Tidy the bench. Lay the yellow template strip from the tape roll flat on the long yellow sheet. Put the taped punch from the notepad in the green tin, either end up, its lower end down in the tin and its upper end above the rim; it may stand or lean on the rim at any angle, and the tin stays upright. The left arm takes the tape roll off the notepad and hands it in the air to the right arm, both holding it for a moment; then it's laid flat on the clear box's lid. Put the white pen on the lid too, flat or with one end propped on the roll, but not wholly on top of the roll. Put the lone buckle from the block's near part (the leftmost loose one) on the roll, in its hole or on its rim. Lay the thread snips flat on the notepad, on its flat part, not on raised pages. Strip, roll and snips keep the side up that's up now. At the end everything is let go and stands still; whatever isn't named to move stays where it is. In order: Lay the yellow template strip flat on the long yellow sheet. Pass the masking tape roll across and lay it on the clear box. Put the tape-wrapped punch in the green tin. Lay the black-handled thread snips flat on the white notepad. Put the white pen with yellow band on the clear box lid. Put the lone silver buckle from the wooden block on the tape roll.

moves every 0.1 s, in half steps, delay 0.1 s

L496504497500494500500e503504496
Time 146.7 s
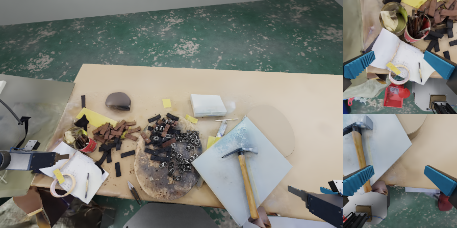C563 R597628253497595532600504498092e629609200 L385631279499597526600502497092e364610221

L496520493502478499500e509514484
L488534486502456499500e518526470
L480544476503442501500e523532458
L476546468505436502500e525534450
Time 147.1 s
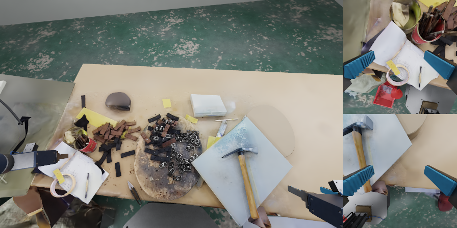C563 R597628253497595532600504498092e629609200 L380637276489596526596503529092e366613216

L476542463508436502500e525534446
L480536463510442501500e524528448
L486528469508456502500e520522457
L494518481504474500500e514512475
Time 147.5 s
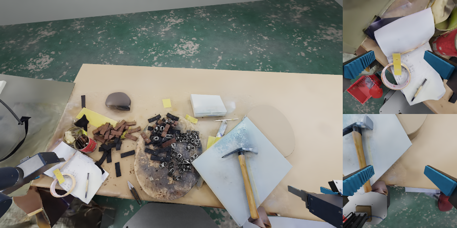C563 R597628253497595532600504498092e629609200 L374645268476594524574502567092e370619207

L501508493502492499500e505506488
L504502500
L507500501
L507500501
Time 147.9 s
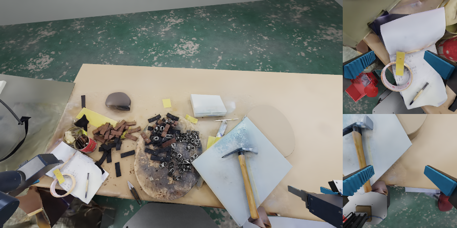C563 R597628253497595532600504498092e629609200 L374646267475594523571502570092e371620205

L505502502
L505502502
L505500502
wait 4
L500510500500504500460
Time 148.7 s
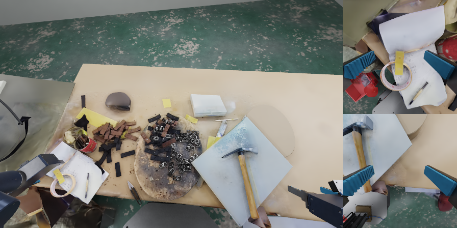C563 R597628253497595532600504498092e629609200 L374646267475594523571502570092e371620204

L503518501500508500460
L502524499500506500465
L502526499500504500482
L500522500500504500494
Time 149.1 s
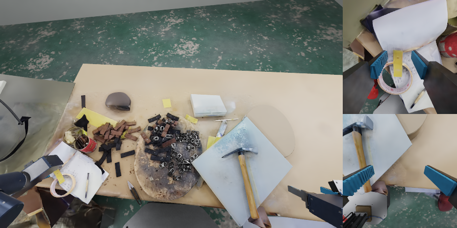C563 R597628253497595532600504498092e629609200 L375650267477594525574500567041e370621201

L500520500
L500518500
L500514500
L500510500e510506490
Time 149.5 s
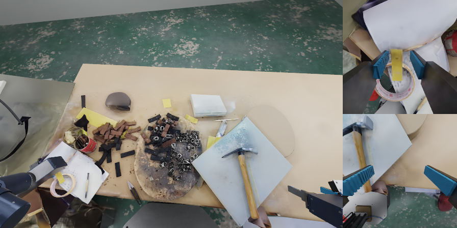C563 R597628253497595532600504498092e629609200 L375654268477594525576501566039e370621198

L502508499e513506491
L502504499500498500470
L499500498500500500470
L500500500500500500488
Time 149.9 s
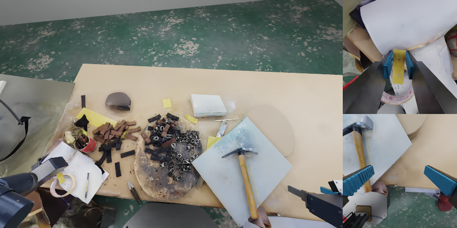C563 R597628253497595532600504498092e629609200 L375655267477594525575501566019e371622197

L500500500500500500491
L500500500500500500491
L500500500500500500491
L500492500
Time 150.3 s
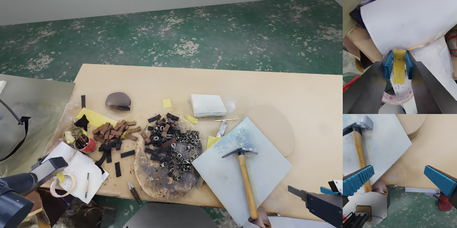C563 R597628253497595532600504498092e629609200 L375655267477594525575501566019e371622197

L500482500
L498466505
L499456510504500503490
L500450521505498504490
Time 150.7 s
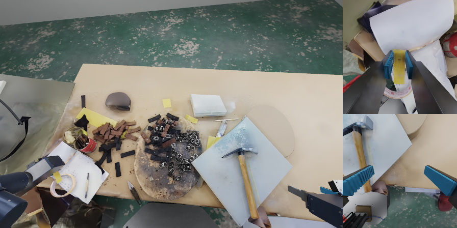C563 R597628253497595532600504498092e629609200 L375649268476593526575501566019e371620202

L497450529504498503490
L497448540504500503490
L496448548504500503490
L496446559504498503490e520472566
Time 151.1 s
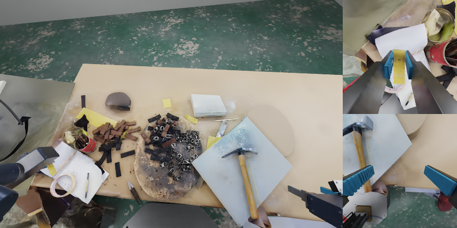C563 R597628253497595532600504498092e629609200 L374638276474592529575501567019e373616214

L495446566504498503490e521466568
L495444580506500503490
L495442587505500504490
L498466551
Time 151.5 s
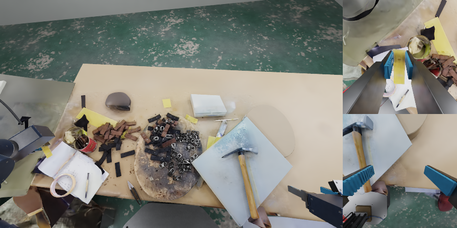C563 R597628253497595532600504498092e629609200 L373626292471591530574502567019e376610227

L500490513
L500500500
hold
L502500504e501498502
L509504516e501494506
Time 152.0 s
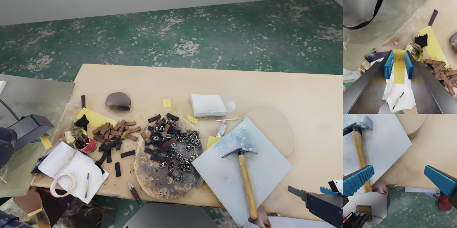C563 R597628253497595532600504498092e629609200 L373625295471590531574501567019e376606231

L522510532e505490513
L531516545499500498490e509484520
L537522553496502497490e512480526
L543526559e514474531
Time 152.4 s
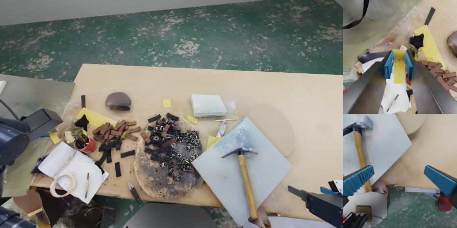C563 R597628253497595532600504498092e629609200 L379629303472591529574502567019e378603235

L547530561498498496490e515470533
L548534563496496497490e517466536
L544538560496494497490e518462538
L539538556498492496490e516462534
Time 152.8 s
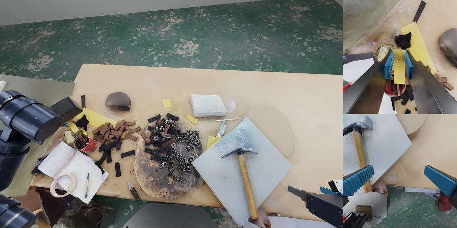C563 R597628253497595532600504498092e629609200 L389637317473593526572502570019e382596242

L534538550496492497490e518460533
L526536543496490497490e519458531
L515534537498486496490e515460528
L509530534499486498490e516462525
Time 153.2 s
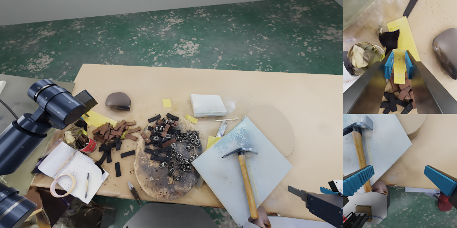C563 R597628253497595532600504498092e629609200 L394645326473594521565502576019e385588249

L501526527500486500490e514464522
L498520522501486497490e511470517
L493514517501488497490e509476513
L495510512502492499490e507482510
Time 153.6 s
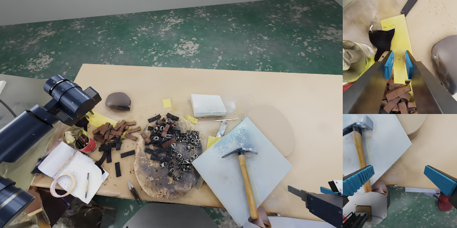C563 R597628253497595532600504498092e629609200 L394650331472594518557501582019e388581253

L497506506e503488505
Le504494503
hold
hold
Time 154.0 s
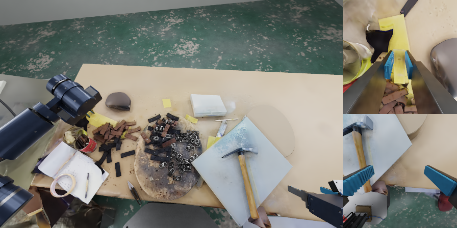C563 R597628253497595532600504498092e629609200 L394651332472594519556501583019e388580254

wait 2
L500512500
L500524500500502500490
L501518502500504500490
L500520500
L501524502500504500490
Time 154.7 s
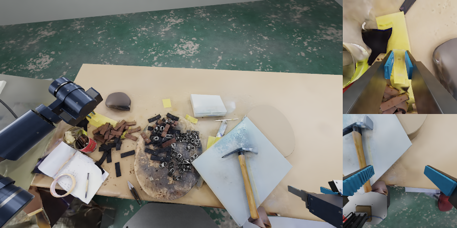C563 R597628253497595532600504498092e629609200 L393655332472594519557500582019e389581253

L500516500
L500510500
L500512500
L500506500
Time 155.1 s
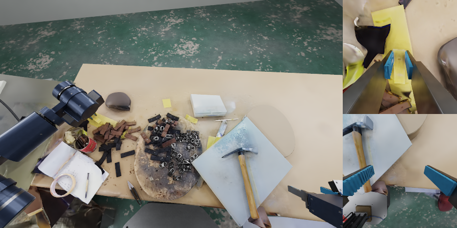C563 R597628253497595532600504498092e629609200 L393658332472594520558500581019e389581253

hold
L502500499500500500514
L502500499500500500514
hold
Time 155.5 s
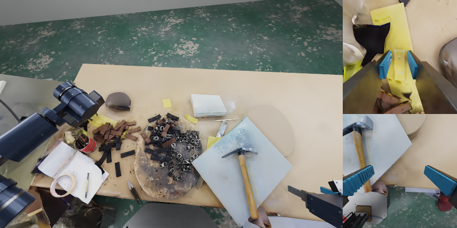C563 R597628253497595532600504498092e629609200 L393658332472594519558500581033e389581253

hold
hold
hold
L500492500
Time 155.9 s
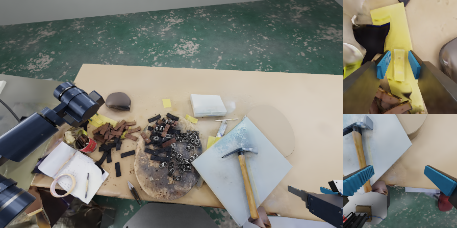C563 R597628253497595532600504498092e629609200 L394658332472594519558500581033e389581253

L500482500
L499460498499504498500
L499440494495506496500
L496434488494506494500
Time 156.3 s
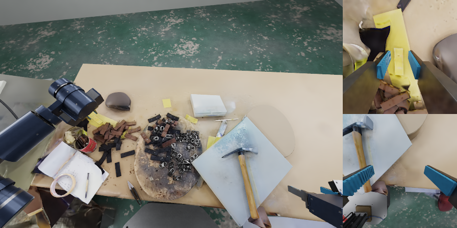C563 R597628253497595532600504498092e629609200 L394651331474595519561501579033e386581253

L496432484496508493500
L492432477495506496500
L492432473495506496500
L491430466494508494500
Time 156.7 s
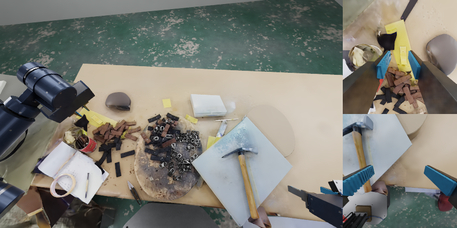C563 R597628253497595532600504498092e629609200 L393635327480596517565501576033e381578254

L489430458494506494500
L489428454495506496500
L486428449495508496500
L491460471
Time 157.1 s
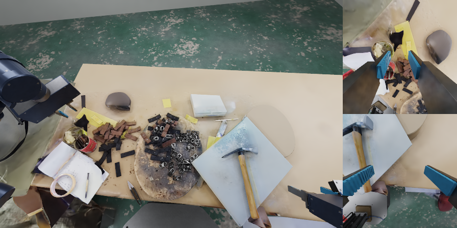C563 R597628253497595532600504498092e629609200 L391619317484598514570501572033e375577253

L496492493
hold
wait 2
L497510495499500498500e493506495
L487534480494502494500e471518484
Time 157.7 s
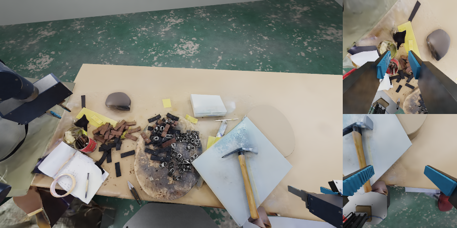C563 R597628253497595532600504498092e629609200 L390619315485598514570500572033e371578251

L474562455489506488500e443532467
L463582431484508483500e418540449
L457590407481508481500e403540434
L455588383480510479500e395532418
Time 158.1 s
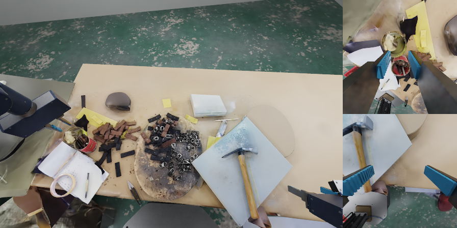C563 R597628253497595532600504498092e629609200 L383635301498600504574499568033e357584242

L461578364478512480500e394520409
L468560352474512482500e401502410
L477542349474512482500e410484414
L485524354475512484500e422474424
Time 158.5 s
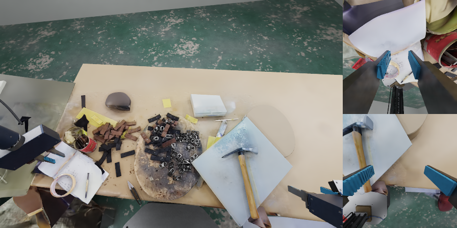C563 R597628253497595532600504498092e629609200 L377648267514598483580499559032e335585223

L490510371477510487500e440470439
L496504400482506492500e458472457
L498500442488504495500e476482477
L499500478e492492493
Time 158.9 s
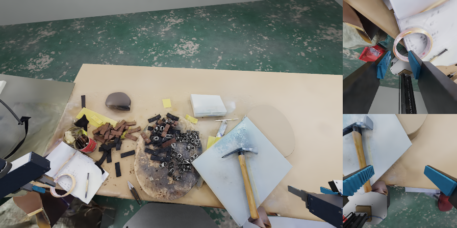C563 R597628253497595532600504498092e629609200 L376649250518594472583500556033e326581214

hold
hold
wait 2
L499512498
L498522496
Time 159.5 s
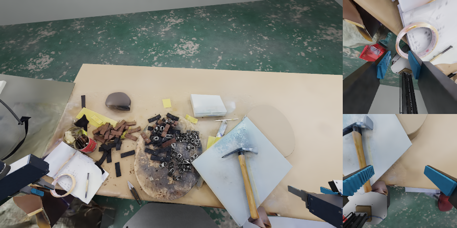C563 R597628253497595532600504498092e629609200 L376650249519594472583500556033e325580213

L498520496
L498516496
L498516496
L499516498
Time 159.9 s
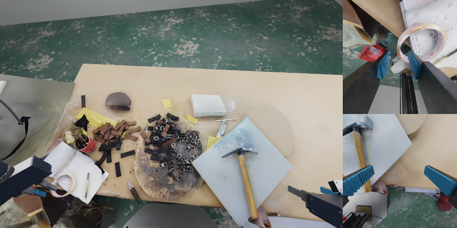C563 R597628253497595532600504498092e629609200 L375654248519594472583500556033e326582212

L500514500
L502512499
L502510499
L500504500500500500468
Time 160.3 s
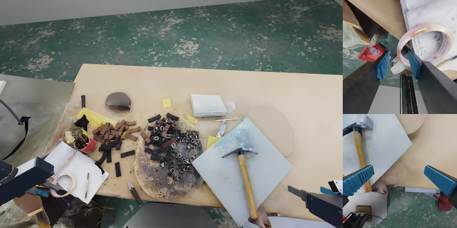C563 R597628253497595532600504498092e629609200 L375656248519594472583500556033e326583211

L500500500500500500468
L500500500500500500487
L500500500500500500495
hold
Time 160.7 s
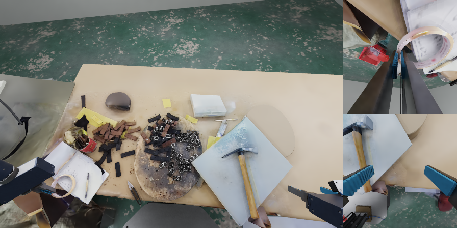C563 R597628253497595532600504498092e629609200 L375656248519594472583500556006e326583211

hold
L499492498
L500482500
L506460503503502501496
L512442505504504503496
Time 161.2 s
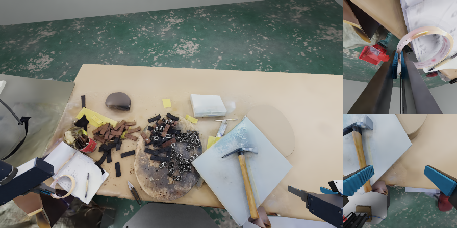C563 R597628253497595532600504498092e629609200 L376652248518594472583500555006e326582213

L525432512
L537426519
L523458513
L506490506
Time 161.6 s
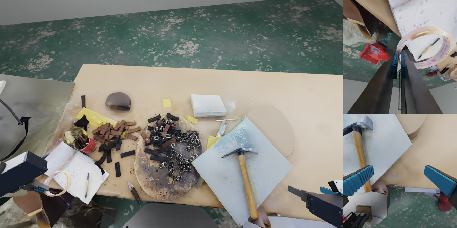C563 R597628253497595532600504498092e629609200 L382639251517595473584500554006e327579218

hold
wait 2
L505500502e503502501
L520506512501498497496e513512511
L540512528499496494496e529524525
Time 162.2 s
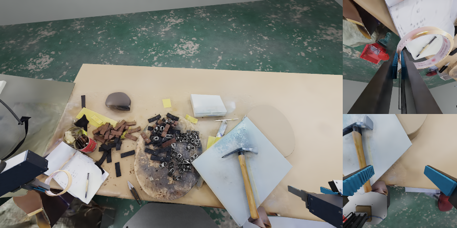C563 R597628253497595532600504498092e629609200 L385640253519594473584499555006e331581222

L562514539499494494496e547530541
L584514546499496494496e564534552
L600512551498498492496e579532562
L618506554497498495496e593526568
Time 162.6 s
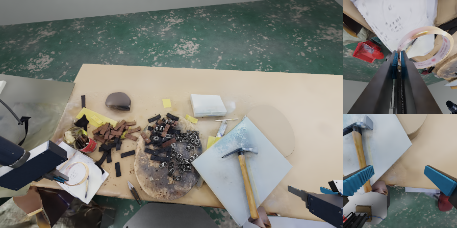C563 R597628253497595532600504498092e629609200 L404644263524593472581496558006e346586232

L631498552e610516573
L638488548502506499496e618504571
L642480544503508501496e625490567
L642470535505508504496e628476560
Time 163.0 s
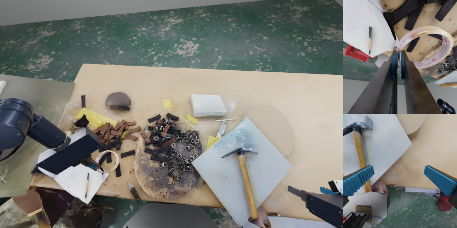C563 R597628253497595532600504498092e629609200 L430642272524593471583496556005e367587245

L635462527508510507496e627464550
L624458519509510509496e621456539
L611456513512510509496e613452528
L595458508512508509496e598454517
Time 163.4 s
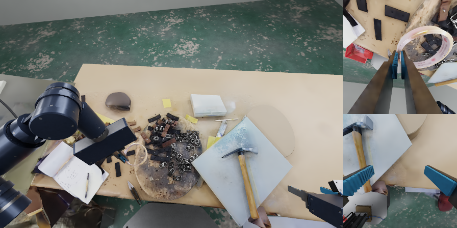C563 R597628253497595532600504498092e629609200 L457634276515596476587499550005e392580254

L575464505511506508496e580458509
L554470503508506507496e556468504
L531482499505504504496e533480503
L511492499e509494500
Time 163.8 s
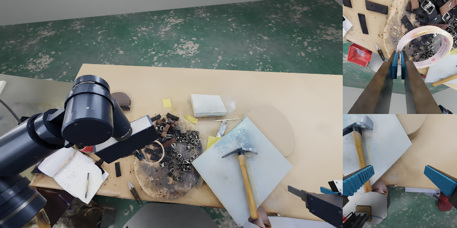C563 R597628253497595532600504498092e629609200 L469628276510598481589500546005e406573256

hold
hold
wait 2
R485472506500500500460
R471444509500500500460
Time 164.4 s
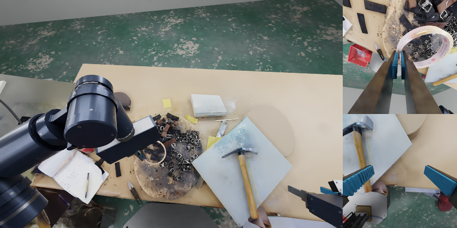C563 R596626254498595532600504496073e628608203 L469628276509598481589500546005e407572256

R481462508500498500463e495474553
R495490503500498500480e513486511
R500500500502500499493
hold
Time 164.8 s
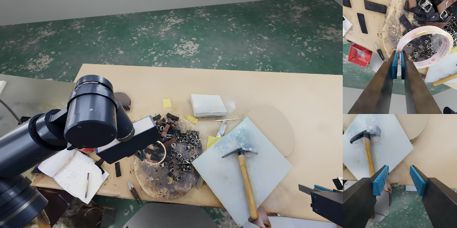C563 R593621254497595532600504497037e626605211 L469628276509598481589500546005e407572256

hold
hold
hold
R492502507e496500505
R464504522502498504500e484500513
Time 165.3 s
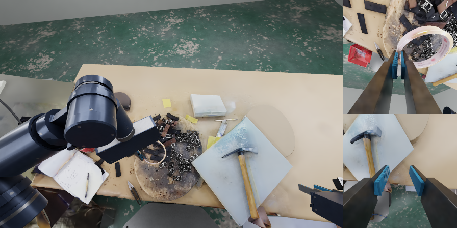C563 R592621256497595532600504498036e624605212 L469628276509598481589500546005e407572256

R429508541506496506500e471500522
R397512558510492506500e456500533
R369514569513488507500e444498539
R346512572517486507500e434494542
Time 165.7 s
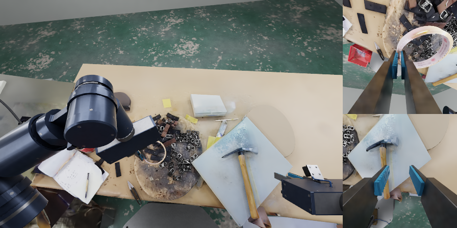C563 R572624267491592538600508503036e617605218 L469628276509598481589500546005e407572256

R329508567523484506500e425492543
R317502560529480503500e420488541
R310496548533474503500e416484538
R313490533533472503500e420484529
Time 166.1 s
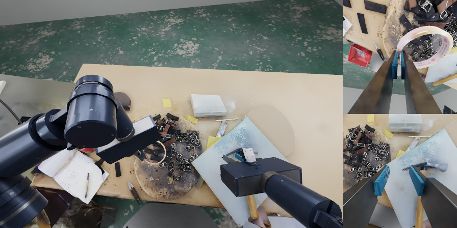C563 R532625280481582554598509520036e601602226 L469628276509598481589500546005e407572256

R324486515535472502500e423482526
R342484501533472503500e433482518
R366486493528474501500e443484513
R400486488522480499500e457486509
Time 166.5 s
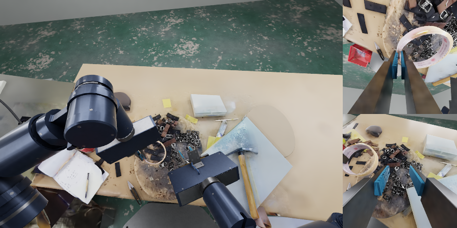C563 R498622281468567567591502541036e587599231 L469628276509598481589500546005e407572256

R442492490513488500500e475492504
R479498495504494500500e494498501
hold
hold
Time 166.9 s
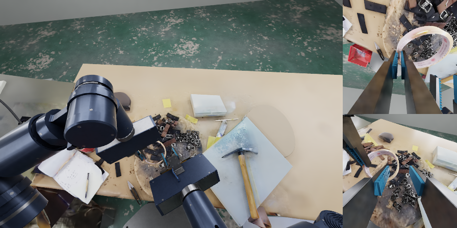C563 R490621280465564569589499546036e582598232 L469628276509598481589500546005e407572256

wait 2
R490514515e497500499
R473540542e491498500
R475544546e491498500
R489520522e496500500
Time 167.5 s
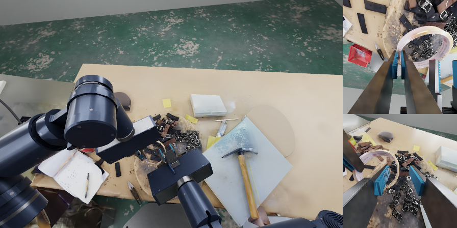C563 R487627287465564569589499546036e581597232 L469628276509598481589500546005e407572256

R497504504
hold
hold
hold
R500500500502500499464
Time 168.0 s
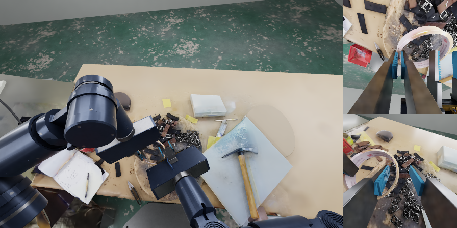C563 R487628288465564569589499546036e581597232 L469628276509598481589500546005e407572256

R500500500500500500464
R500500500500500500483
R500500500500500500495
R500500500500500500495
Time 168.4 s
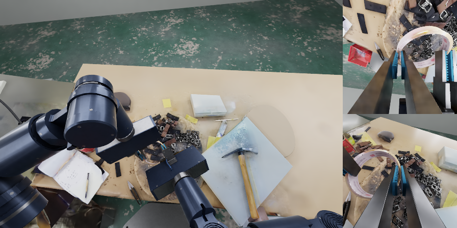C563 R486628287464563569588499547006e581597232 L469628276509598481589500546005e407572256

R500500500500500500495
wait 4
L500500500500500500516
L500500500500500500516
L500502500500500500505
hold
hold
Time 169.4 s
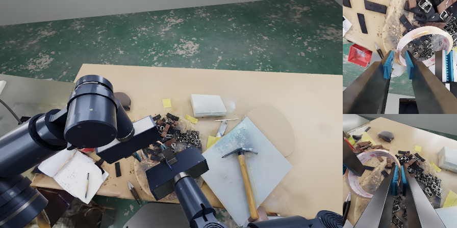C563 R486628287464563568588499547006e581597232 L469628277509598481589500546021e407571256

hold
L499488503
L498476505
L491460505
L484450504e501492502
L473454496e493504499
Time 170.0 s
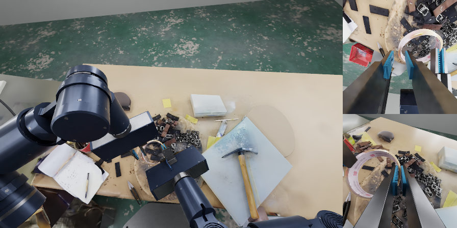C563 R486628287464563568588499547006e581597232 L466620278509598481588501547021e406569257

L465460489
L480480493
L495496498
hold
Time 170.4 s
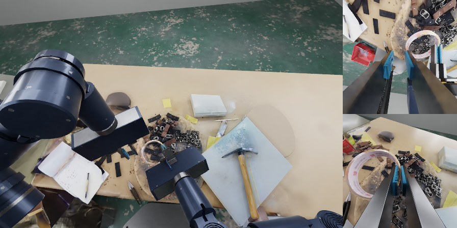C563 R486628287464563568588499547006e581597232 L463614276509598481589500546021e405569257

hold
R507500512502502499495e500500500
R525504546500506496495e505496504
R548508588498510492495e509492509
R574510619496512488495e514488513
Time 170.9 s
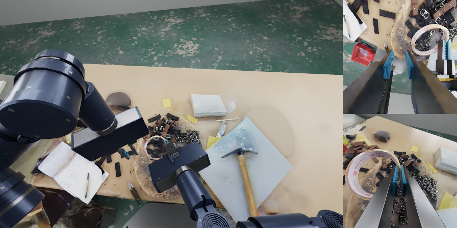C563 R491629297469565570590496544006e582596233 L463614276509598481589500546021e405569257

R596514635492514489495e517484516
R611518638489516492495e517484516
R620520630489516497495e519484515
R623522613488514499495e519484515
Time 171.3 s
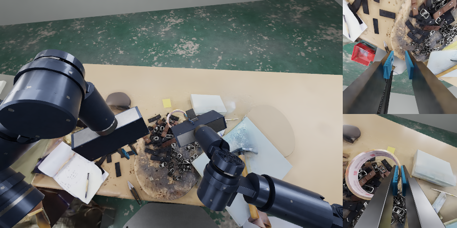C563 R515633327482571568594492534006e585593236 L463614276509598481589500546021e405569257

R616524592488512502495e517486514
R598524568489510506495e513488511
R572520545491508505495e511490508
R541512526495506503495e504492507
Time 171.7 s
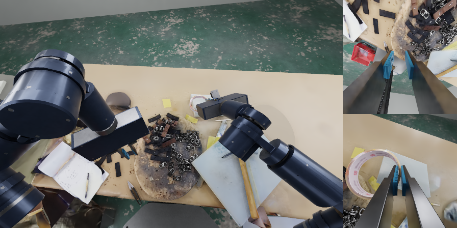C563 R537638343486577563596496527006e588591238 L463614276509598481589500546021e405569257

R515504510e501498502
hold
hold
hold
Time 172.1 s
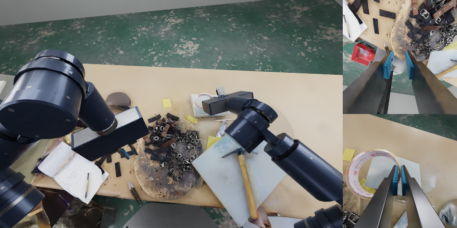C563 R539639344486577562597497526006e588590239 L463614276509598481589500546021e405569257

hold
R501510506500504500495
R502520512500508500495
R502520512500510500495
R502522512500510500495
R501524511500508500495
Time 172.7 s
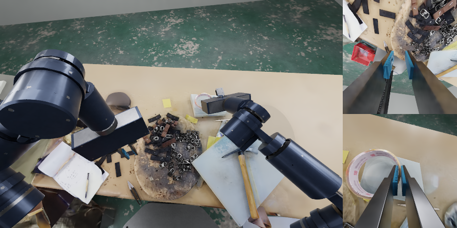C563 R540644347490577563598498519006e585590239 L463614276509598481589500546021e405569257

R501516506500506500495
R500512504
R499512503
R500506500
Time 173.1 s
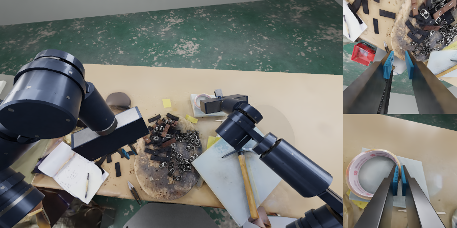C563 R540646348492577564599497516006e582589239 L463614276509598481589500546021e405569257

hold
R500500500500500500517
R499500498500500500517
R499500498500500500506
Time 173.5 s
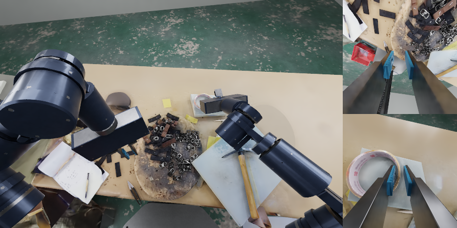C563 R540647348491577564599497516022e582589239 L463614276509598481589500546021e405569257

hold
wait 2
R502488495
R502478487
R503462480
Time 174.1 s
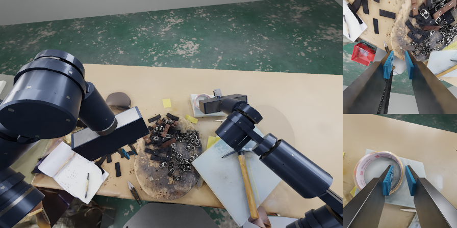C563 R539644347491577564598497517022e584590239 L463614276509598481589500546021e405569257

R506450474
R508448457491502500500
R512452439481504499500e505498502
R510450435481504499490e497496504
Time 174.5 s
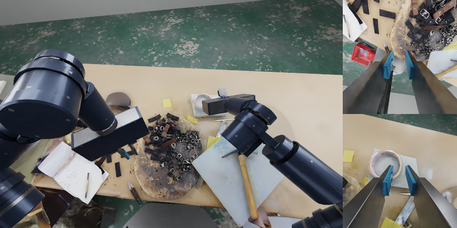C563 R542634337493581558599498515022e587590239 L463614276509598481589500546021e405569257

R510452435479504500490
R512452434479502500500
R510450435481502499500
R511450437480504497500
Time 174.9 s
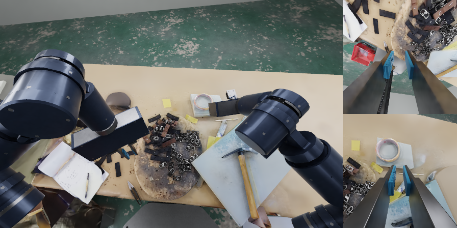C563 R544623323495589545599499513013e587587241 L463614276509598481589500546021e405569257

R511448437478502498500
R506470465488500499500e485492506
R501494493e487504498
hold
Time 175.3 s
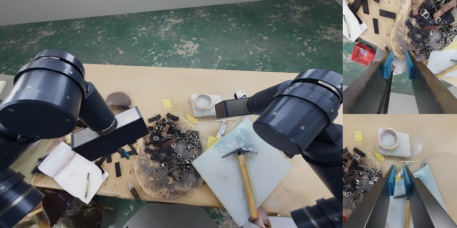C563 R545616315496593537599500512013e585583243 L463614276509598481589500546021e405569257

hold
hold
L492510502e490510499
L468534508504502498500e466530496
L435562515507506496500e434556488
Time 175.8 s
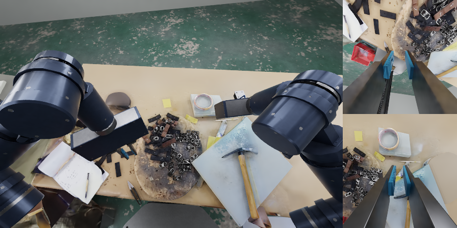C563 R545616315496593537599500512013e585584243 L459617277510598482589499546021e399573255

L405588510508510498500e407572475
L384604499507512501500e390578460
L366608484508516502500e377578444
L360602464509520504500e373568430
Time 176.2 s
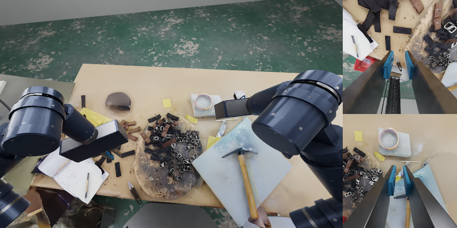C563 R545616315496593537599500512013e585584243 L436638277509599488593496536021e379587248

L363590449508522507500e377552423
L377572441507524508500e391534425
L395552441504522507500e408518431
L423534451501518506500e433508448
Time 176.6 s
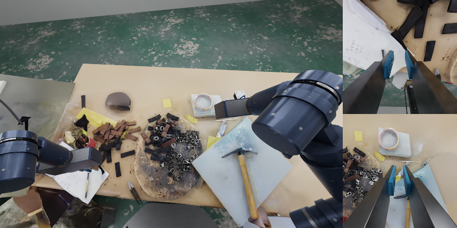C563 R545616315496593537599500512013e585584243 L409653266503600493598499518021e357596234

L456518469500512504500e463502470
L484508488e484500488
L496502497
hold
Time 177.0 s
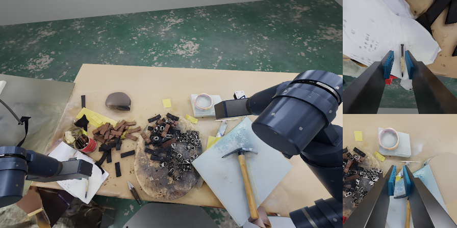C563 R545616315496593537599500512013e585584243 L404656262500600493599501513021e350597229

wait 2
L501502502
L503502501
L504504500
L503504501500498500500
L503504501e510514493
Le511514492
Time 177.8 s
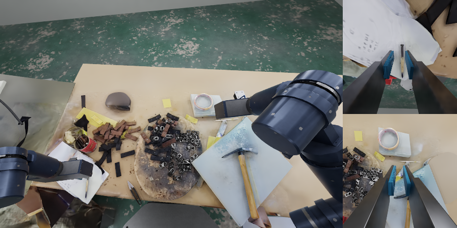C563 R545616315496593537599500512013e585584243 L404657262500600493599500513021e350597228

L503504501
L503504501
L503504501500498500500
L503504501
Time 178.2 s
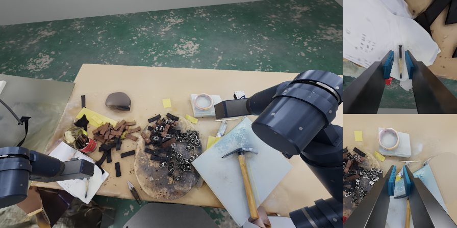C563 R545616315496593537599500512013e585584243 L405657262500600493599501514021e352599228

L503504501
hold
L500502500
L500504500e508510493
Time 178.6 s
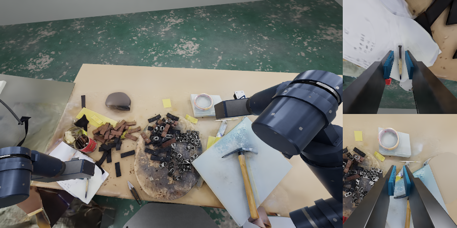C563 R545616315496593537599500512013e585584243 L405658262500600493599501514021e352599228

L500506500e507512492
L500506500
hold
L500504500
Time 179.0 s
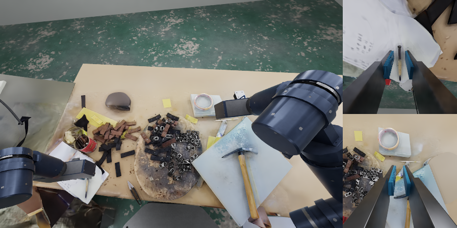C563 R545616315496593537599500512013e585584243 L405659262500600493599501514021e353601227

L500504500
L500504500
L500506500
L500500500
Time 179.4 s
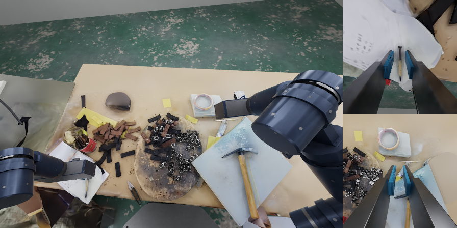C563 R545616315496593537599500512013e585584243 L405659262500600493599501514021e353601227

L500500500
L500500500
L499498498
hold
L500500500500500500479
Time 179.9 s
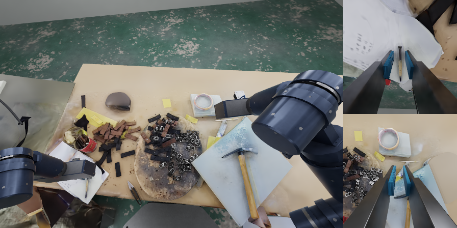C563 R545616315496593537599500512013e585584243 L405659262500600493599501514014e353601226

L500500500500500500479
L500500500500500500494
L500500500500500500495
L500500500500500500495
L500492500
L500482500
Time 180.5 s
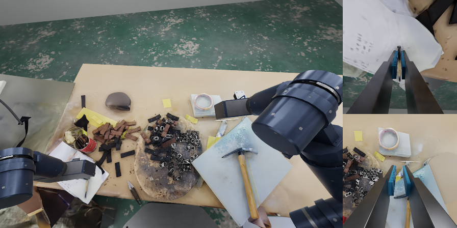C563 R545616315496593537599500512013e585584243 L405659262501600493599500514006e353600227

L497460504503500501495
L496442509507500501495
L491436516510502501495
L486434521510502501495
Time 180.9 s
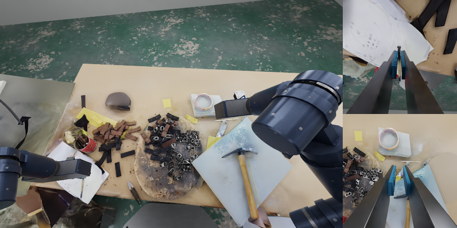C563 R545616315496593537599500512013e585584243 L404646264500600498599500513006e352596231

L480432531510500501495
L475430538510500501495
L470428546510502501495
L467428552510502501495e471434531
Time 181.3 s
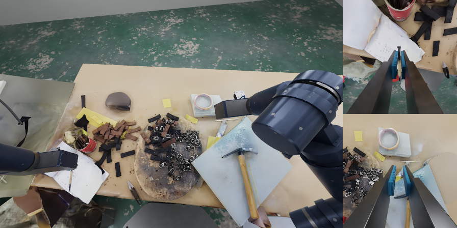C563 R545616315496593537599500512013e585584243 L399633271499600505599500513006e350590235

L480458531e478452519
L496488509
hold
hold
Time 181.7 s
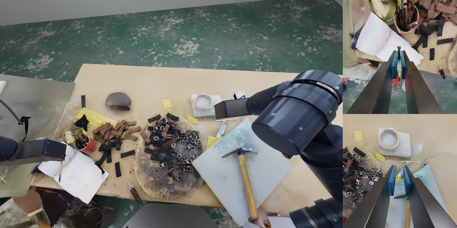C563 R545616315496593537599500512013e585584243 L396627276498600507599501513006e347583237

hold
L499502510502498499495e497498499
L494508540512494501495e487490498
L486514576523490501495e478482496
L476514604533490503495e471476493
L467508620541492505495e466470491
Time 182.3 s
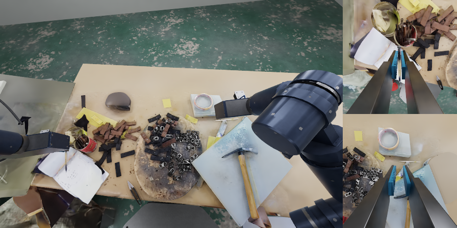C563 R545616315496593537599500512013e585584243 L394630290497597523598499519006e343580237

L460500624544498506495e464468488
L458494616541504509495e467468489
L461488596535506511495e472470490
L473486572527508508495e479478491
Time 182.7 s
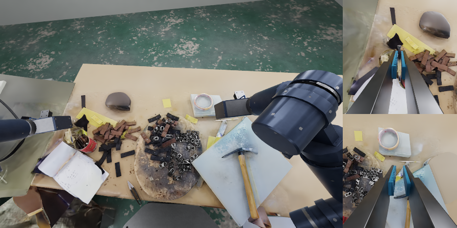C563 R545616315496593537599500512013e585584243 L385629315492585552599499517006e337574235

L483492541517506507495e485486492
L494496515506504503495e494494497
hold
hold
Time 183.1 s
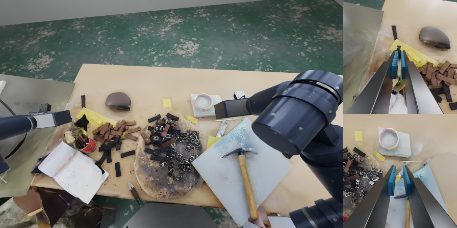C563 R545616315496593537599500512013e585584243 L383628320491581558599501514006e335572234

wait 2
L502512499
L501524497
L502528495e512546484
L503518496e517552484
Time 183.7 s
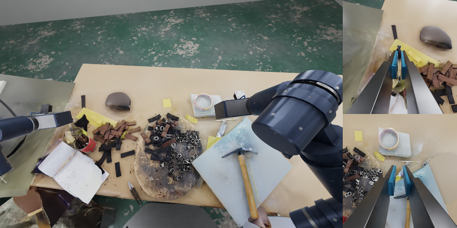C563 R545616315496593537599500512013e585584243 L383631320491581559599501513006e335575233

L503522494
L503526494
L503528494e512538484
L504528495e516542483
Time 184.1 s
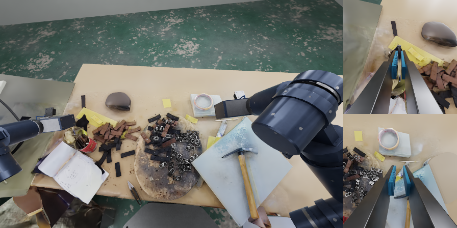C563 R545616315496593537599500512013e585584243 L384636319491581559599501513006e337582230

L502520495
L502518495
L502524492
L502526492e508530482
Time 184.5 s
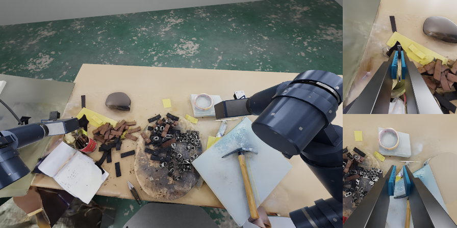C563 R545616315496593537599500512013e585584243 L384641318491581558599501514006e339587228

L502518495e511528483
L501520490
L501522488
L501514493
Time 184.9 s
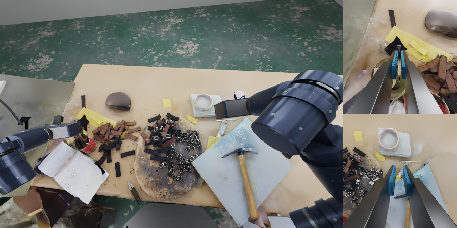C563 R545616315496593537599500512013e585584243 L384645316491581558599501514006e340591225

L501506497
hold
Le503508494
L499500498500498500514e503508494
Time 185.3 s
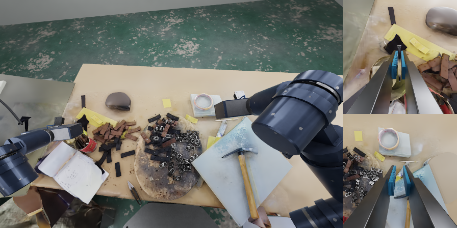C563 R545616315496593537599500512013e585584243 L385646316491581558599501514006e341592224

L501500497500498500511
hold
hold
hold
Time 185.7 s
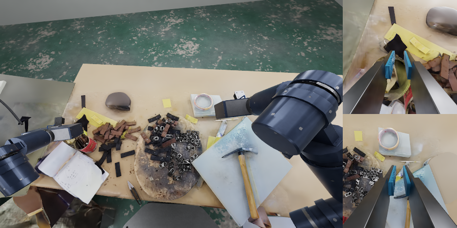C563 R545616315496593537599500512013e585584243 L384646316491581558599501514017e341593224

hold
L499492498
L501482497
L504462491502500499513
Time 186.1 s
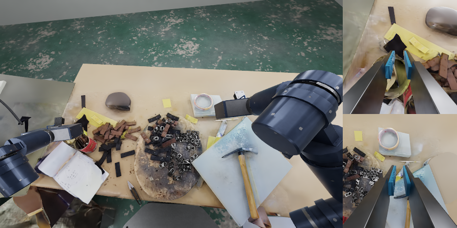C563 R545616315496593537599500512013e585584243 L385645315491581558599501514017e341592225

L505444484502500499513
L513434470487496498500
L524430460475492495500
L532424453472490495500
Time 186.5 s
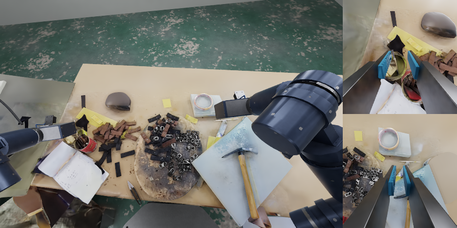C563 R545616315496593537599500512013e585584243 L387632309490586550599501517030e343587230

L534424450474488494500
L520458473486494496500
L505488497
hold
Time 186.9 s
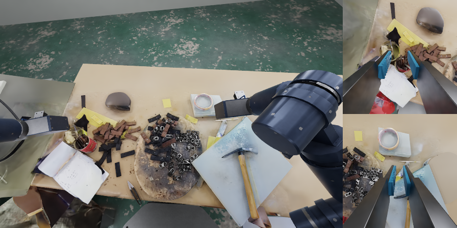C563 R545616315496593537599500512013e585584243 L392621303491591540597499522030e349583239

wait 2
L510510493496498497500e507508501
L537538476490494494500e528526501
L575568453483488489500e555550500
L606588427475482484500e580568496
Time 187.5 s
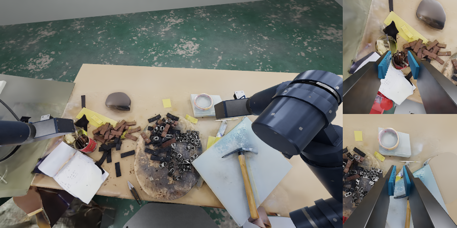C563 R545616315496593537599500512013e585584243 L400629297494594532596497528030e356589238

L628596404471480484500e600578487
L642590385468478483500e615580477
L649576372466476484500e621572467
L645556369467478489500e623560459
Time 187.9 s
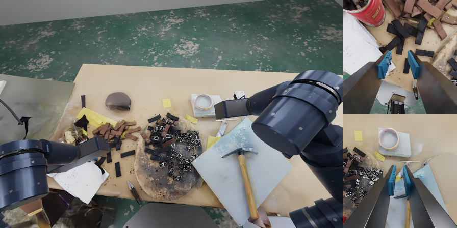C563 R545616315496593537599500512013e585584243 L430649273502600509588494546030e377603234

L633534376470480491500e617546455
L610516393476482493500e597532457
L581506418482486496500e572520466
L549502451489492497500e542510477
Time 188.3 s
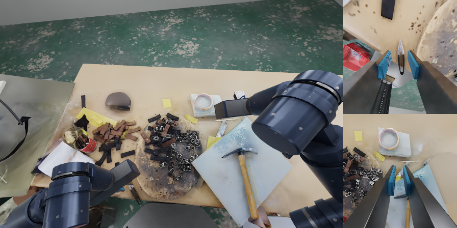C563 R545616315496593537599500512013e585584243 L454654251507599490581500559030e397612227

L518500483e515504490
hold
hold
hold
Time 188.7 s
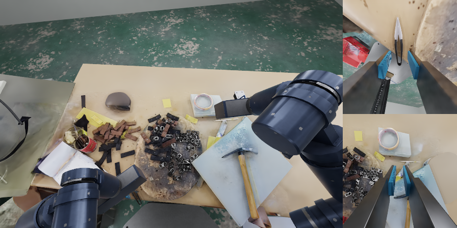C563 R545616315496593537599500512013e585584243 L456654248508599489580500560030e401613225

hold
L501510497
L502522495500498500500
L502522495
L503516496500496500500
L502512499
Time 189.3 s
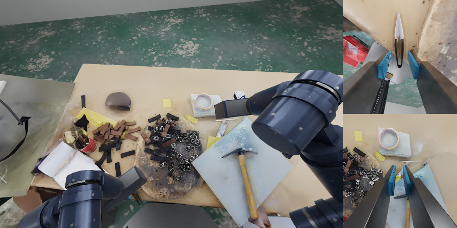C563 R545616315496593537599500512013e585584243 L457658247508599489579500561030e400614223

L500512500e508508485
L500510500e511508483
L501508497
L499504498500500500477
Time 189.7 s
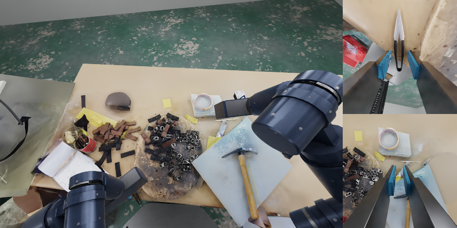C563 R545616315496593537599500512013e585584243 L456660247508599489578500562030e401615221

L500502500500502500477
L501500502500500500492
L500500500500500500492
L500500500500500500492
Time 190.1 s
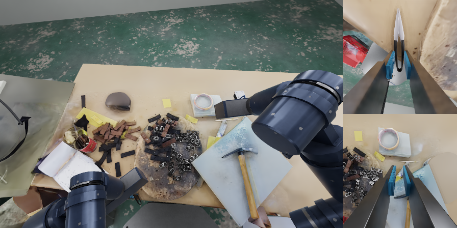C563 R545616315496593537599500512013e585584243 L457660247508599489579500561016e401615221

L500490500
L500482500
L496468502
L493452504
L482444510
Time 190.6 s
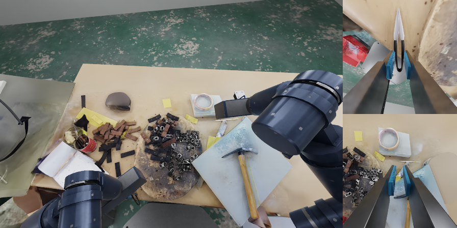C563 R545616315496593537599500512013e585584243 L455654247508599489579501562016e402614222

L474440514
L484466509
L496494502
hold
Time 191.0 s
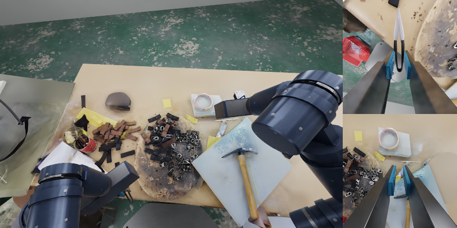C563 R545616315496593537599500512013e585584243 L452646249508599489579500562016e402612225

hold
L486506503e487502500
L447522511496500500490e452508499
L398538521492498502490e410510497
L359540529494494501490e375504492
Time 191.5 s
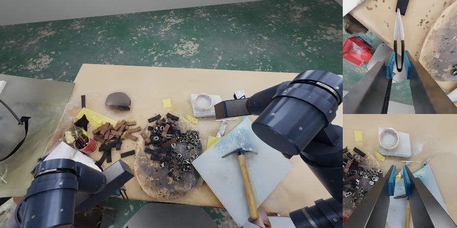C563 R545616315496593537599500512013e585584243 L441650252508599486578503562016e392612224

L336528534497494499490e358494486
L331512537500494500490e361480482
L345496536505494502490e373470480
L376486528508496502490e401470481
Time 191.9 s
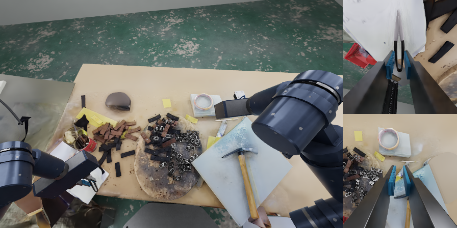C563 R545616315496593537599500512013e585584243 L406653259509599487576502565016e367610222

L424486516505498502490e442480486
L472494506e478492494
L496500500
hold
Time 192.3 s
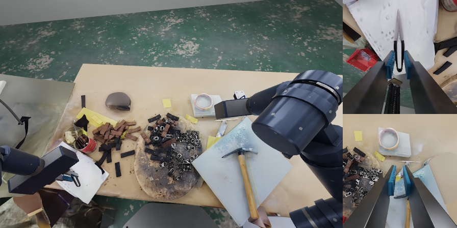C563 R545616315496593537599500512013e585584243 L396651261508599489575501566016e356607219

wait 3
L500512500
L500524500
L500524500
L500520500e485496494
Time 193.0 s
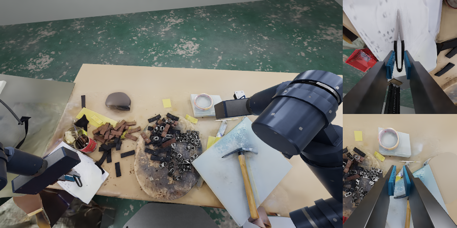C563 R545616315496593537599500512013e585584243 L397655261509599489575500566016e356608218

L500518500e485494494
L497510499
L500502500
L500500500500500500515
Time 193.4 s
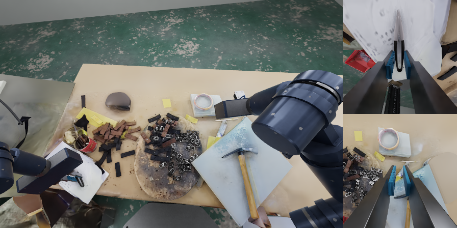C563 R545616315496593537599500512013e585584243 L397657261509599489576500566016e354607218

L500500500500500500515
L500500500500500500505
hold
hold
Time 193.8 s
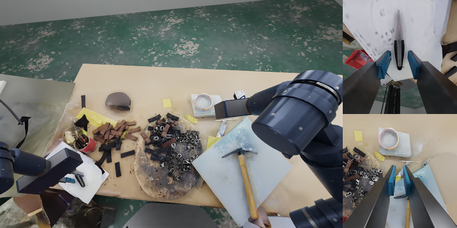C563 R545616315496593537599500512013e585584243 L397657261509599489576500566031e354607218

hold
L500490500
L500482500
L499458503
L497436504
L494426510e482460542
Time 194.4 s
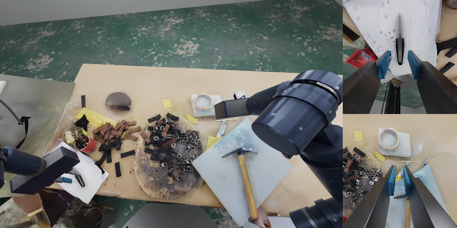C563 R545616315496593537599500512013e585584243 L396649261508599489576501565031e354604221

L491420514e473446546
L493454508
L499490503
hold
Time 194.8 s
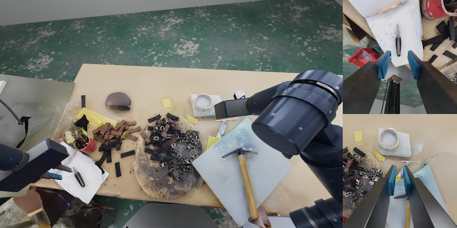C563 R545616315496593537599500512013e585584243 L396638264509599490576499565031e351598227

hold
R498502501500502500500e500500500
R493510499499506503500e498498501
R485518501496510505500e499496503
R479528500492516507500e496490505
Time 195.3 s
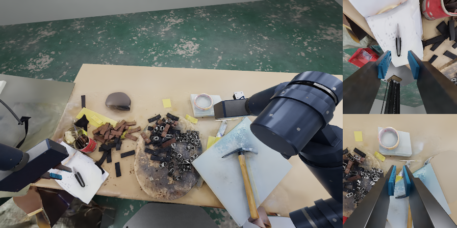C563 R544619314495593535600502507013e585583243 L396638264509599490576500565031e351598227

R477536499490522507500e496490505
R477546499489526508500e496488505
R478552501490530510500e496488505
R479556500490536510500e496488505
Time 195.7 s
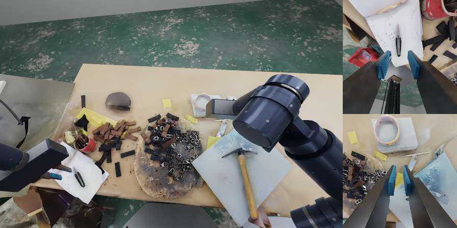C563 R539628314495596529599509487013e584581244 L396638264509599490576500565031e351598227

R487558500487542509500e494484506
R493558504488546511500e492484507
R498558505490552510500e494486506
R507556508490554510500e492484507
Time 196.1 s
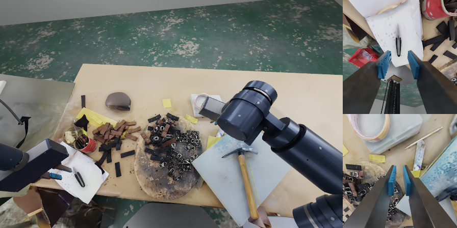C563 R537642315496598521586514451013e582578245 L396638264509599490576500565031e351598227

R511550512492556511500e494486506
R518546517494558510500e493486504
R526540522496558509500e493488504
R525532525500556509500e495488503
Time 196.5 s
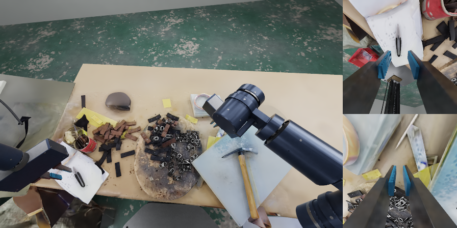C563 R541652318497598518555517418013e581575246 L396639264509599490576500565031e351598227

R529524528502552508500e497490504
R529518528502546508500e495490503
R526514527504540507500e496492502
R524510523503534505500e496494502
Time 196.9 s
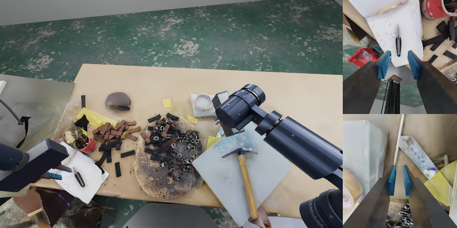C563 R546656324497598521521521404013e579573247 L396639264509599490576500565031e351598227

R518504517503524505500e498496501
R510502510502514504500e504500500
R505500504e498498501
hold
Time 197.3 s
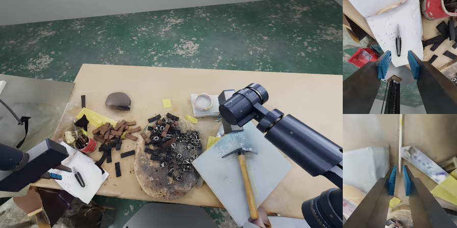C563 R549657327498598522509522403013e579572247 L396639264509599490576500565031e351598227

hold
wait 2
R501502502
R501504502
R499504503
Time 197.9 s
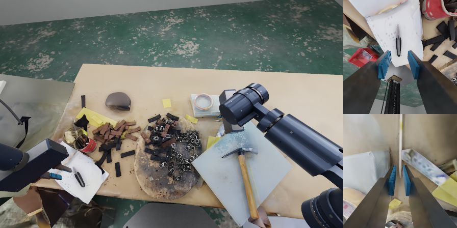C563 R550657327498598522508522403013e579572247 L396639264509599490576500565031e351598227

R502504504502500499500
R501504502e505510497
R502504504
R500506500
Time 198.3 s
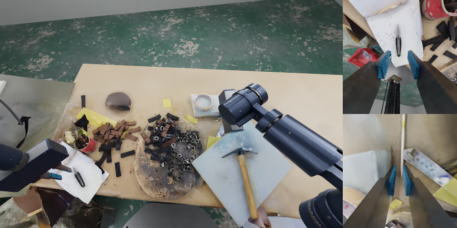C563 R550658328499597523509523403013e577572247 L396639264509599490576500565031e351598227

R497504499e501508497
R501506502
R500504500
R499504498e505508497
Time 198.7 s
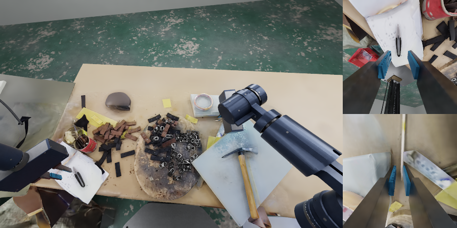C563 R549659328498597523509523403013e576573246 L396639264509599490576500565031e351598227

R500506500
R500506500
R500504500e504506498
R500504500
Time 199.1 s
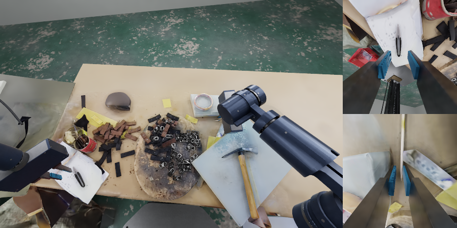C563 R550660328498597523508523403013e575573246 L396639264509599490576500565031e351598227

R500504500
R500504500e504508498
R500504500e503510496
R500504500e503510496
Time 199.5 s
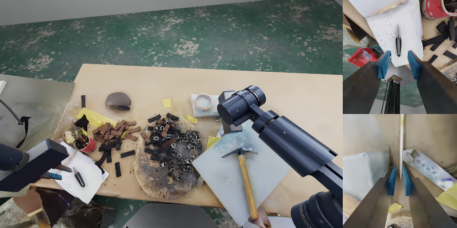C563 R550660328498597523508523403013e574573246 L396639264509599490576500565031e351598227

R500506500e504508498
R500500500
R500500500
hold
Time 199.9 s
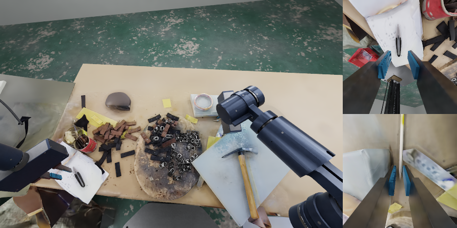C563 R549661328498597523509523403013e573573245 L396639264509599490576500565031e351598227

hold
R500504500
R500504500
R500502500500500500493
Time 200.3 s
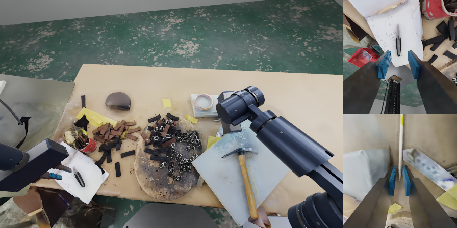C563 R549661328498597523509523403013e572573245 L396639264509599490576500565031e351598227

R500502500500500500493
R505504497
hold
hold
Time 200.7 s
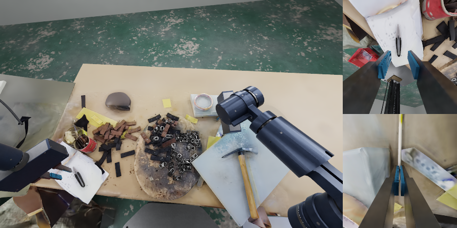C563 R549661328498597523509524403003e572573245 L396639264509599490576500565031e351598227

hold
hold
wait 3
R500500500500500500509
R499498498500500500509
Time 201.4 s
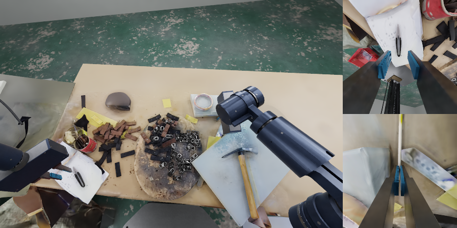C563 R549661328498597524509524403011e573573245 L396639264509599490576500565031e351598227

R500500500
hold
R500502500
R500506500
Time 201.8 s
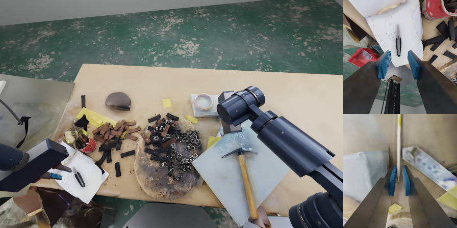C563 R549661328498597523508523403012e573573245 L396639264509599490576500565031e351598227

Re482498496
R500500500
R500500500
R499496503
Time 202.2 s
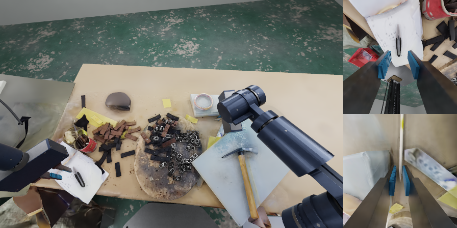C563 R551660328499597523509523403012e572574245 L396639264509599490576500565031e351598227

hold
hold
Re523510501
Re523510501
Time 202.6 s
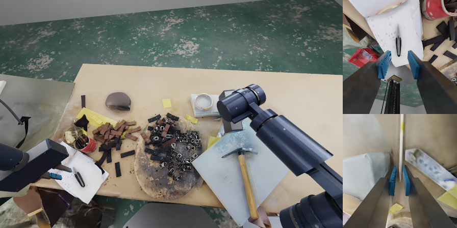C563 R550659329498597524509524403012e570573245 L396639264509599490576500565031e351598227

Re517516498
R498498496e518514499
R495500496e518510499
R495502496e512510498
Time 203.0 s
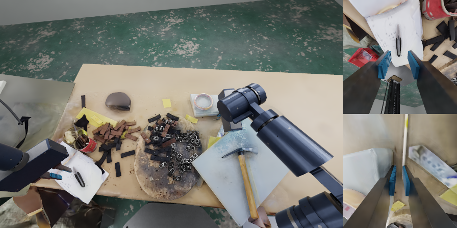C563 R550660329498597524508524403012e571574245 L396639264509599490576500565031e351598227

R494502494e517514498
R495502496e520512498
R498504496e515510499
R499502498e512510498
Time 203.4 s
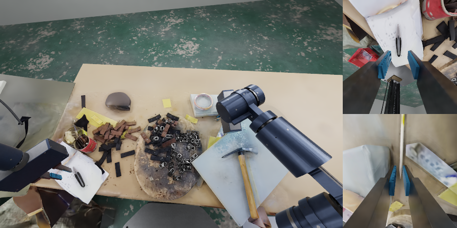C563 R549660328498597523509523403012e571575244 L396639264509599490576500565031e351598227

R499500498501500502494e513510500
R497500499501500502494e512508501
hold
hold
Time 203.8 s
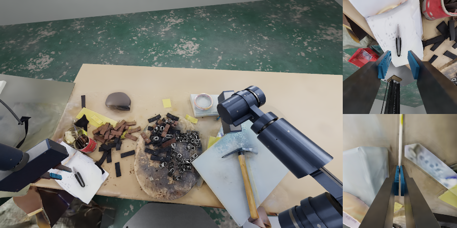C563 R550661328498597524508524403003e572576244 L396639264509599490576500565031e351598227

hold
hold
hold
hold
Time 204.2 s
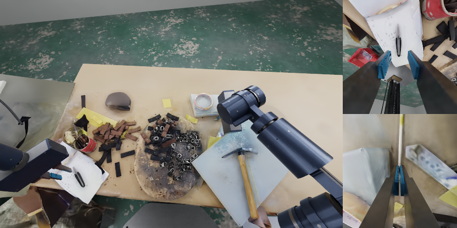C563 R549660329497597524509524403003e572576244 L396639264509599490576500565031e351598227

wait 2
R500498500
R500496500
R500496500
R500496500
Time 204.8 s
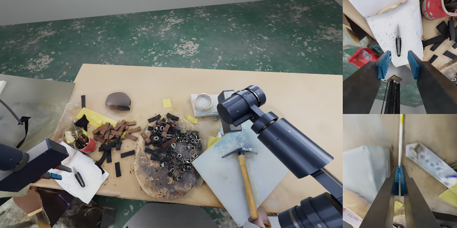C563 R549660328497597524509524403003e573576244 L396639264509599490576500565031e351598227

R498496501501500502500
R496498502501500506500
R496500502500498509500
R496498502500498509500
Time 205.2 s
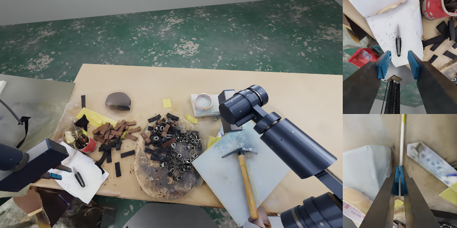C563 R548659329494597525508525404003e576578244 L396639264509599490576500565031e351598227

R496498502500500509500
R496500502500500509500
R495500503500498509500
R496498502500498509500
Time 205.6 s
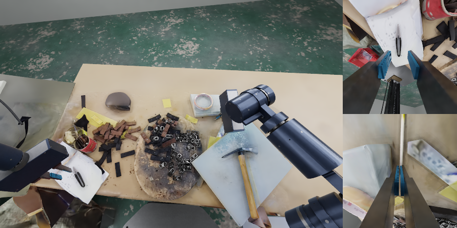C563 R547659329487596524508525404003e579579244 L396639264509599490576500565031e351598227

R498500501
hold
R498502501
R498502501
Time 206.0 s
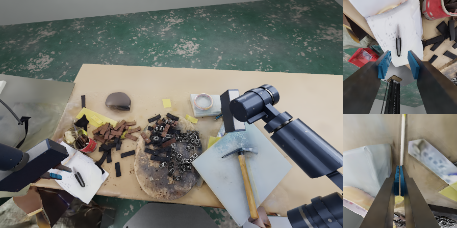C563 R548659329485596524507525404003e581580244 L396639264509599490576500565031e351598227

R500502500
hold
R500502500
hold
hold
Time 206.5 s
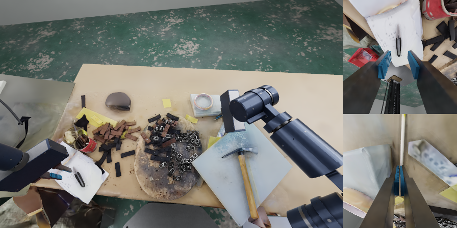C563 R548660329485596524507526404003e580580244 L396639264509599490576500565031e351598227

R498502501
hold
hold
R500502500
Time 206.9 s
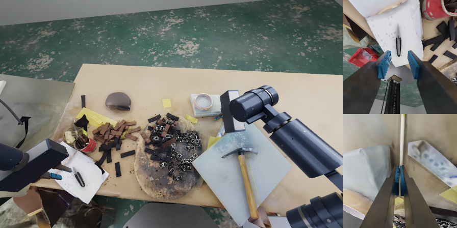C563 R548660329485596524507526404003e580579244 L396639264509599490576500565031e351598227

hold
hold
R500504500
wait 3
R500498500
R501496497
hold
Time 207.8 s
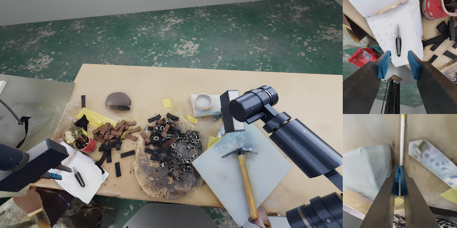C563 R547660329484596525507526404003e580580244 L396639264509599490576500565031e351598227

R500502500
R501502502
R501502497497500499500
R501502493e498498501
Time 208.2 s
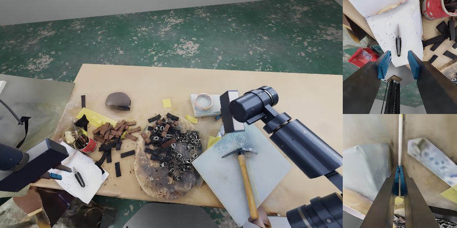C563 R547660329484596524507525403003e580580244 L396639264509599490576500565031e351598227

R500500496
R500504496
R502504495498500501500
R502504495
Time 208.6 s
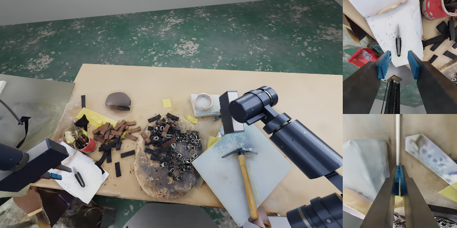C563 R547660328484596523507525403003e581580244 L396639264509599490576500565031e351598227

R500504496
R500502496497502499500
R502502495
R502502495
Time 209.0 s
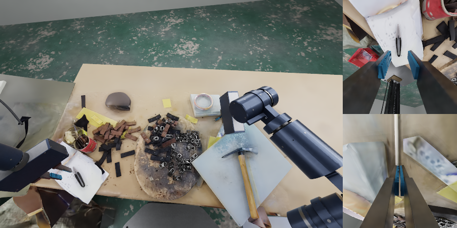C563 R547660327484596522506524403003e581581244 L396639264509599490576500565031e351598227

R502502495
R500502496
R500502496
R501502497497500499500
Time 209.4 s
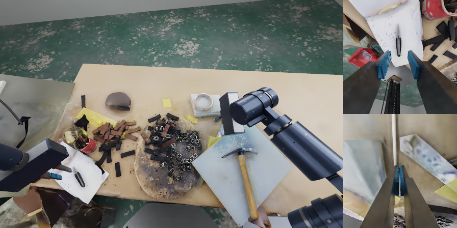C563 R547661326484596522506524403003e582581243 L396639264509599490576500565031e351598227

R502502495e493498499
R500500496
R500502496
hold
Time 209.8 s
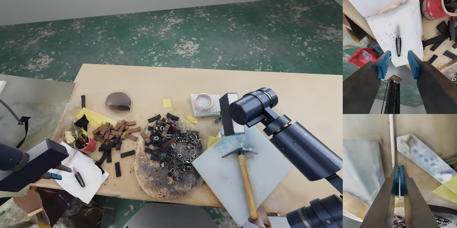C563 R547661325485597521507523403003e581582243 L396639264509599490576500565031e351598227

R501500497
R502500495498500501500
R503502496
hold
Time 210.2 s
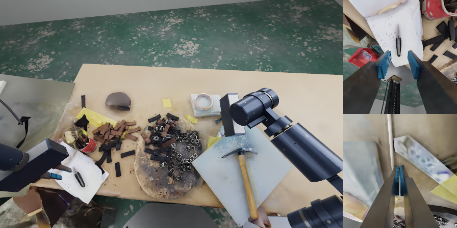C563 R547661324485597521507522403002e582582243 L396639264509599490576500565031e351598227

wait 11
R500498500
R500496500
R500496500
R500494500
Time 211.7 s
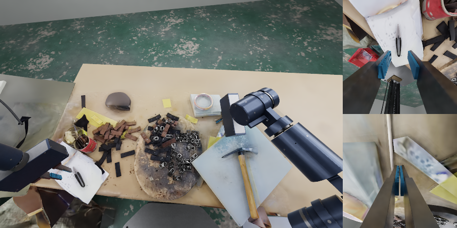C563 R547661324485597520507522403002e582582243 L396639264509599490576500565031e351598227

hold
R498498501
R496498502
R497498504503500501500
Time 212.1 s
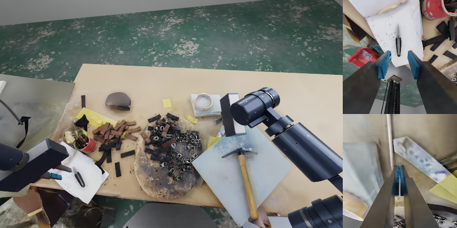C563 R548660324485597520507521403002e583583243 L396639264509599490576500565031e351598227

R497496504e504510495
R496496500
R496498502503500501500
R496498502
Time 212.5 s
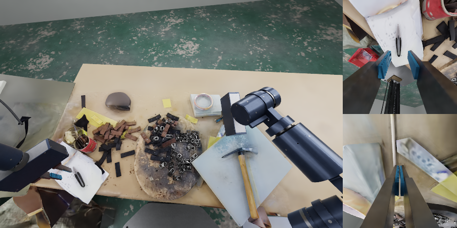C563 R546659325484596522507523403002e583583243 L396639264509599490576500565031e351598227

R496496502
R497496504502500499500
R496498502
R497500504
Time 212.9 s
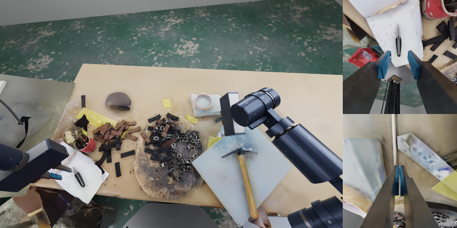C563 R546659325484596523506524403002e583584243 L396639264509599490576500565031e351598227

R496500505
R496498505503500501500
R497498504e500506496
R499500503
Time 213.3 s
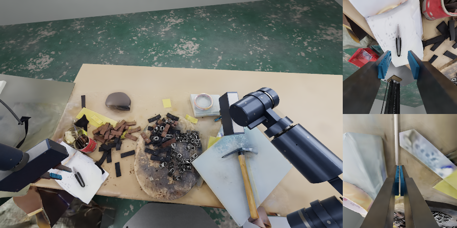C563 R546659326484596524507525403002e582583243 L396639264509599490576500565031e351598227

R496500505
R496500505
R496498505502500499500
R497498504
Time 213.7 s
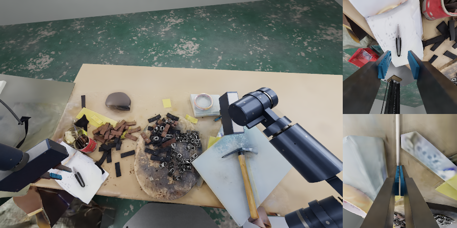C563 R546659327484596524507525403002e581583243 L396639264509599490576500565031e351598227

R497500504
R498500505
R497498506503500501500
R496498505e501504497
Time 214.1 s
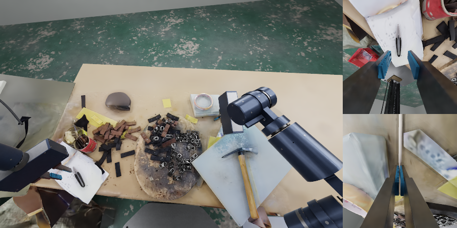C563 R545659328484596525506526404002e580582243 L396639264509599490576500565031e351598227

R497502504
R498502505
R497500504
R497498504
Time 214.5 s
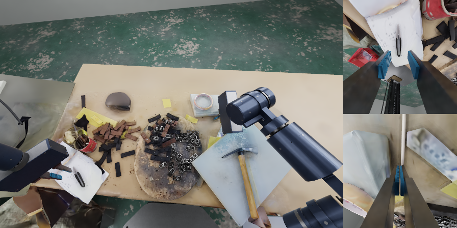C563 R545659328485596525506527404002e579581243 L396639264509599490576500565031e351598227

R498500505
R497500506
R497498504e501504497
R498502501e505510497
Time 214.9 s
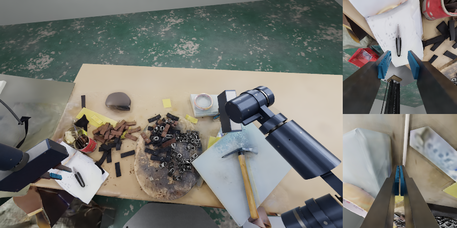C563 R544659329484595525506527404002e578580244 L396639264509599490576500565031e351598227

R500504500e507510496
R500504500e507510496
R500504500e505510497
Re507510496
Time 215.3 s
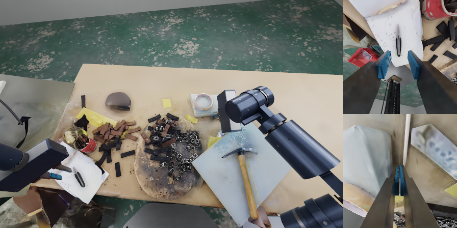C563 R544660330485595526506527404002e577580244 L396639264509599490576500565031e351598227

R500502500e507508496
R500504500e507508496
Re507508496
R500502500e507510496
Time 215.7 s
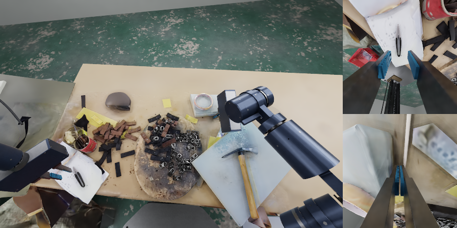C563 R544660330484595526506527404002e577580244 L396639264509599490576500565031e351598227

R498502496e509512495
R500500500
R500500500
hold
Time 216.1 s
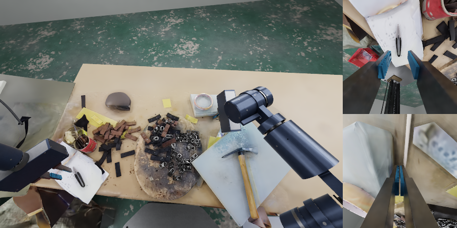C563 R544660330485595526507528404002e577580244 L396639264509599490576500565031e351598227

hold
hold
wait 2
R501500502
R500500500
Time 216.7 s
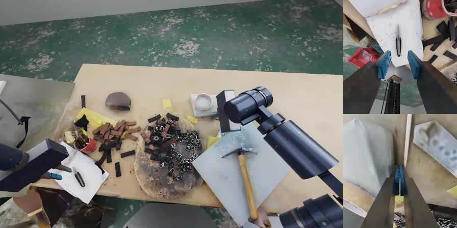C563 R544660330484595526507528404002e577580244 L396639264509599490576500565031e351598227

R498500496e509512495
R499500494e511514494
R501498497e512512496
R501500497
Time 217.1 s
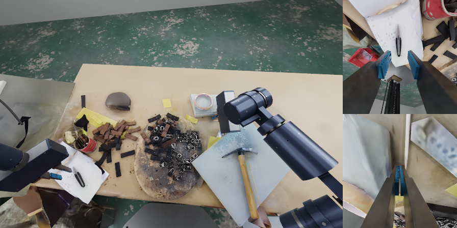C563 R544660329484595526507527404002e577581243 L396639264509599490576500565031e351598227

R500500496
R500500496
R500500496500496500500
R500500496500494500500
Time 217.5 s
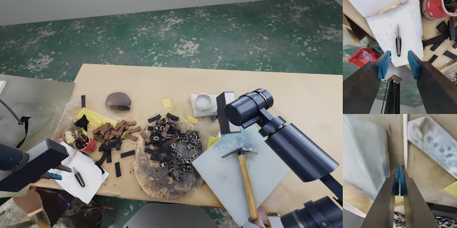C563 R543660328483595526508527404002e578582243 L396639264509599490576500565031e351598227

R501500497500494500500
R500500496498494501500
R500498496
R500498496499496498500
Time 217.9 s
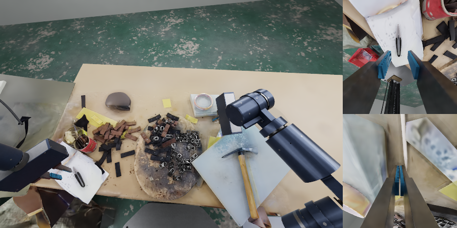C563 R544661327483596524512526404002e579583243 L396639264509599490576500565031e351598227

R503500496499494498500
R503500496500494500500
R501500497500494500500
R501500497
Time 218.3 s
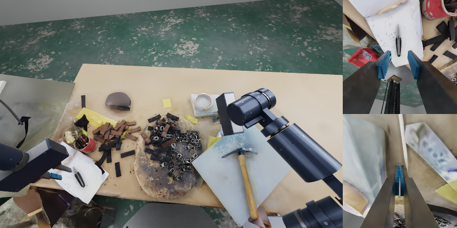C563 R544661326482596523516526405002e580583243 L396639264509599490576500565031e351598227

R500498496498496501500
R500498496498494501500
R501500497499496498500
R501498497499496498500
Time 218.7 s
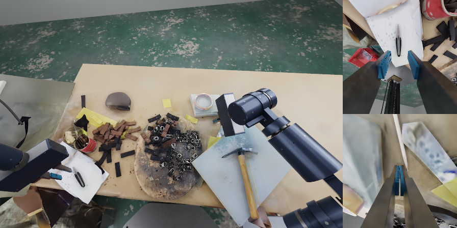C563 R544661325482596521519525405002e580583243 L396639264509599490576500565031e351598227

hold
R501500497500496500500
R501500497500494500500
R501498497
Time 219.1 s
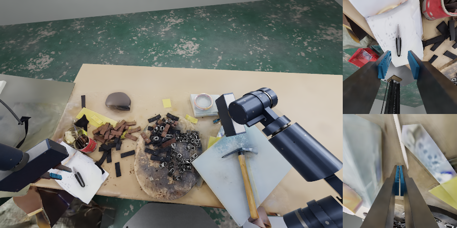C563 R544660325482596521523525406002e580583243 L396639264509599490576500565031e351598227

hold
hold
hold
hold
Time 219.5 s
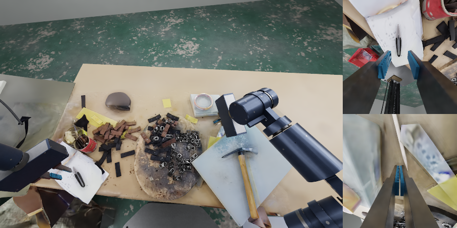C563 R544660324481596520523524406002e581583243 L396639264509599490576500565031e351598227

R501494502
R499488503
R503484501501492493510
R506484499500484484510
R504490498500486484500
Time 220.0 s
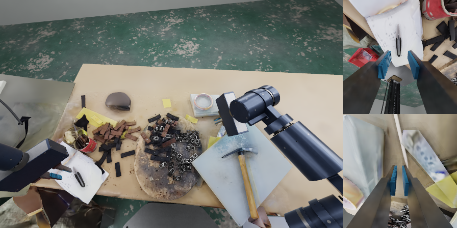C563 R545658324485597519529523407012e580581243 L396639264509599490576500565031e351598227

R502496499501490488500
R504498498501492490500
R503498496501492490500
R504498498501494493500
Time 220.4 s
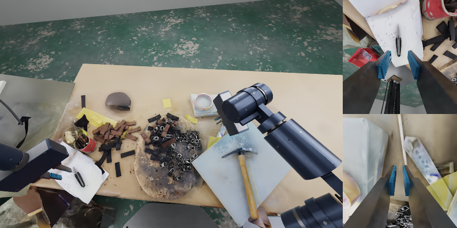C563 R546657324492598519538521410012e576579244 L396639264509599490576500565031e351598227

R504500498500494496500
R504500498501494493500
R504500498501494493500
R504502498501494493500
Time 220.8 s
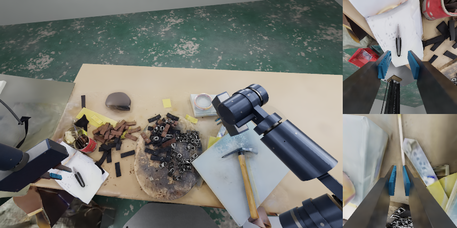C563 R547657323496598519542519411012e575579244 L396639264509599490576500565031e351598227

R505500497501494493500
R504500498501494493500
R502500499500494496500
R502500499501492493500
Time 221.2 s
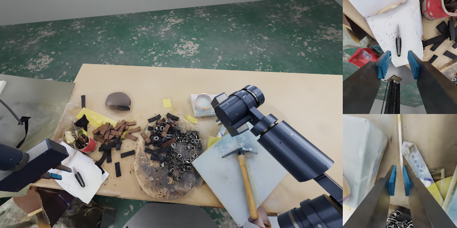C563 R548658323500598519547517413012e573578244 L396639264509599490576500565031e351598227

R500502500501492490500
R500500500502496495500
hold
hold
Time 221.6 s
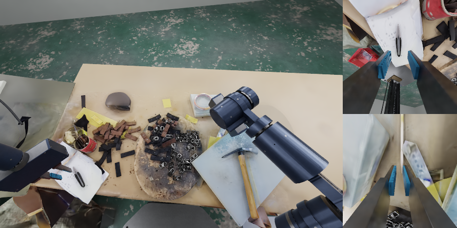C563 R547657323503598520551516416012e572578243 L396639264509599490576500565031e351598227

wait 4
R500502500
R501504502
R502504504500498500500
R504504503
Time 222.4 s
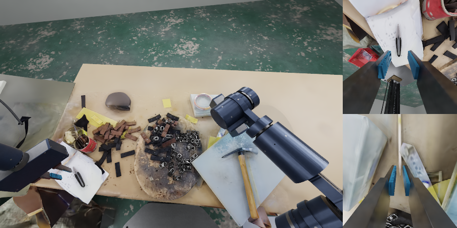C563 R549659322504598520551515415012e572578243 L396639264509599490576500565031e351598227

R501504502
R501504502
hold
R501502502
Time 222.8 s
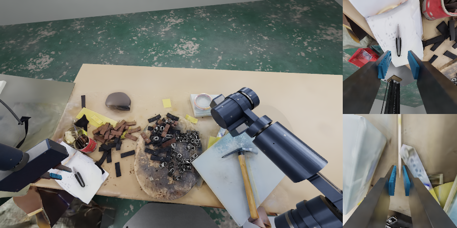C563 R549659323504598520551515415012e571578243 L396639264509599490576500565031e351598227

R500504500
R498504501
R498504501
R500500500
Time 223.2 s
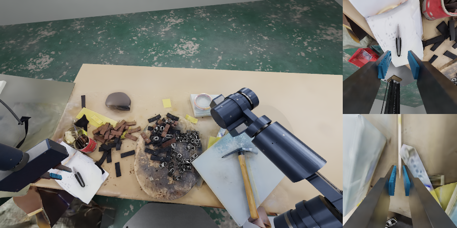C563 R549660323504598520551515415012e571578243 L396639264509599490576500565031e351598227

hold
hold
hold
R500502500
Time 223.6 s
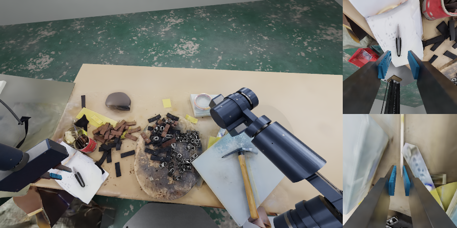C563 R548660323504598520552515416012e571577243 L396639264509599490576500565031e351598227

R500504500
R500502500500500500494
R498500501500500500494
hold
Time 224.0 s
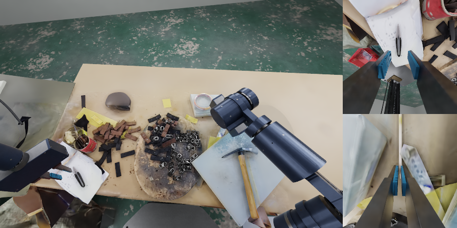C563 R549660323504598520551515415004e570577243 L396639264509599490576500565031e351598227

hold
hold
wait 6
R499500498
R495500496
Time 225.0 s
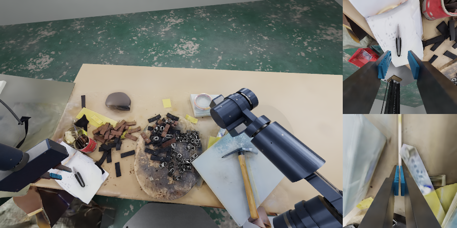C563 R549660323504598520552515416003e570577243 L396639264509599490576500565031e351598227

R494500497
R494502497
R494502497
R495502498
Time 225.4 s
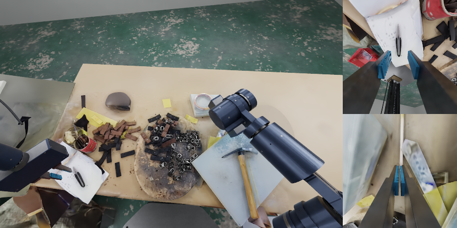C563 R547661323504598520551515416003e570578243 L396639264509599490576500565031e351598227

R496502497
R496502497
R496504497
R496502497
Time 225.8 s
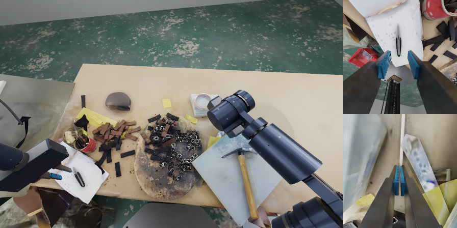C563 R546661322504598520552515416003e569578243 L396639264509599490576500565031e351598227

R496500497
R496500497
R496502497
R495502496
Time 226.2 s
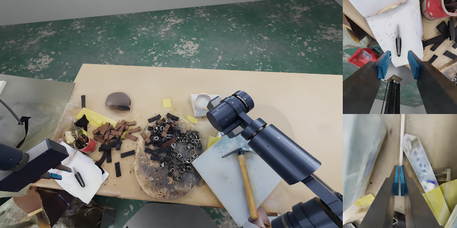C563 R546661322504598520552515416003e569578242 L396639264509599490576500565031e351598227

R495500496
R496500497
R496500497
R496500497
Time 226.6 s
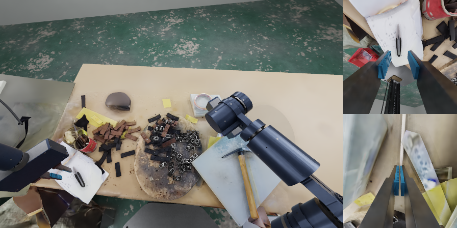C563 R545661322505598521552515416003e569579242 L396639264509599490576500565031e351598227

hold
hold
hold
hold
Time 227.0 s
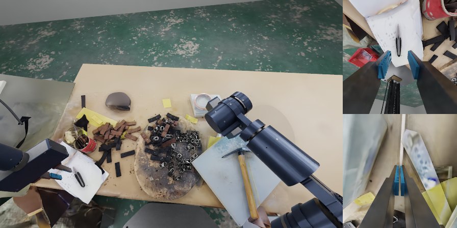C563 R545661321505598521552515416003e569579242 L396639264509599490576500565031e351598227

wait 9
R500496500500500500509
R500494500500500500509
R503496501499500503500
R504498503497502504500
R504498503497502504500
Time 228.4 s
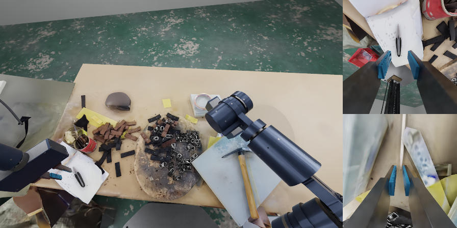C563 R546661321504598519551514415012e570579242 L396639264509599490576500565031e351598227

R504496503e511500503
R505498502500502504500
R506498503
R506500503497502504500
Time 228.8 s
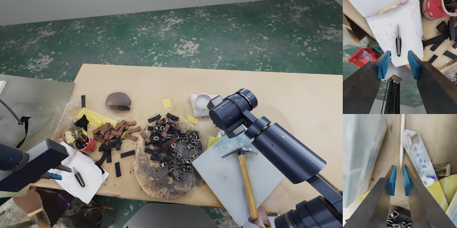C563 R546660321501598519550516415012e572578243 L396639264509599490576500565031e351598227

R504498503498502505500
R502496504498500505500
R503498501
R503500501
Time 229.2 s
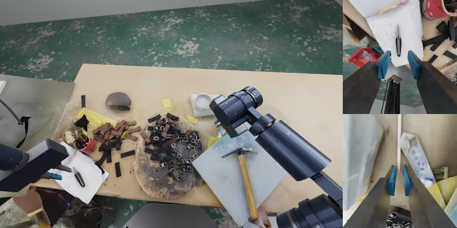C563 R547660322498599517549516414012e572578244 L396639264509599490576500565031e351598227

R501504502
hold
hold
hold
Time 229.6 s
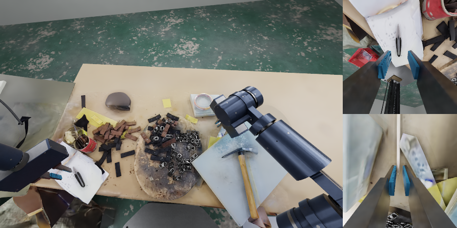C563 R547661321498599516548515414012e572577244 L396639264509599490576500565031e351598227

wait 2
R499498503502502499500
R497498504503504496500
R497500504
R499500503503500496500
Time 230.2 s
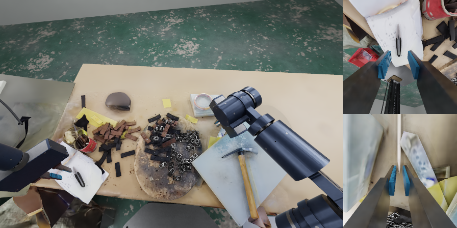C563 R546660322499599517547516413012e571577244 L396639264509599490576500565031e351598227

R502498504
R504500503
R504500503502502499500
R504500503
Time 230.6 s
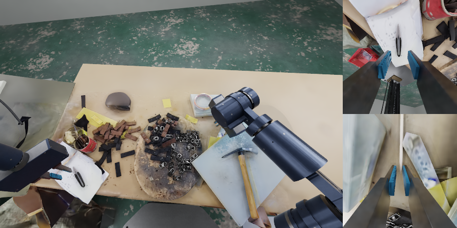C563 R546660323500598519548517414012e570577244 L396639264509599490576500565031e351598227

R504500503501502497500
R505500504
R504500503502500499500
R504500503504502498500e506506499
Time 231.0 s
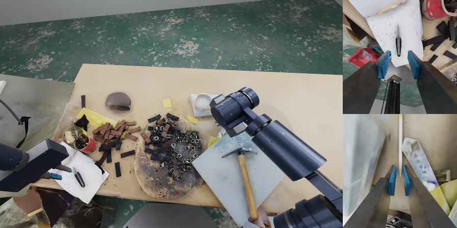C563 R546660323501598520548517414012e570577243 L396639264509599490576500565031e351598227

R506500503
R504500503
hold
hold
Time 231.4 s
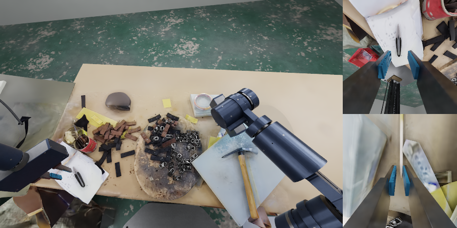C563 R548660323502598520546517413012e571577243 L396639264509599490576500565031e351598227

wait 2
R502500499
R504502500
R503502501
R502502499
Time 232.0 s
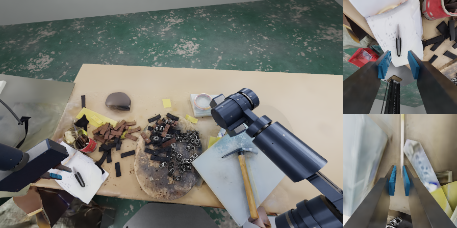C563 R548660324502598520546517413012e571578243 L396639264509599490576500565031e351598227

R500502500
R500502500
R500502500
R500500500
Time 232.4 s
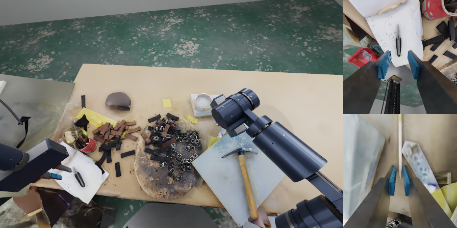C563 R549661323502598520546517413012e571578243 L396639264509599490576500565031e351598227

R500500500
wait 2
R500502500
R500504500
R500502500500500500494
R500500500500500500494
hold
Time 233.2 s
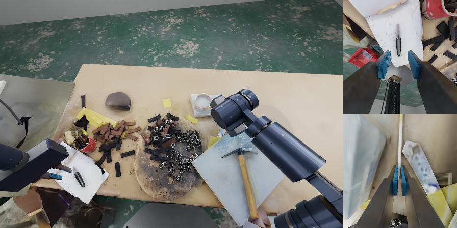C563 R548661324503598521547517413005e571577243 L396639264509599490576500565031e351598227

hold
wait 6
R499498503
R497496504
R496488505
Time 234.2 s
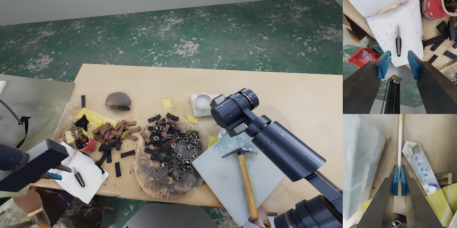C563 R548661324503598520546517413005e571577244 L396639264509599490576500565031e351598227

R497482504
R498466501503500501500
R502454499505500502500
R508446498509498504500
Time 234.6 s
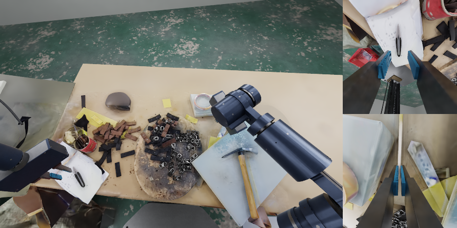C563 R547654325502597523547520414005e575578244 L396639264509599490576500565031e351598227

R507438496510498506500
R507442501509498504500
R502446508512498505500
R500472504506500503500
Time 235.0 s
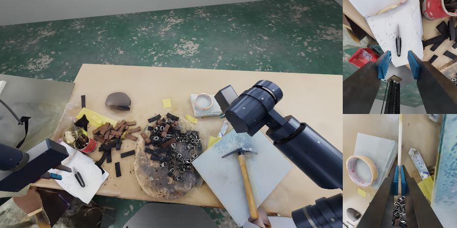C563 R548641325497595531547529417004e585582244 L396639264509599490576500565031e351598227

R503496501
hold
hold
hold
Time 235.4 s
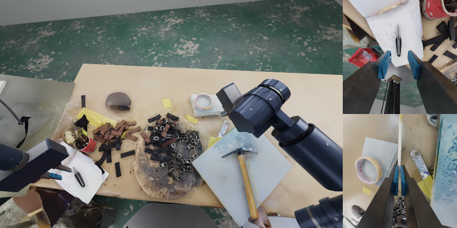C563 R548640325497595531547529416004e586582244 L396639264509599490576500565031e351598227

R497498504502496499500e497500499
R491494516504488498500e486500499
R483492527507480496500e472500499
R476492531511474494500e464502497
R472498529510468493500e459502495
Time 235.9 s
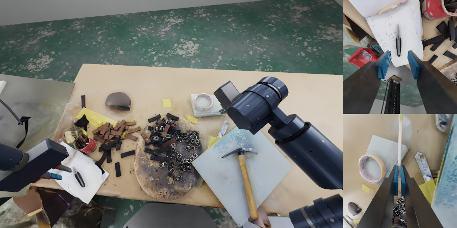C563 R546639330496594535559531426004e581582243 L396639264509599490576500565031e351598227

R469504523507466492500e456500494
R472510515506470490500e458498493
R474510507504476491500e467500493
R483508502502484495500e479498495
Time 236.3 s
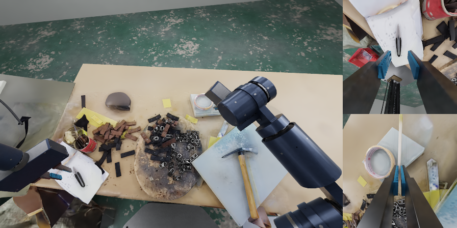C563 R540641333494592538577528443004e574582242 L396639264509599490576500565031e351598227

R493502499e493498499
hold
hold
hold
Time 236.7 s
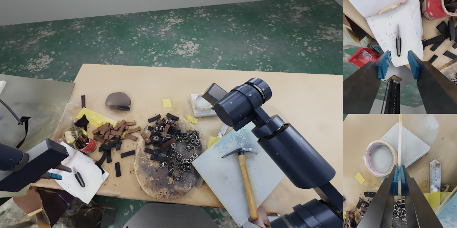C563 R539641333494592538579528445004e572583242 L396639264509599490576500565031e351598227

hold
R498512501
R500524500
R500522500
R500518500
R500516500
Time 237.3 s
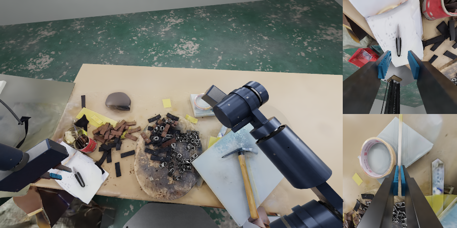C563 R539645334493592538578529445004e572583241 L396639264509599490576500565031e351598227

R500508500
hold
R500500500500500500508
R500500500500500500508
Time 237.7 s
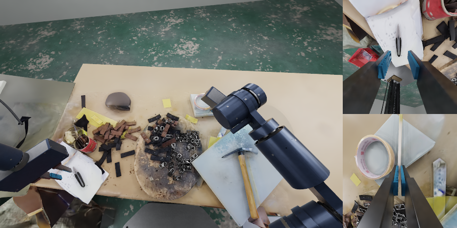C563 R539646333493592538578528445010e572584241 L396639264509599490576500565031e351598227

hold
hold
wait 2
R500490500
R500482500
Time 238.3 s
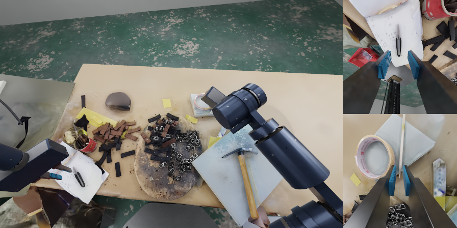C563 R539646334493592538578529445012e572583241 L396639264509599490576500565031e351598227

R498470496500500500514
R496460493500500500514
R492456481
R488454473
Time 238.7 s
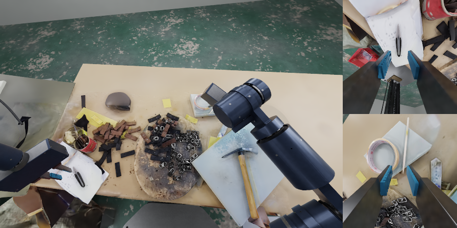C563 R537637332493592539579529446026e572583241 L396639264509599490576500565031e351598227

R481454460
R477454453e506510494
R471454443e502512492
R468452433
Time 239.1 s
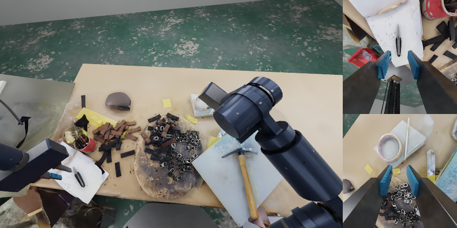C563 R532627321493592538578529445026e572585240 L396639264509599490576500565031e351598227

R481472460
R495496491
hold
hold
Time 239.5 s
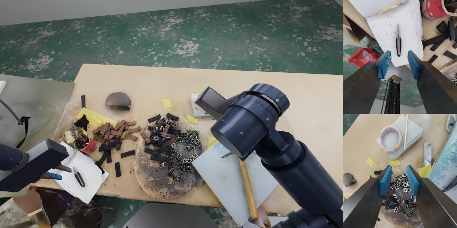C563 R530623316493592538579528446026e571586239 L396639264509599490576500565031e351598227

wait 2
R494502497e500498500
R476508490496498502500e496496500
R452518478491494505500e490490503
R432528466488494507500e486486503
R419536455484494509500e483484502
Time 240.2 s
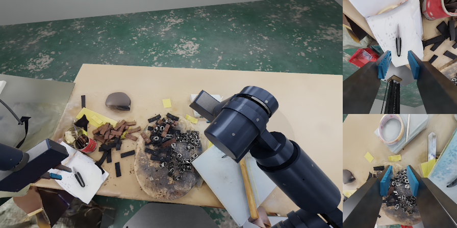C563 R518629310488595530579527445026e568584239 L396639264509599490576500565031e351598227

R414542442481494508500e479480502
R414546433479498507500e476478502
R417550427474502507500e473474501
R424550423474506507500e471474502
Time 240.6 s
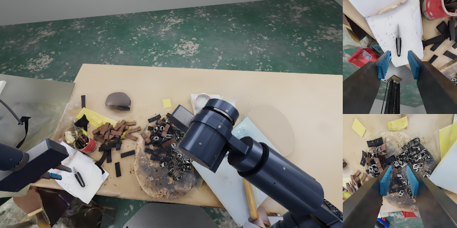C563 R502638297483597516578523442026e564580239 L396639264509599490576500565031e351598227

R433546422473512505500e472476499
R443544428473518505500e469474497
R450538436475522504500e471478497
R457534446477524503500e470476496
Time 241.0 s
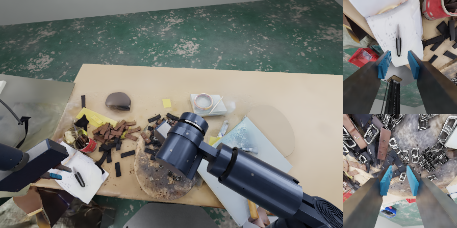C563 R489648281480598498569513428026e558575239 L396639264509599490576500565031e351598227

R464526458481524503500e474480494
R469520469484526504500e477484494
R472516478488524502500e479484495
R480510488490520503500e478486494
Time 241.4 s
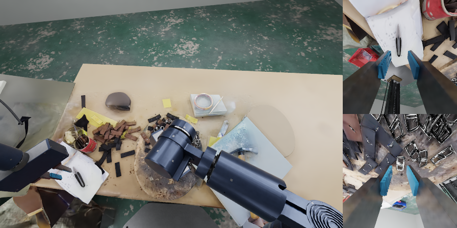C563 R482653274477597490553504415026e553571238 L396639264509599490576500565031e351598227

R485506494494516501500e488492495
R492504498496508500500e489492497
R495500498e497498499
hold
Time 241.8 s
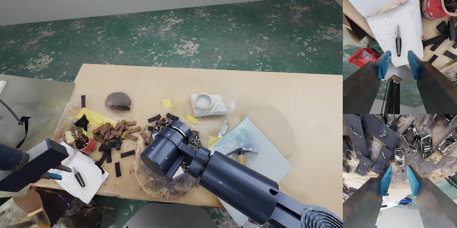C563 R480654273475596488546501411026e550569237 L396639264509599490576500565031e351598227

hold
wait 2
R502500499
R502502499500496500500
R502504499
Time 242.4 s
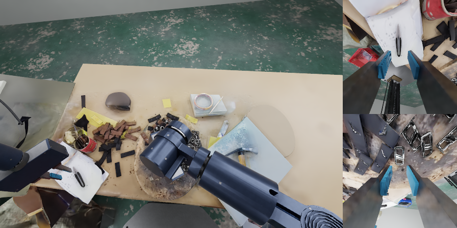C563 R480654273475596488548501412026e550569237 L396639264509599490576500565031e351598227

R504504498500496500500e505506502
R504504498500494500500
R504504498500496500500
R504502498500496500500
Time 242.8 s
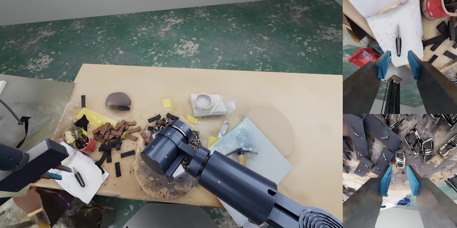C563 R480655273475596488550502414026e549570236 L396639264509599490576500565031e351598227

R502504499
R500506500
R502506499
Re504508500
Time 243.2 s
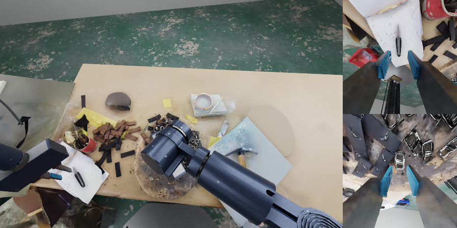C563 R480656273475596487551502414026e549570236 L396639264509599490576500565031e351598227

R500504500
R500506500
hold
R500500500
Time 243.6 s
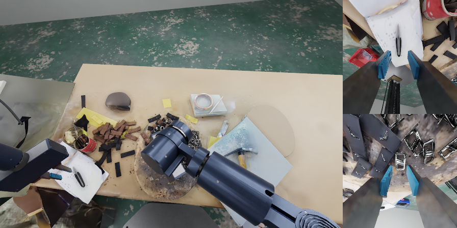C563 R480656273475596488550502414026e549570236 L396639264509599490576500565031e351598227

hold
R500498500
hold
hold
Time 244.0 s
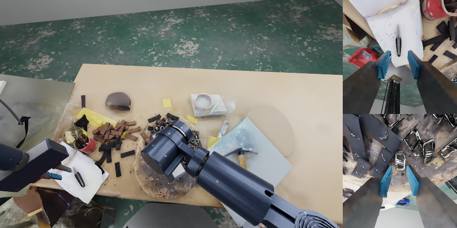C563 R480656273475596487550502414026e548570235 L396639264509599490576500565031e351598227

hold
R501502497500500500485
R502500499500500500486
hold
hold
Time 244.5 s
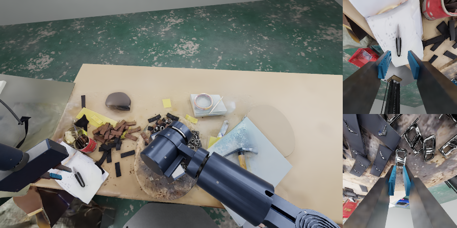C563 R480656273475596487551502414013e549571236 L396639264509599490576500565031e351598227

hold
hold
hold
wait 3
R500500500500500500514
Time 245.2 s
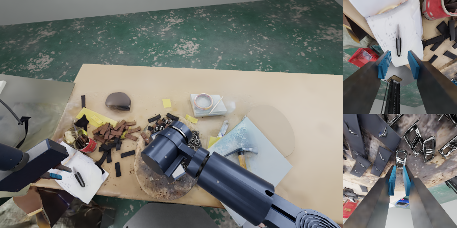C563 R480656273475596487551502414013e549571236 L396639264509599490576500565031e351598227

R500498500500500500514
R500494500
R500492500
R500496500
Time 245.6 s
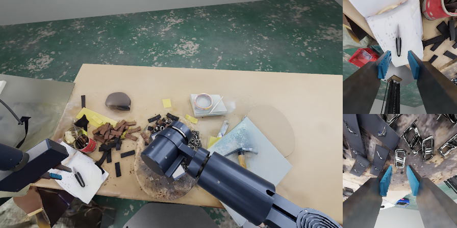C563 R480655272475596487551502414027e549570236 L396639264509599490576500565031e351598227

hold
hold
hold
R502498499
R504498498501502497500
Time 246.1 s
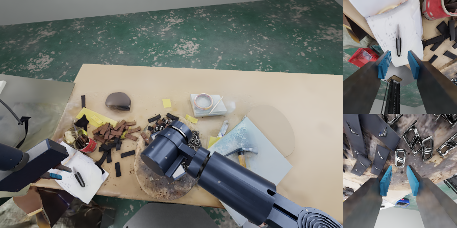C563 R480655272475596487551502414027e550570236 L396639264509599490576500565031e351598227

R504500500
R504498498501502497500
R505498497502502495500
R504498498
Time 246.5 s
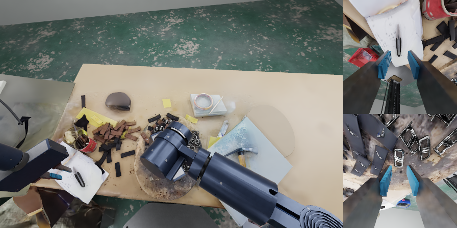C563 R481655272477597488549501413027e551570237 L396639264509599490576500565031e351598227

R499500498
R500504500
R500504500
hold
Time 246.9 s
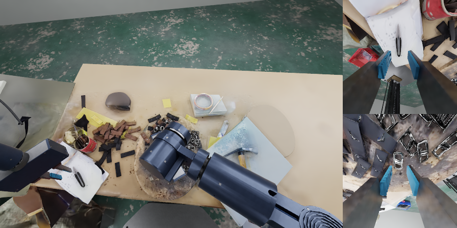C563 R482655272478597489549501413027e550570237 L396639264509599490576500565031e351598227

R499502498
R499504498
R500504500
R500504500
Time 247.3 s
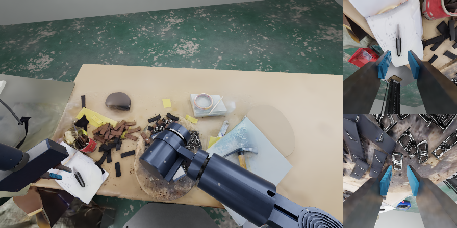C563 R482656272479597488549500413027e550571236 L396639264509599490576500565031e351598227

hold
R499502498
R500502500
hold
R500502500
R500504500
hold
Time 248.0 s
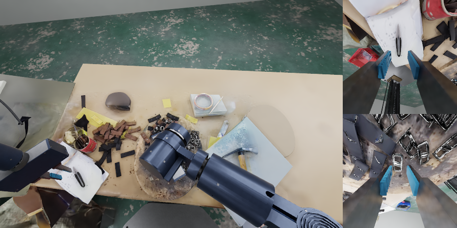C563 R482656272479597489549500413027e549571236 L396639264509599490576500565031e351598227

R500502500
R500502500
R500502500
R502504499
hold
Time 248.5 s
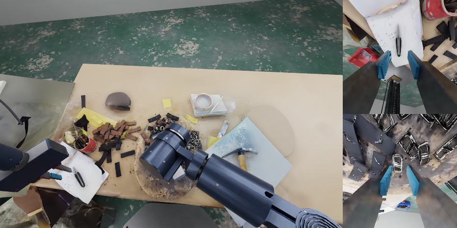C563 R482657272479597488549500413027e549571236 L396639264509599490576500565031e351598227

hold
R500502500
R500504500e493506492
hold
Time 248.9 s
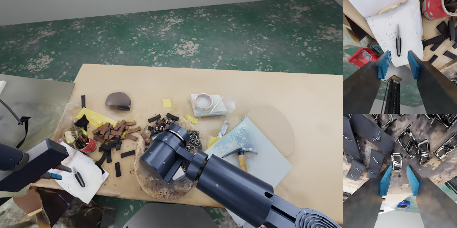C563 R482657272479597488549500413027e549571236 L396639264509599490576500565031e351598227

R500500500
hold
hold
hold
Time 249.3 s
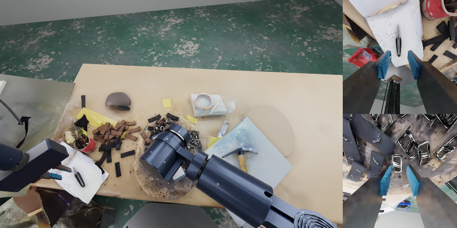C563 R482657272479597488549500413027e549572235 L396639264509599490576500565031e351598227

R500502500500500500485
R500502500500500500485
R500500500500500500494
R502500499500500500495
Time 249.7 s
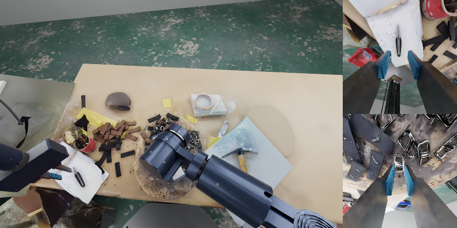C563 R482657272478597488549500413017e549572235 L396639264509599490576500565031e351598227

R500500500500500500495
R500500500500500500505
hold
hold
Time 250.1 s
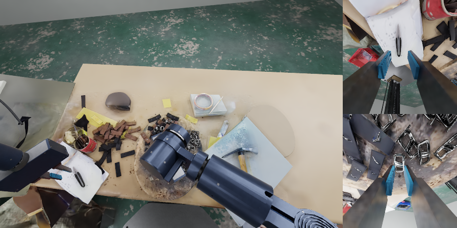C563 R481657271478597488549501413017e549572235 L396639264509599490576500565031e351598227

hold
hold
R500492500
R500482500
R507456505506500503500
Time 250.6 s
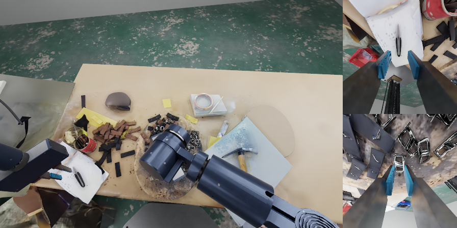C563 R481654271478597489549502413017e555572238 L396639264509599490576500565031e351598227

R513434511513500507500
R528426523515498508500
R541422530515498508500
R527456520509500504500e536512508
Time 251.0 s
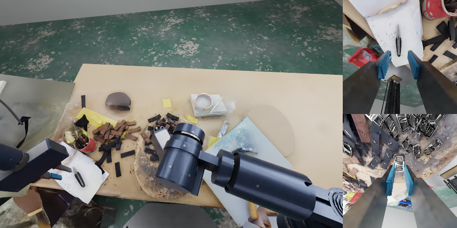C563 R486640275473596498549512414014e565572243 L396639264509599490576500565031e351598227

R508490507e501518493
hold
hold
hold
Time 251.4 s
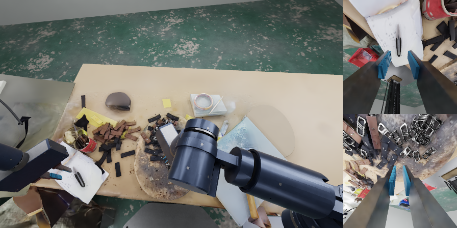C563 R488638277472596500548514413013e569573244 L396639264509599490576500565031e351598227

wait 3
R500512500497514499490
R497522499495526498490
R497518499496518497500
R497516499496516497500e482524483
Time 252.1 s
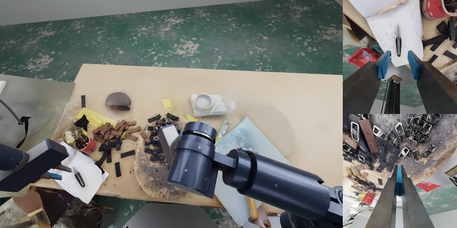C563 R488641276474596500537510408000e568575243 L396639264509599490576500565031e351598227

R497518499496520497500e481528481
R496520497496518497500
R497514499497514499500
R497512499497514499500
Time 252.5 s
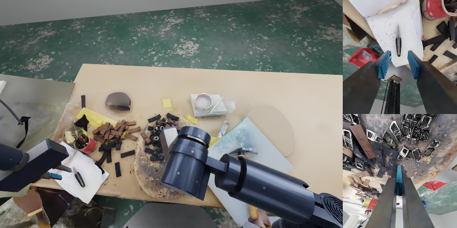C563 R487645276475597501523507403000e565579240 L396639264509599490576500565031e351598227

R499512498496514497500
R499512498497514499500
R497512499497514499500e489516488
R497510499497512499500e486512487
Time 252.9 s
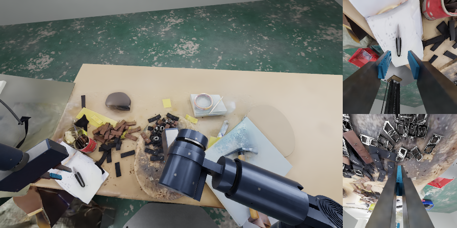C563 R487648277476597502514506401000e564580239 L396639264509599490576500565031e351598227

R496508497497510499500
R499508498497508499500
R500508500497508499500
R498508501499508498500
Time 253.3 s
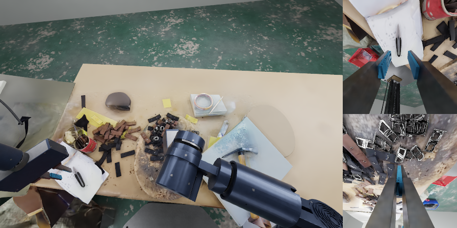C563 R487649276478597501507503400000e562581238 L396639264509599490576500565031e351598227

R497506499500508500500
R499504498498506501500
R500506500497506499500
R498506501499506498500
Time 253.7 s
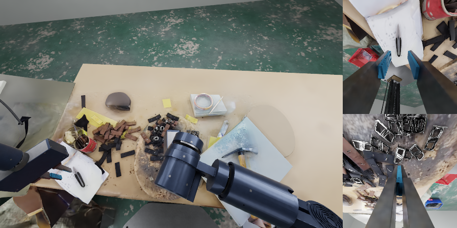C563 R487651276478598502501502400000e561582237 L396639264509599490576500565031e351598227

hold
R499502498500504500500
R500504500
R500504500498504501500
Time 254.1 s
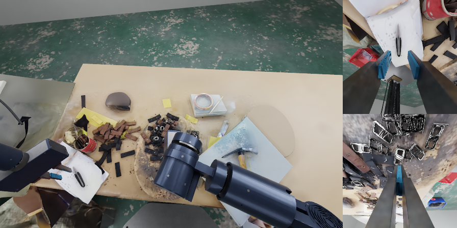C563 R486651276478598502498502400000e561582237 L396639264509599490576500565031e351598227

R499504498497506499500
R498506501
R498504501500504500500
R499504498500506500500
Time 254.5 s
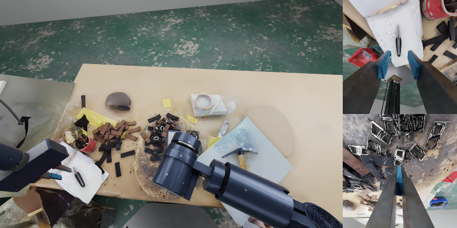C563 R486652276479598502495500400000e560582236 L396639264509599490576500565031e351598227

R499504498
hold
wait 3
R501502502500506500524
R502502504503510501524
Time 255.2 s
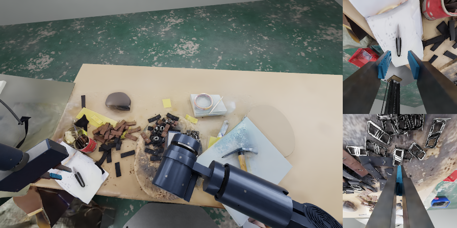C563 R486653276479598502491500400015e560583236 L396639264509599490576500565031e351598227

R504502503504510500509
R505504502504510500500
R503504501503506501500
R503504501503504501500
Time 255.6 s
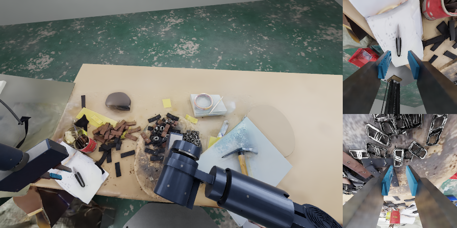C563 R487653276479597506485503401024e562585236 L396639264509599490576500565031e351598227

R503502501503506501500
R503504501
R503504501502504499500
R503504501503506501500
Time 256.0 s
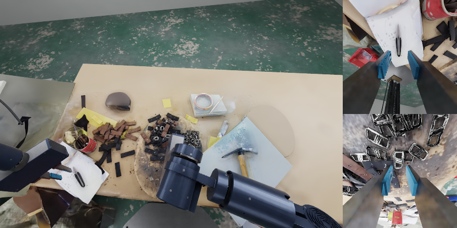C563 R487654277479597509481505402024e563586235 L396639264509599490576500565031e351598227

hold
hold
hold
hold
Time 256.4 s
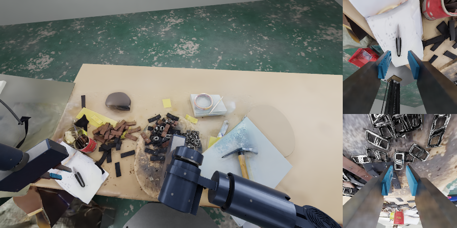C563 R488654277478597510479505402024e564587235 L396639264509599490576500565031e351598227

hold
R503502501
R504502500
R504502500
hold
R501504502
R500504500
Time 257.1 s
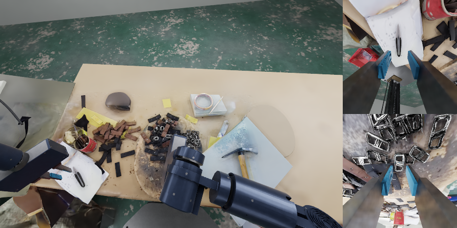C563 R488655277478597510479505402024e564588235 L396639264509599490576500565031e351598227

R500504500
R500504500
hold
R500502500
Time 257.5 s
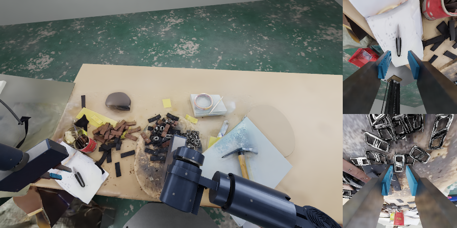C563 R488656277478597510479505402024e564588235 L396639264509599490576500565031e351598227

hold
R500502500
hold
R500502500
R500504500
hold
R500502500
R500504500
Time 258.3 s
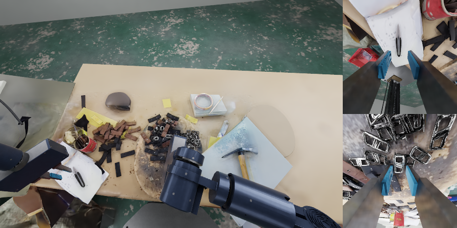C563 R488656277478597510479505402024e564588234 L396639264509599490576500565031e351598227

hold
hold
hold
hold
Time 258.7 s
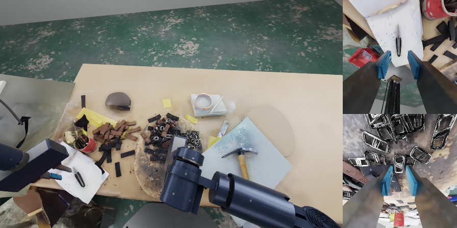C563 R488656277478597510479505402024e564588234 L396639264509599490576500565031e351598227

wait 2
R500500500500500500488
R500500500500500500488
R500500500500500500495
R500500500500500500495
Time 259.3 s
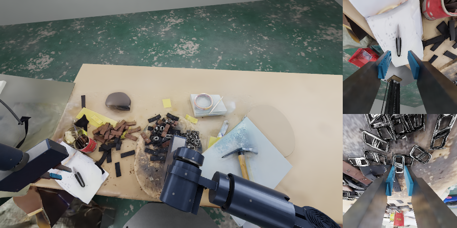C563 R488656277478597510479505402017e564588234 L396639264509599490576500565031e351598227

R500500500500500500495
R500500500500500500505
R500496500
R500492500
R500484500
R500478500
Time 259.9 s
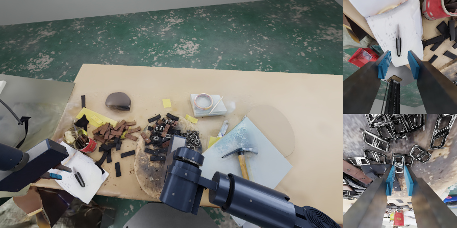C563 R488655277478597510480506402017e564588235 L396639264509599490576500565031e351598227

R500488500
hold
hold
hold
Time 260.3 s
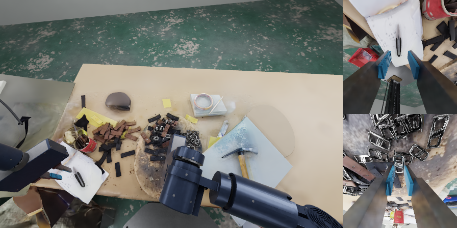C563 R488654277478597511480506402017e564587235 L396639264509599490576500565031e351598227

R500490500
R501482502
R501472502502488499500
R503466501504478498500
R507462508505476497500
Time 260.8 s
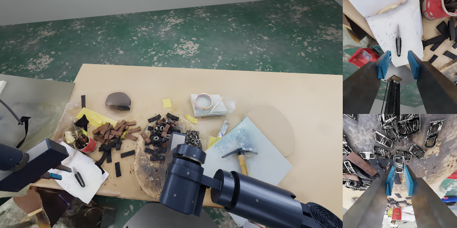C563 R488648277478597510488507401017e565584237 L396639264509599490576500565031e351598227

R508460511505476497500
R512458514505476497500
R516456517505476497500
R508474511502488499500
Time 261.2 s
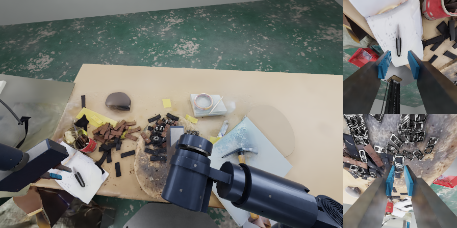C563 R491638280479597510508512401017e566580240 L396639264509599490576500565031e351598227

R502494504e495506496
Re494510494
hold
hold
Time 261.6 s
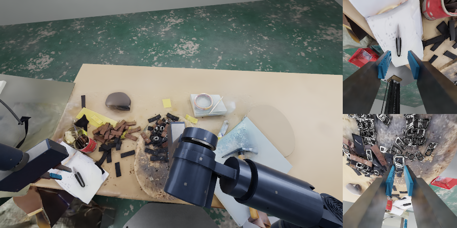C563 R491638280479597510508512401017e566580241 L396639264509599490576500565031e351598227

hold
R501498506503498501500e502502499
R503496526506496503500e504502500
R507494551511494503500e505502502
R516492571516490505500e507504501
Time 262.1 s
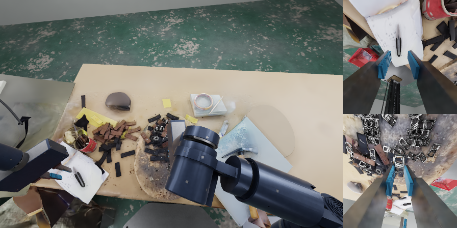C563 R492637286477597513511516402017e567580241 L396639264509599490576500565031e351598227

R525490589519488506500e513506502
R535490602522488504500e513504502
R545490608527486499500e514506501
R559494609528484496500e514506501
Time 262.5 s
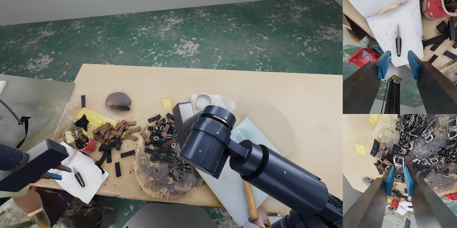C563 R499635307473592527522533408017e570581241 L396639264509599490576500565031e351598227

R570496608527484492500e516508500
R575500601526484488500e514506501
R575504589525484487500e514508501
R576506577522486486500e513510500
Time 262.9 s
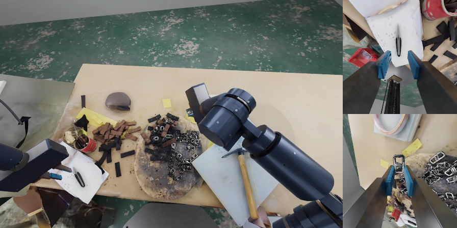C563 R515634330475587542538549421017e573582241 L396639264509599490576500565031e351598227

R571508564517488486500e512506501
R560508547513490486500e509504500
R545506533509492488500e506504499
R526504518506496494500e504504500
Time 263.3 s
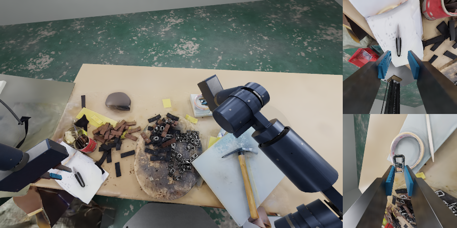C563 R528636341481585550549552430017e575584241 L396639264509599490576500565031e351598227

R508502507e502502499
hold
hold
hold
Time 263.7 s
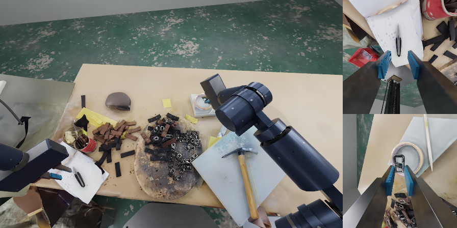C563 R530636342481584551550553431017e575584241 L396639264509599490576500565031e351598227

hold
R498512505
R495522512
R493522513
R495512507
R497514506
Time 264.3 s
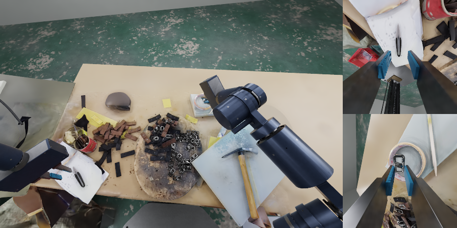C563 R530640344481584551549553431017e573582242 L396639264509599490576500565031e351598227

R496524509
R496520509
R496512505
R498512501
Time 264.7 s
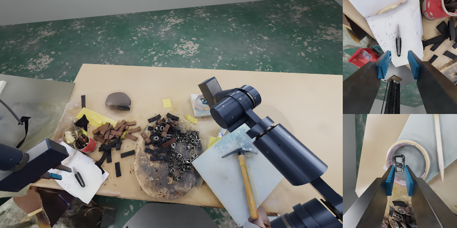C563 R529644346481584551549553431017e571581242 L396639264509599490576500565031e351598227

R500508500
hold
R500500500503498501514
R500500500503500501508
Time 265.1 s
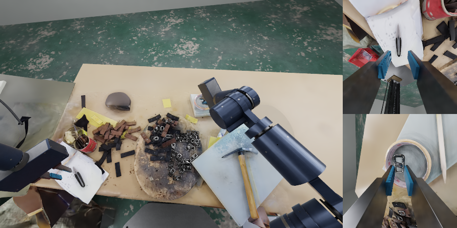C563 R528645346480583551549554432027e571581242 L396639264509599490576500565031e351598227

hold
hold
hold
hold
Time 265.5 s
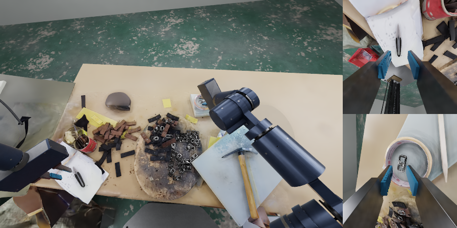C563 R528645346480584551549554431026e571582242 L396639264509599490576500565031e351598227

hold
R499492498
R501484497
R505466488
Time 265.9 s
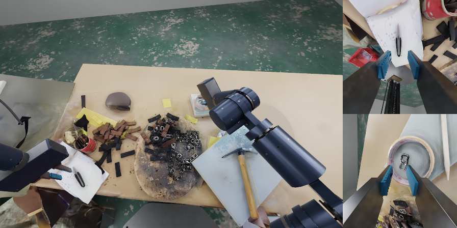C563 R528643346480583552549555432026e572583241 L396639264509599490576500565031e351598227

R506450478
R515438460
R521428443
R526430438
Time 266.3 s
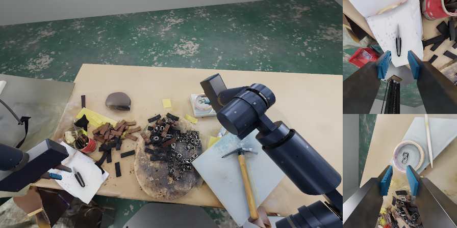C563 R530629337480583552550554432026e578587240 L396639264509599490576500565031e351598227

R527434440
R516464466
R505494493
hold
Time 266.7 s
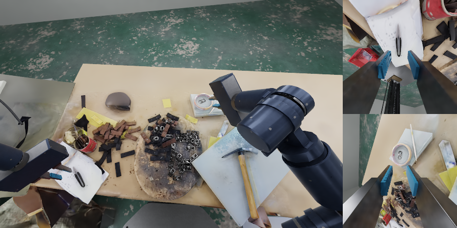C563 R534621329480583552550554432026e582590239 L396639264509599490576500565031e351598227

hold
hold
hold
hold
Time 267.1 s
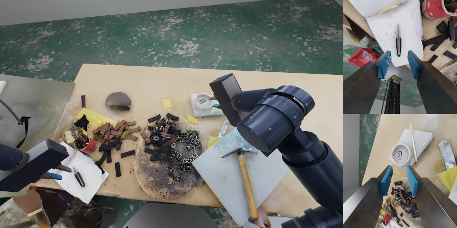C563 R534621329480583552550554432026e582590239 L396639264509599490576500565031e351598227

hold
hold
hold
hold
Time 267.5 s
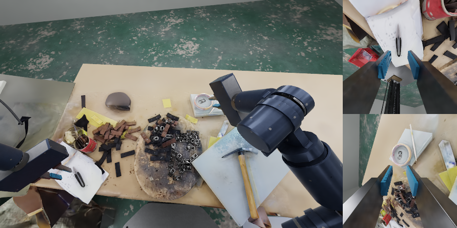C563 R534621329480583552550554432026e582590239 L396639264509599490576500565031e351598227

hold
hold
hold
hold
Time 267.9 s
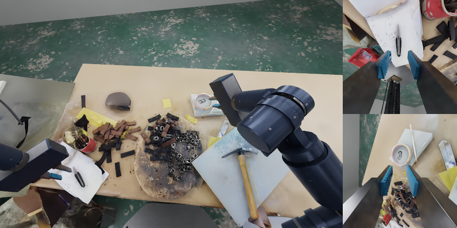C563 R534621329480583552550554432026e582590239 L396639264509599490576500565031e351598227

done
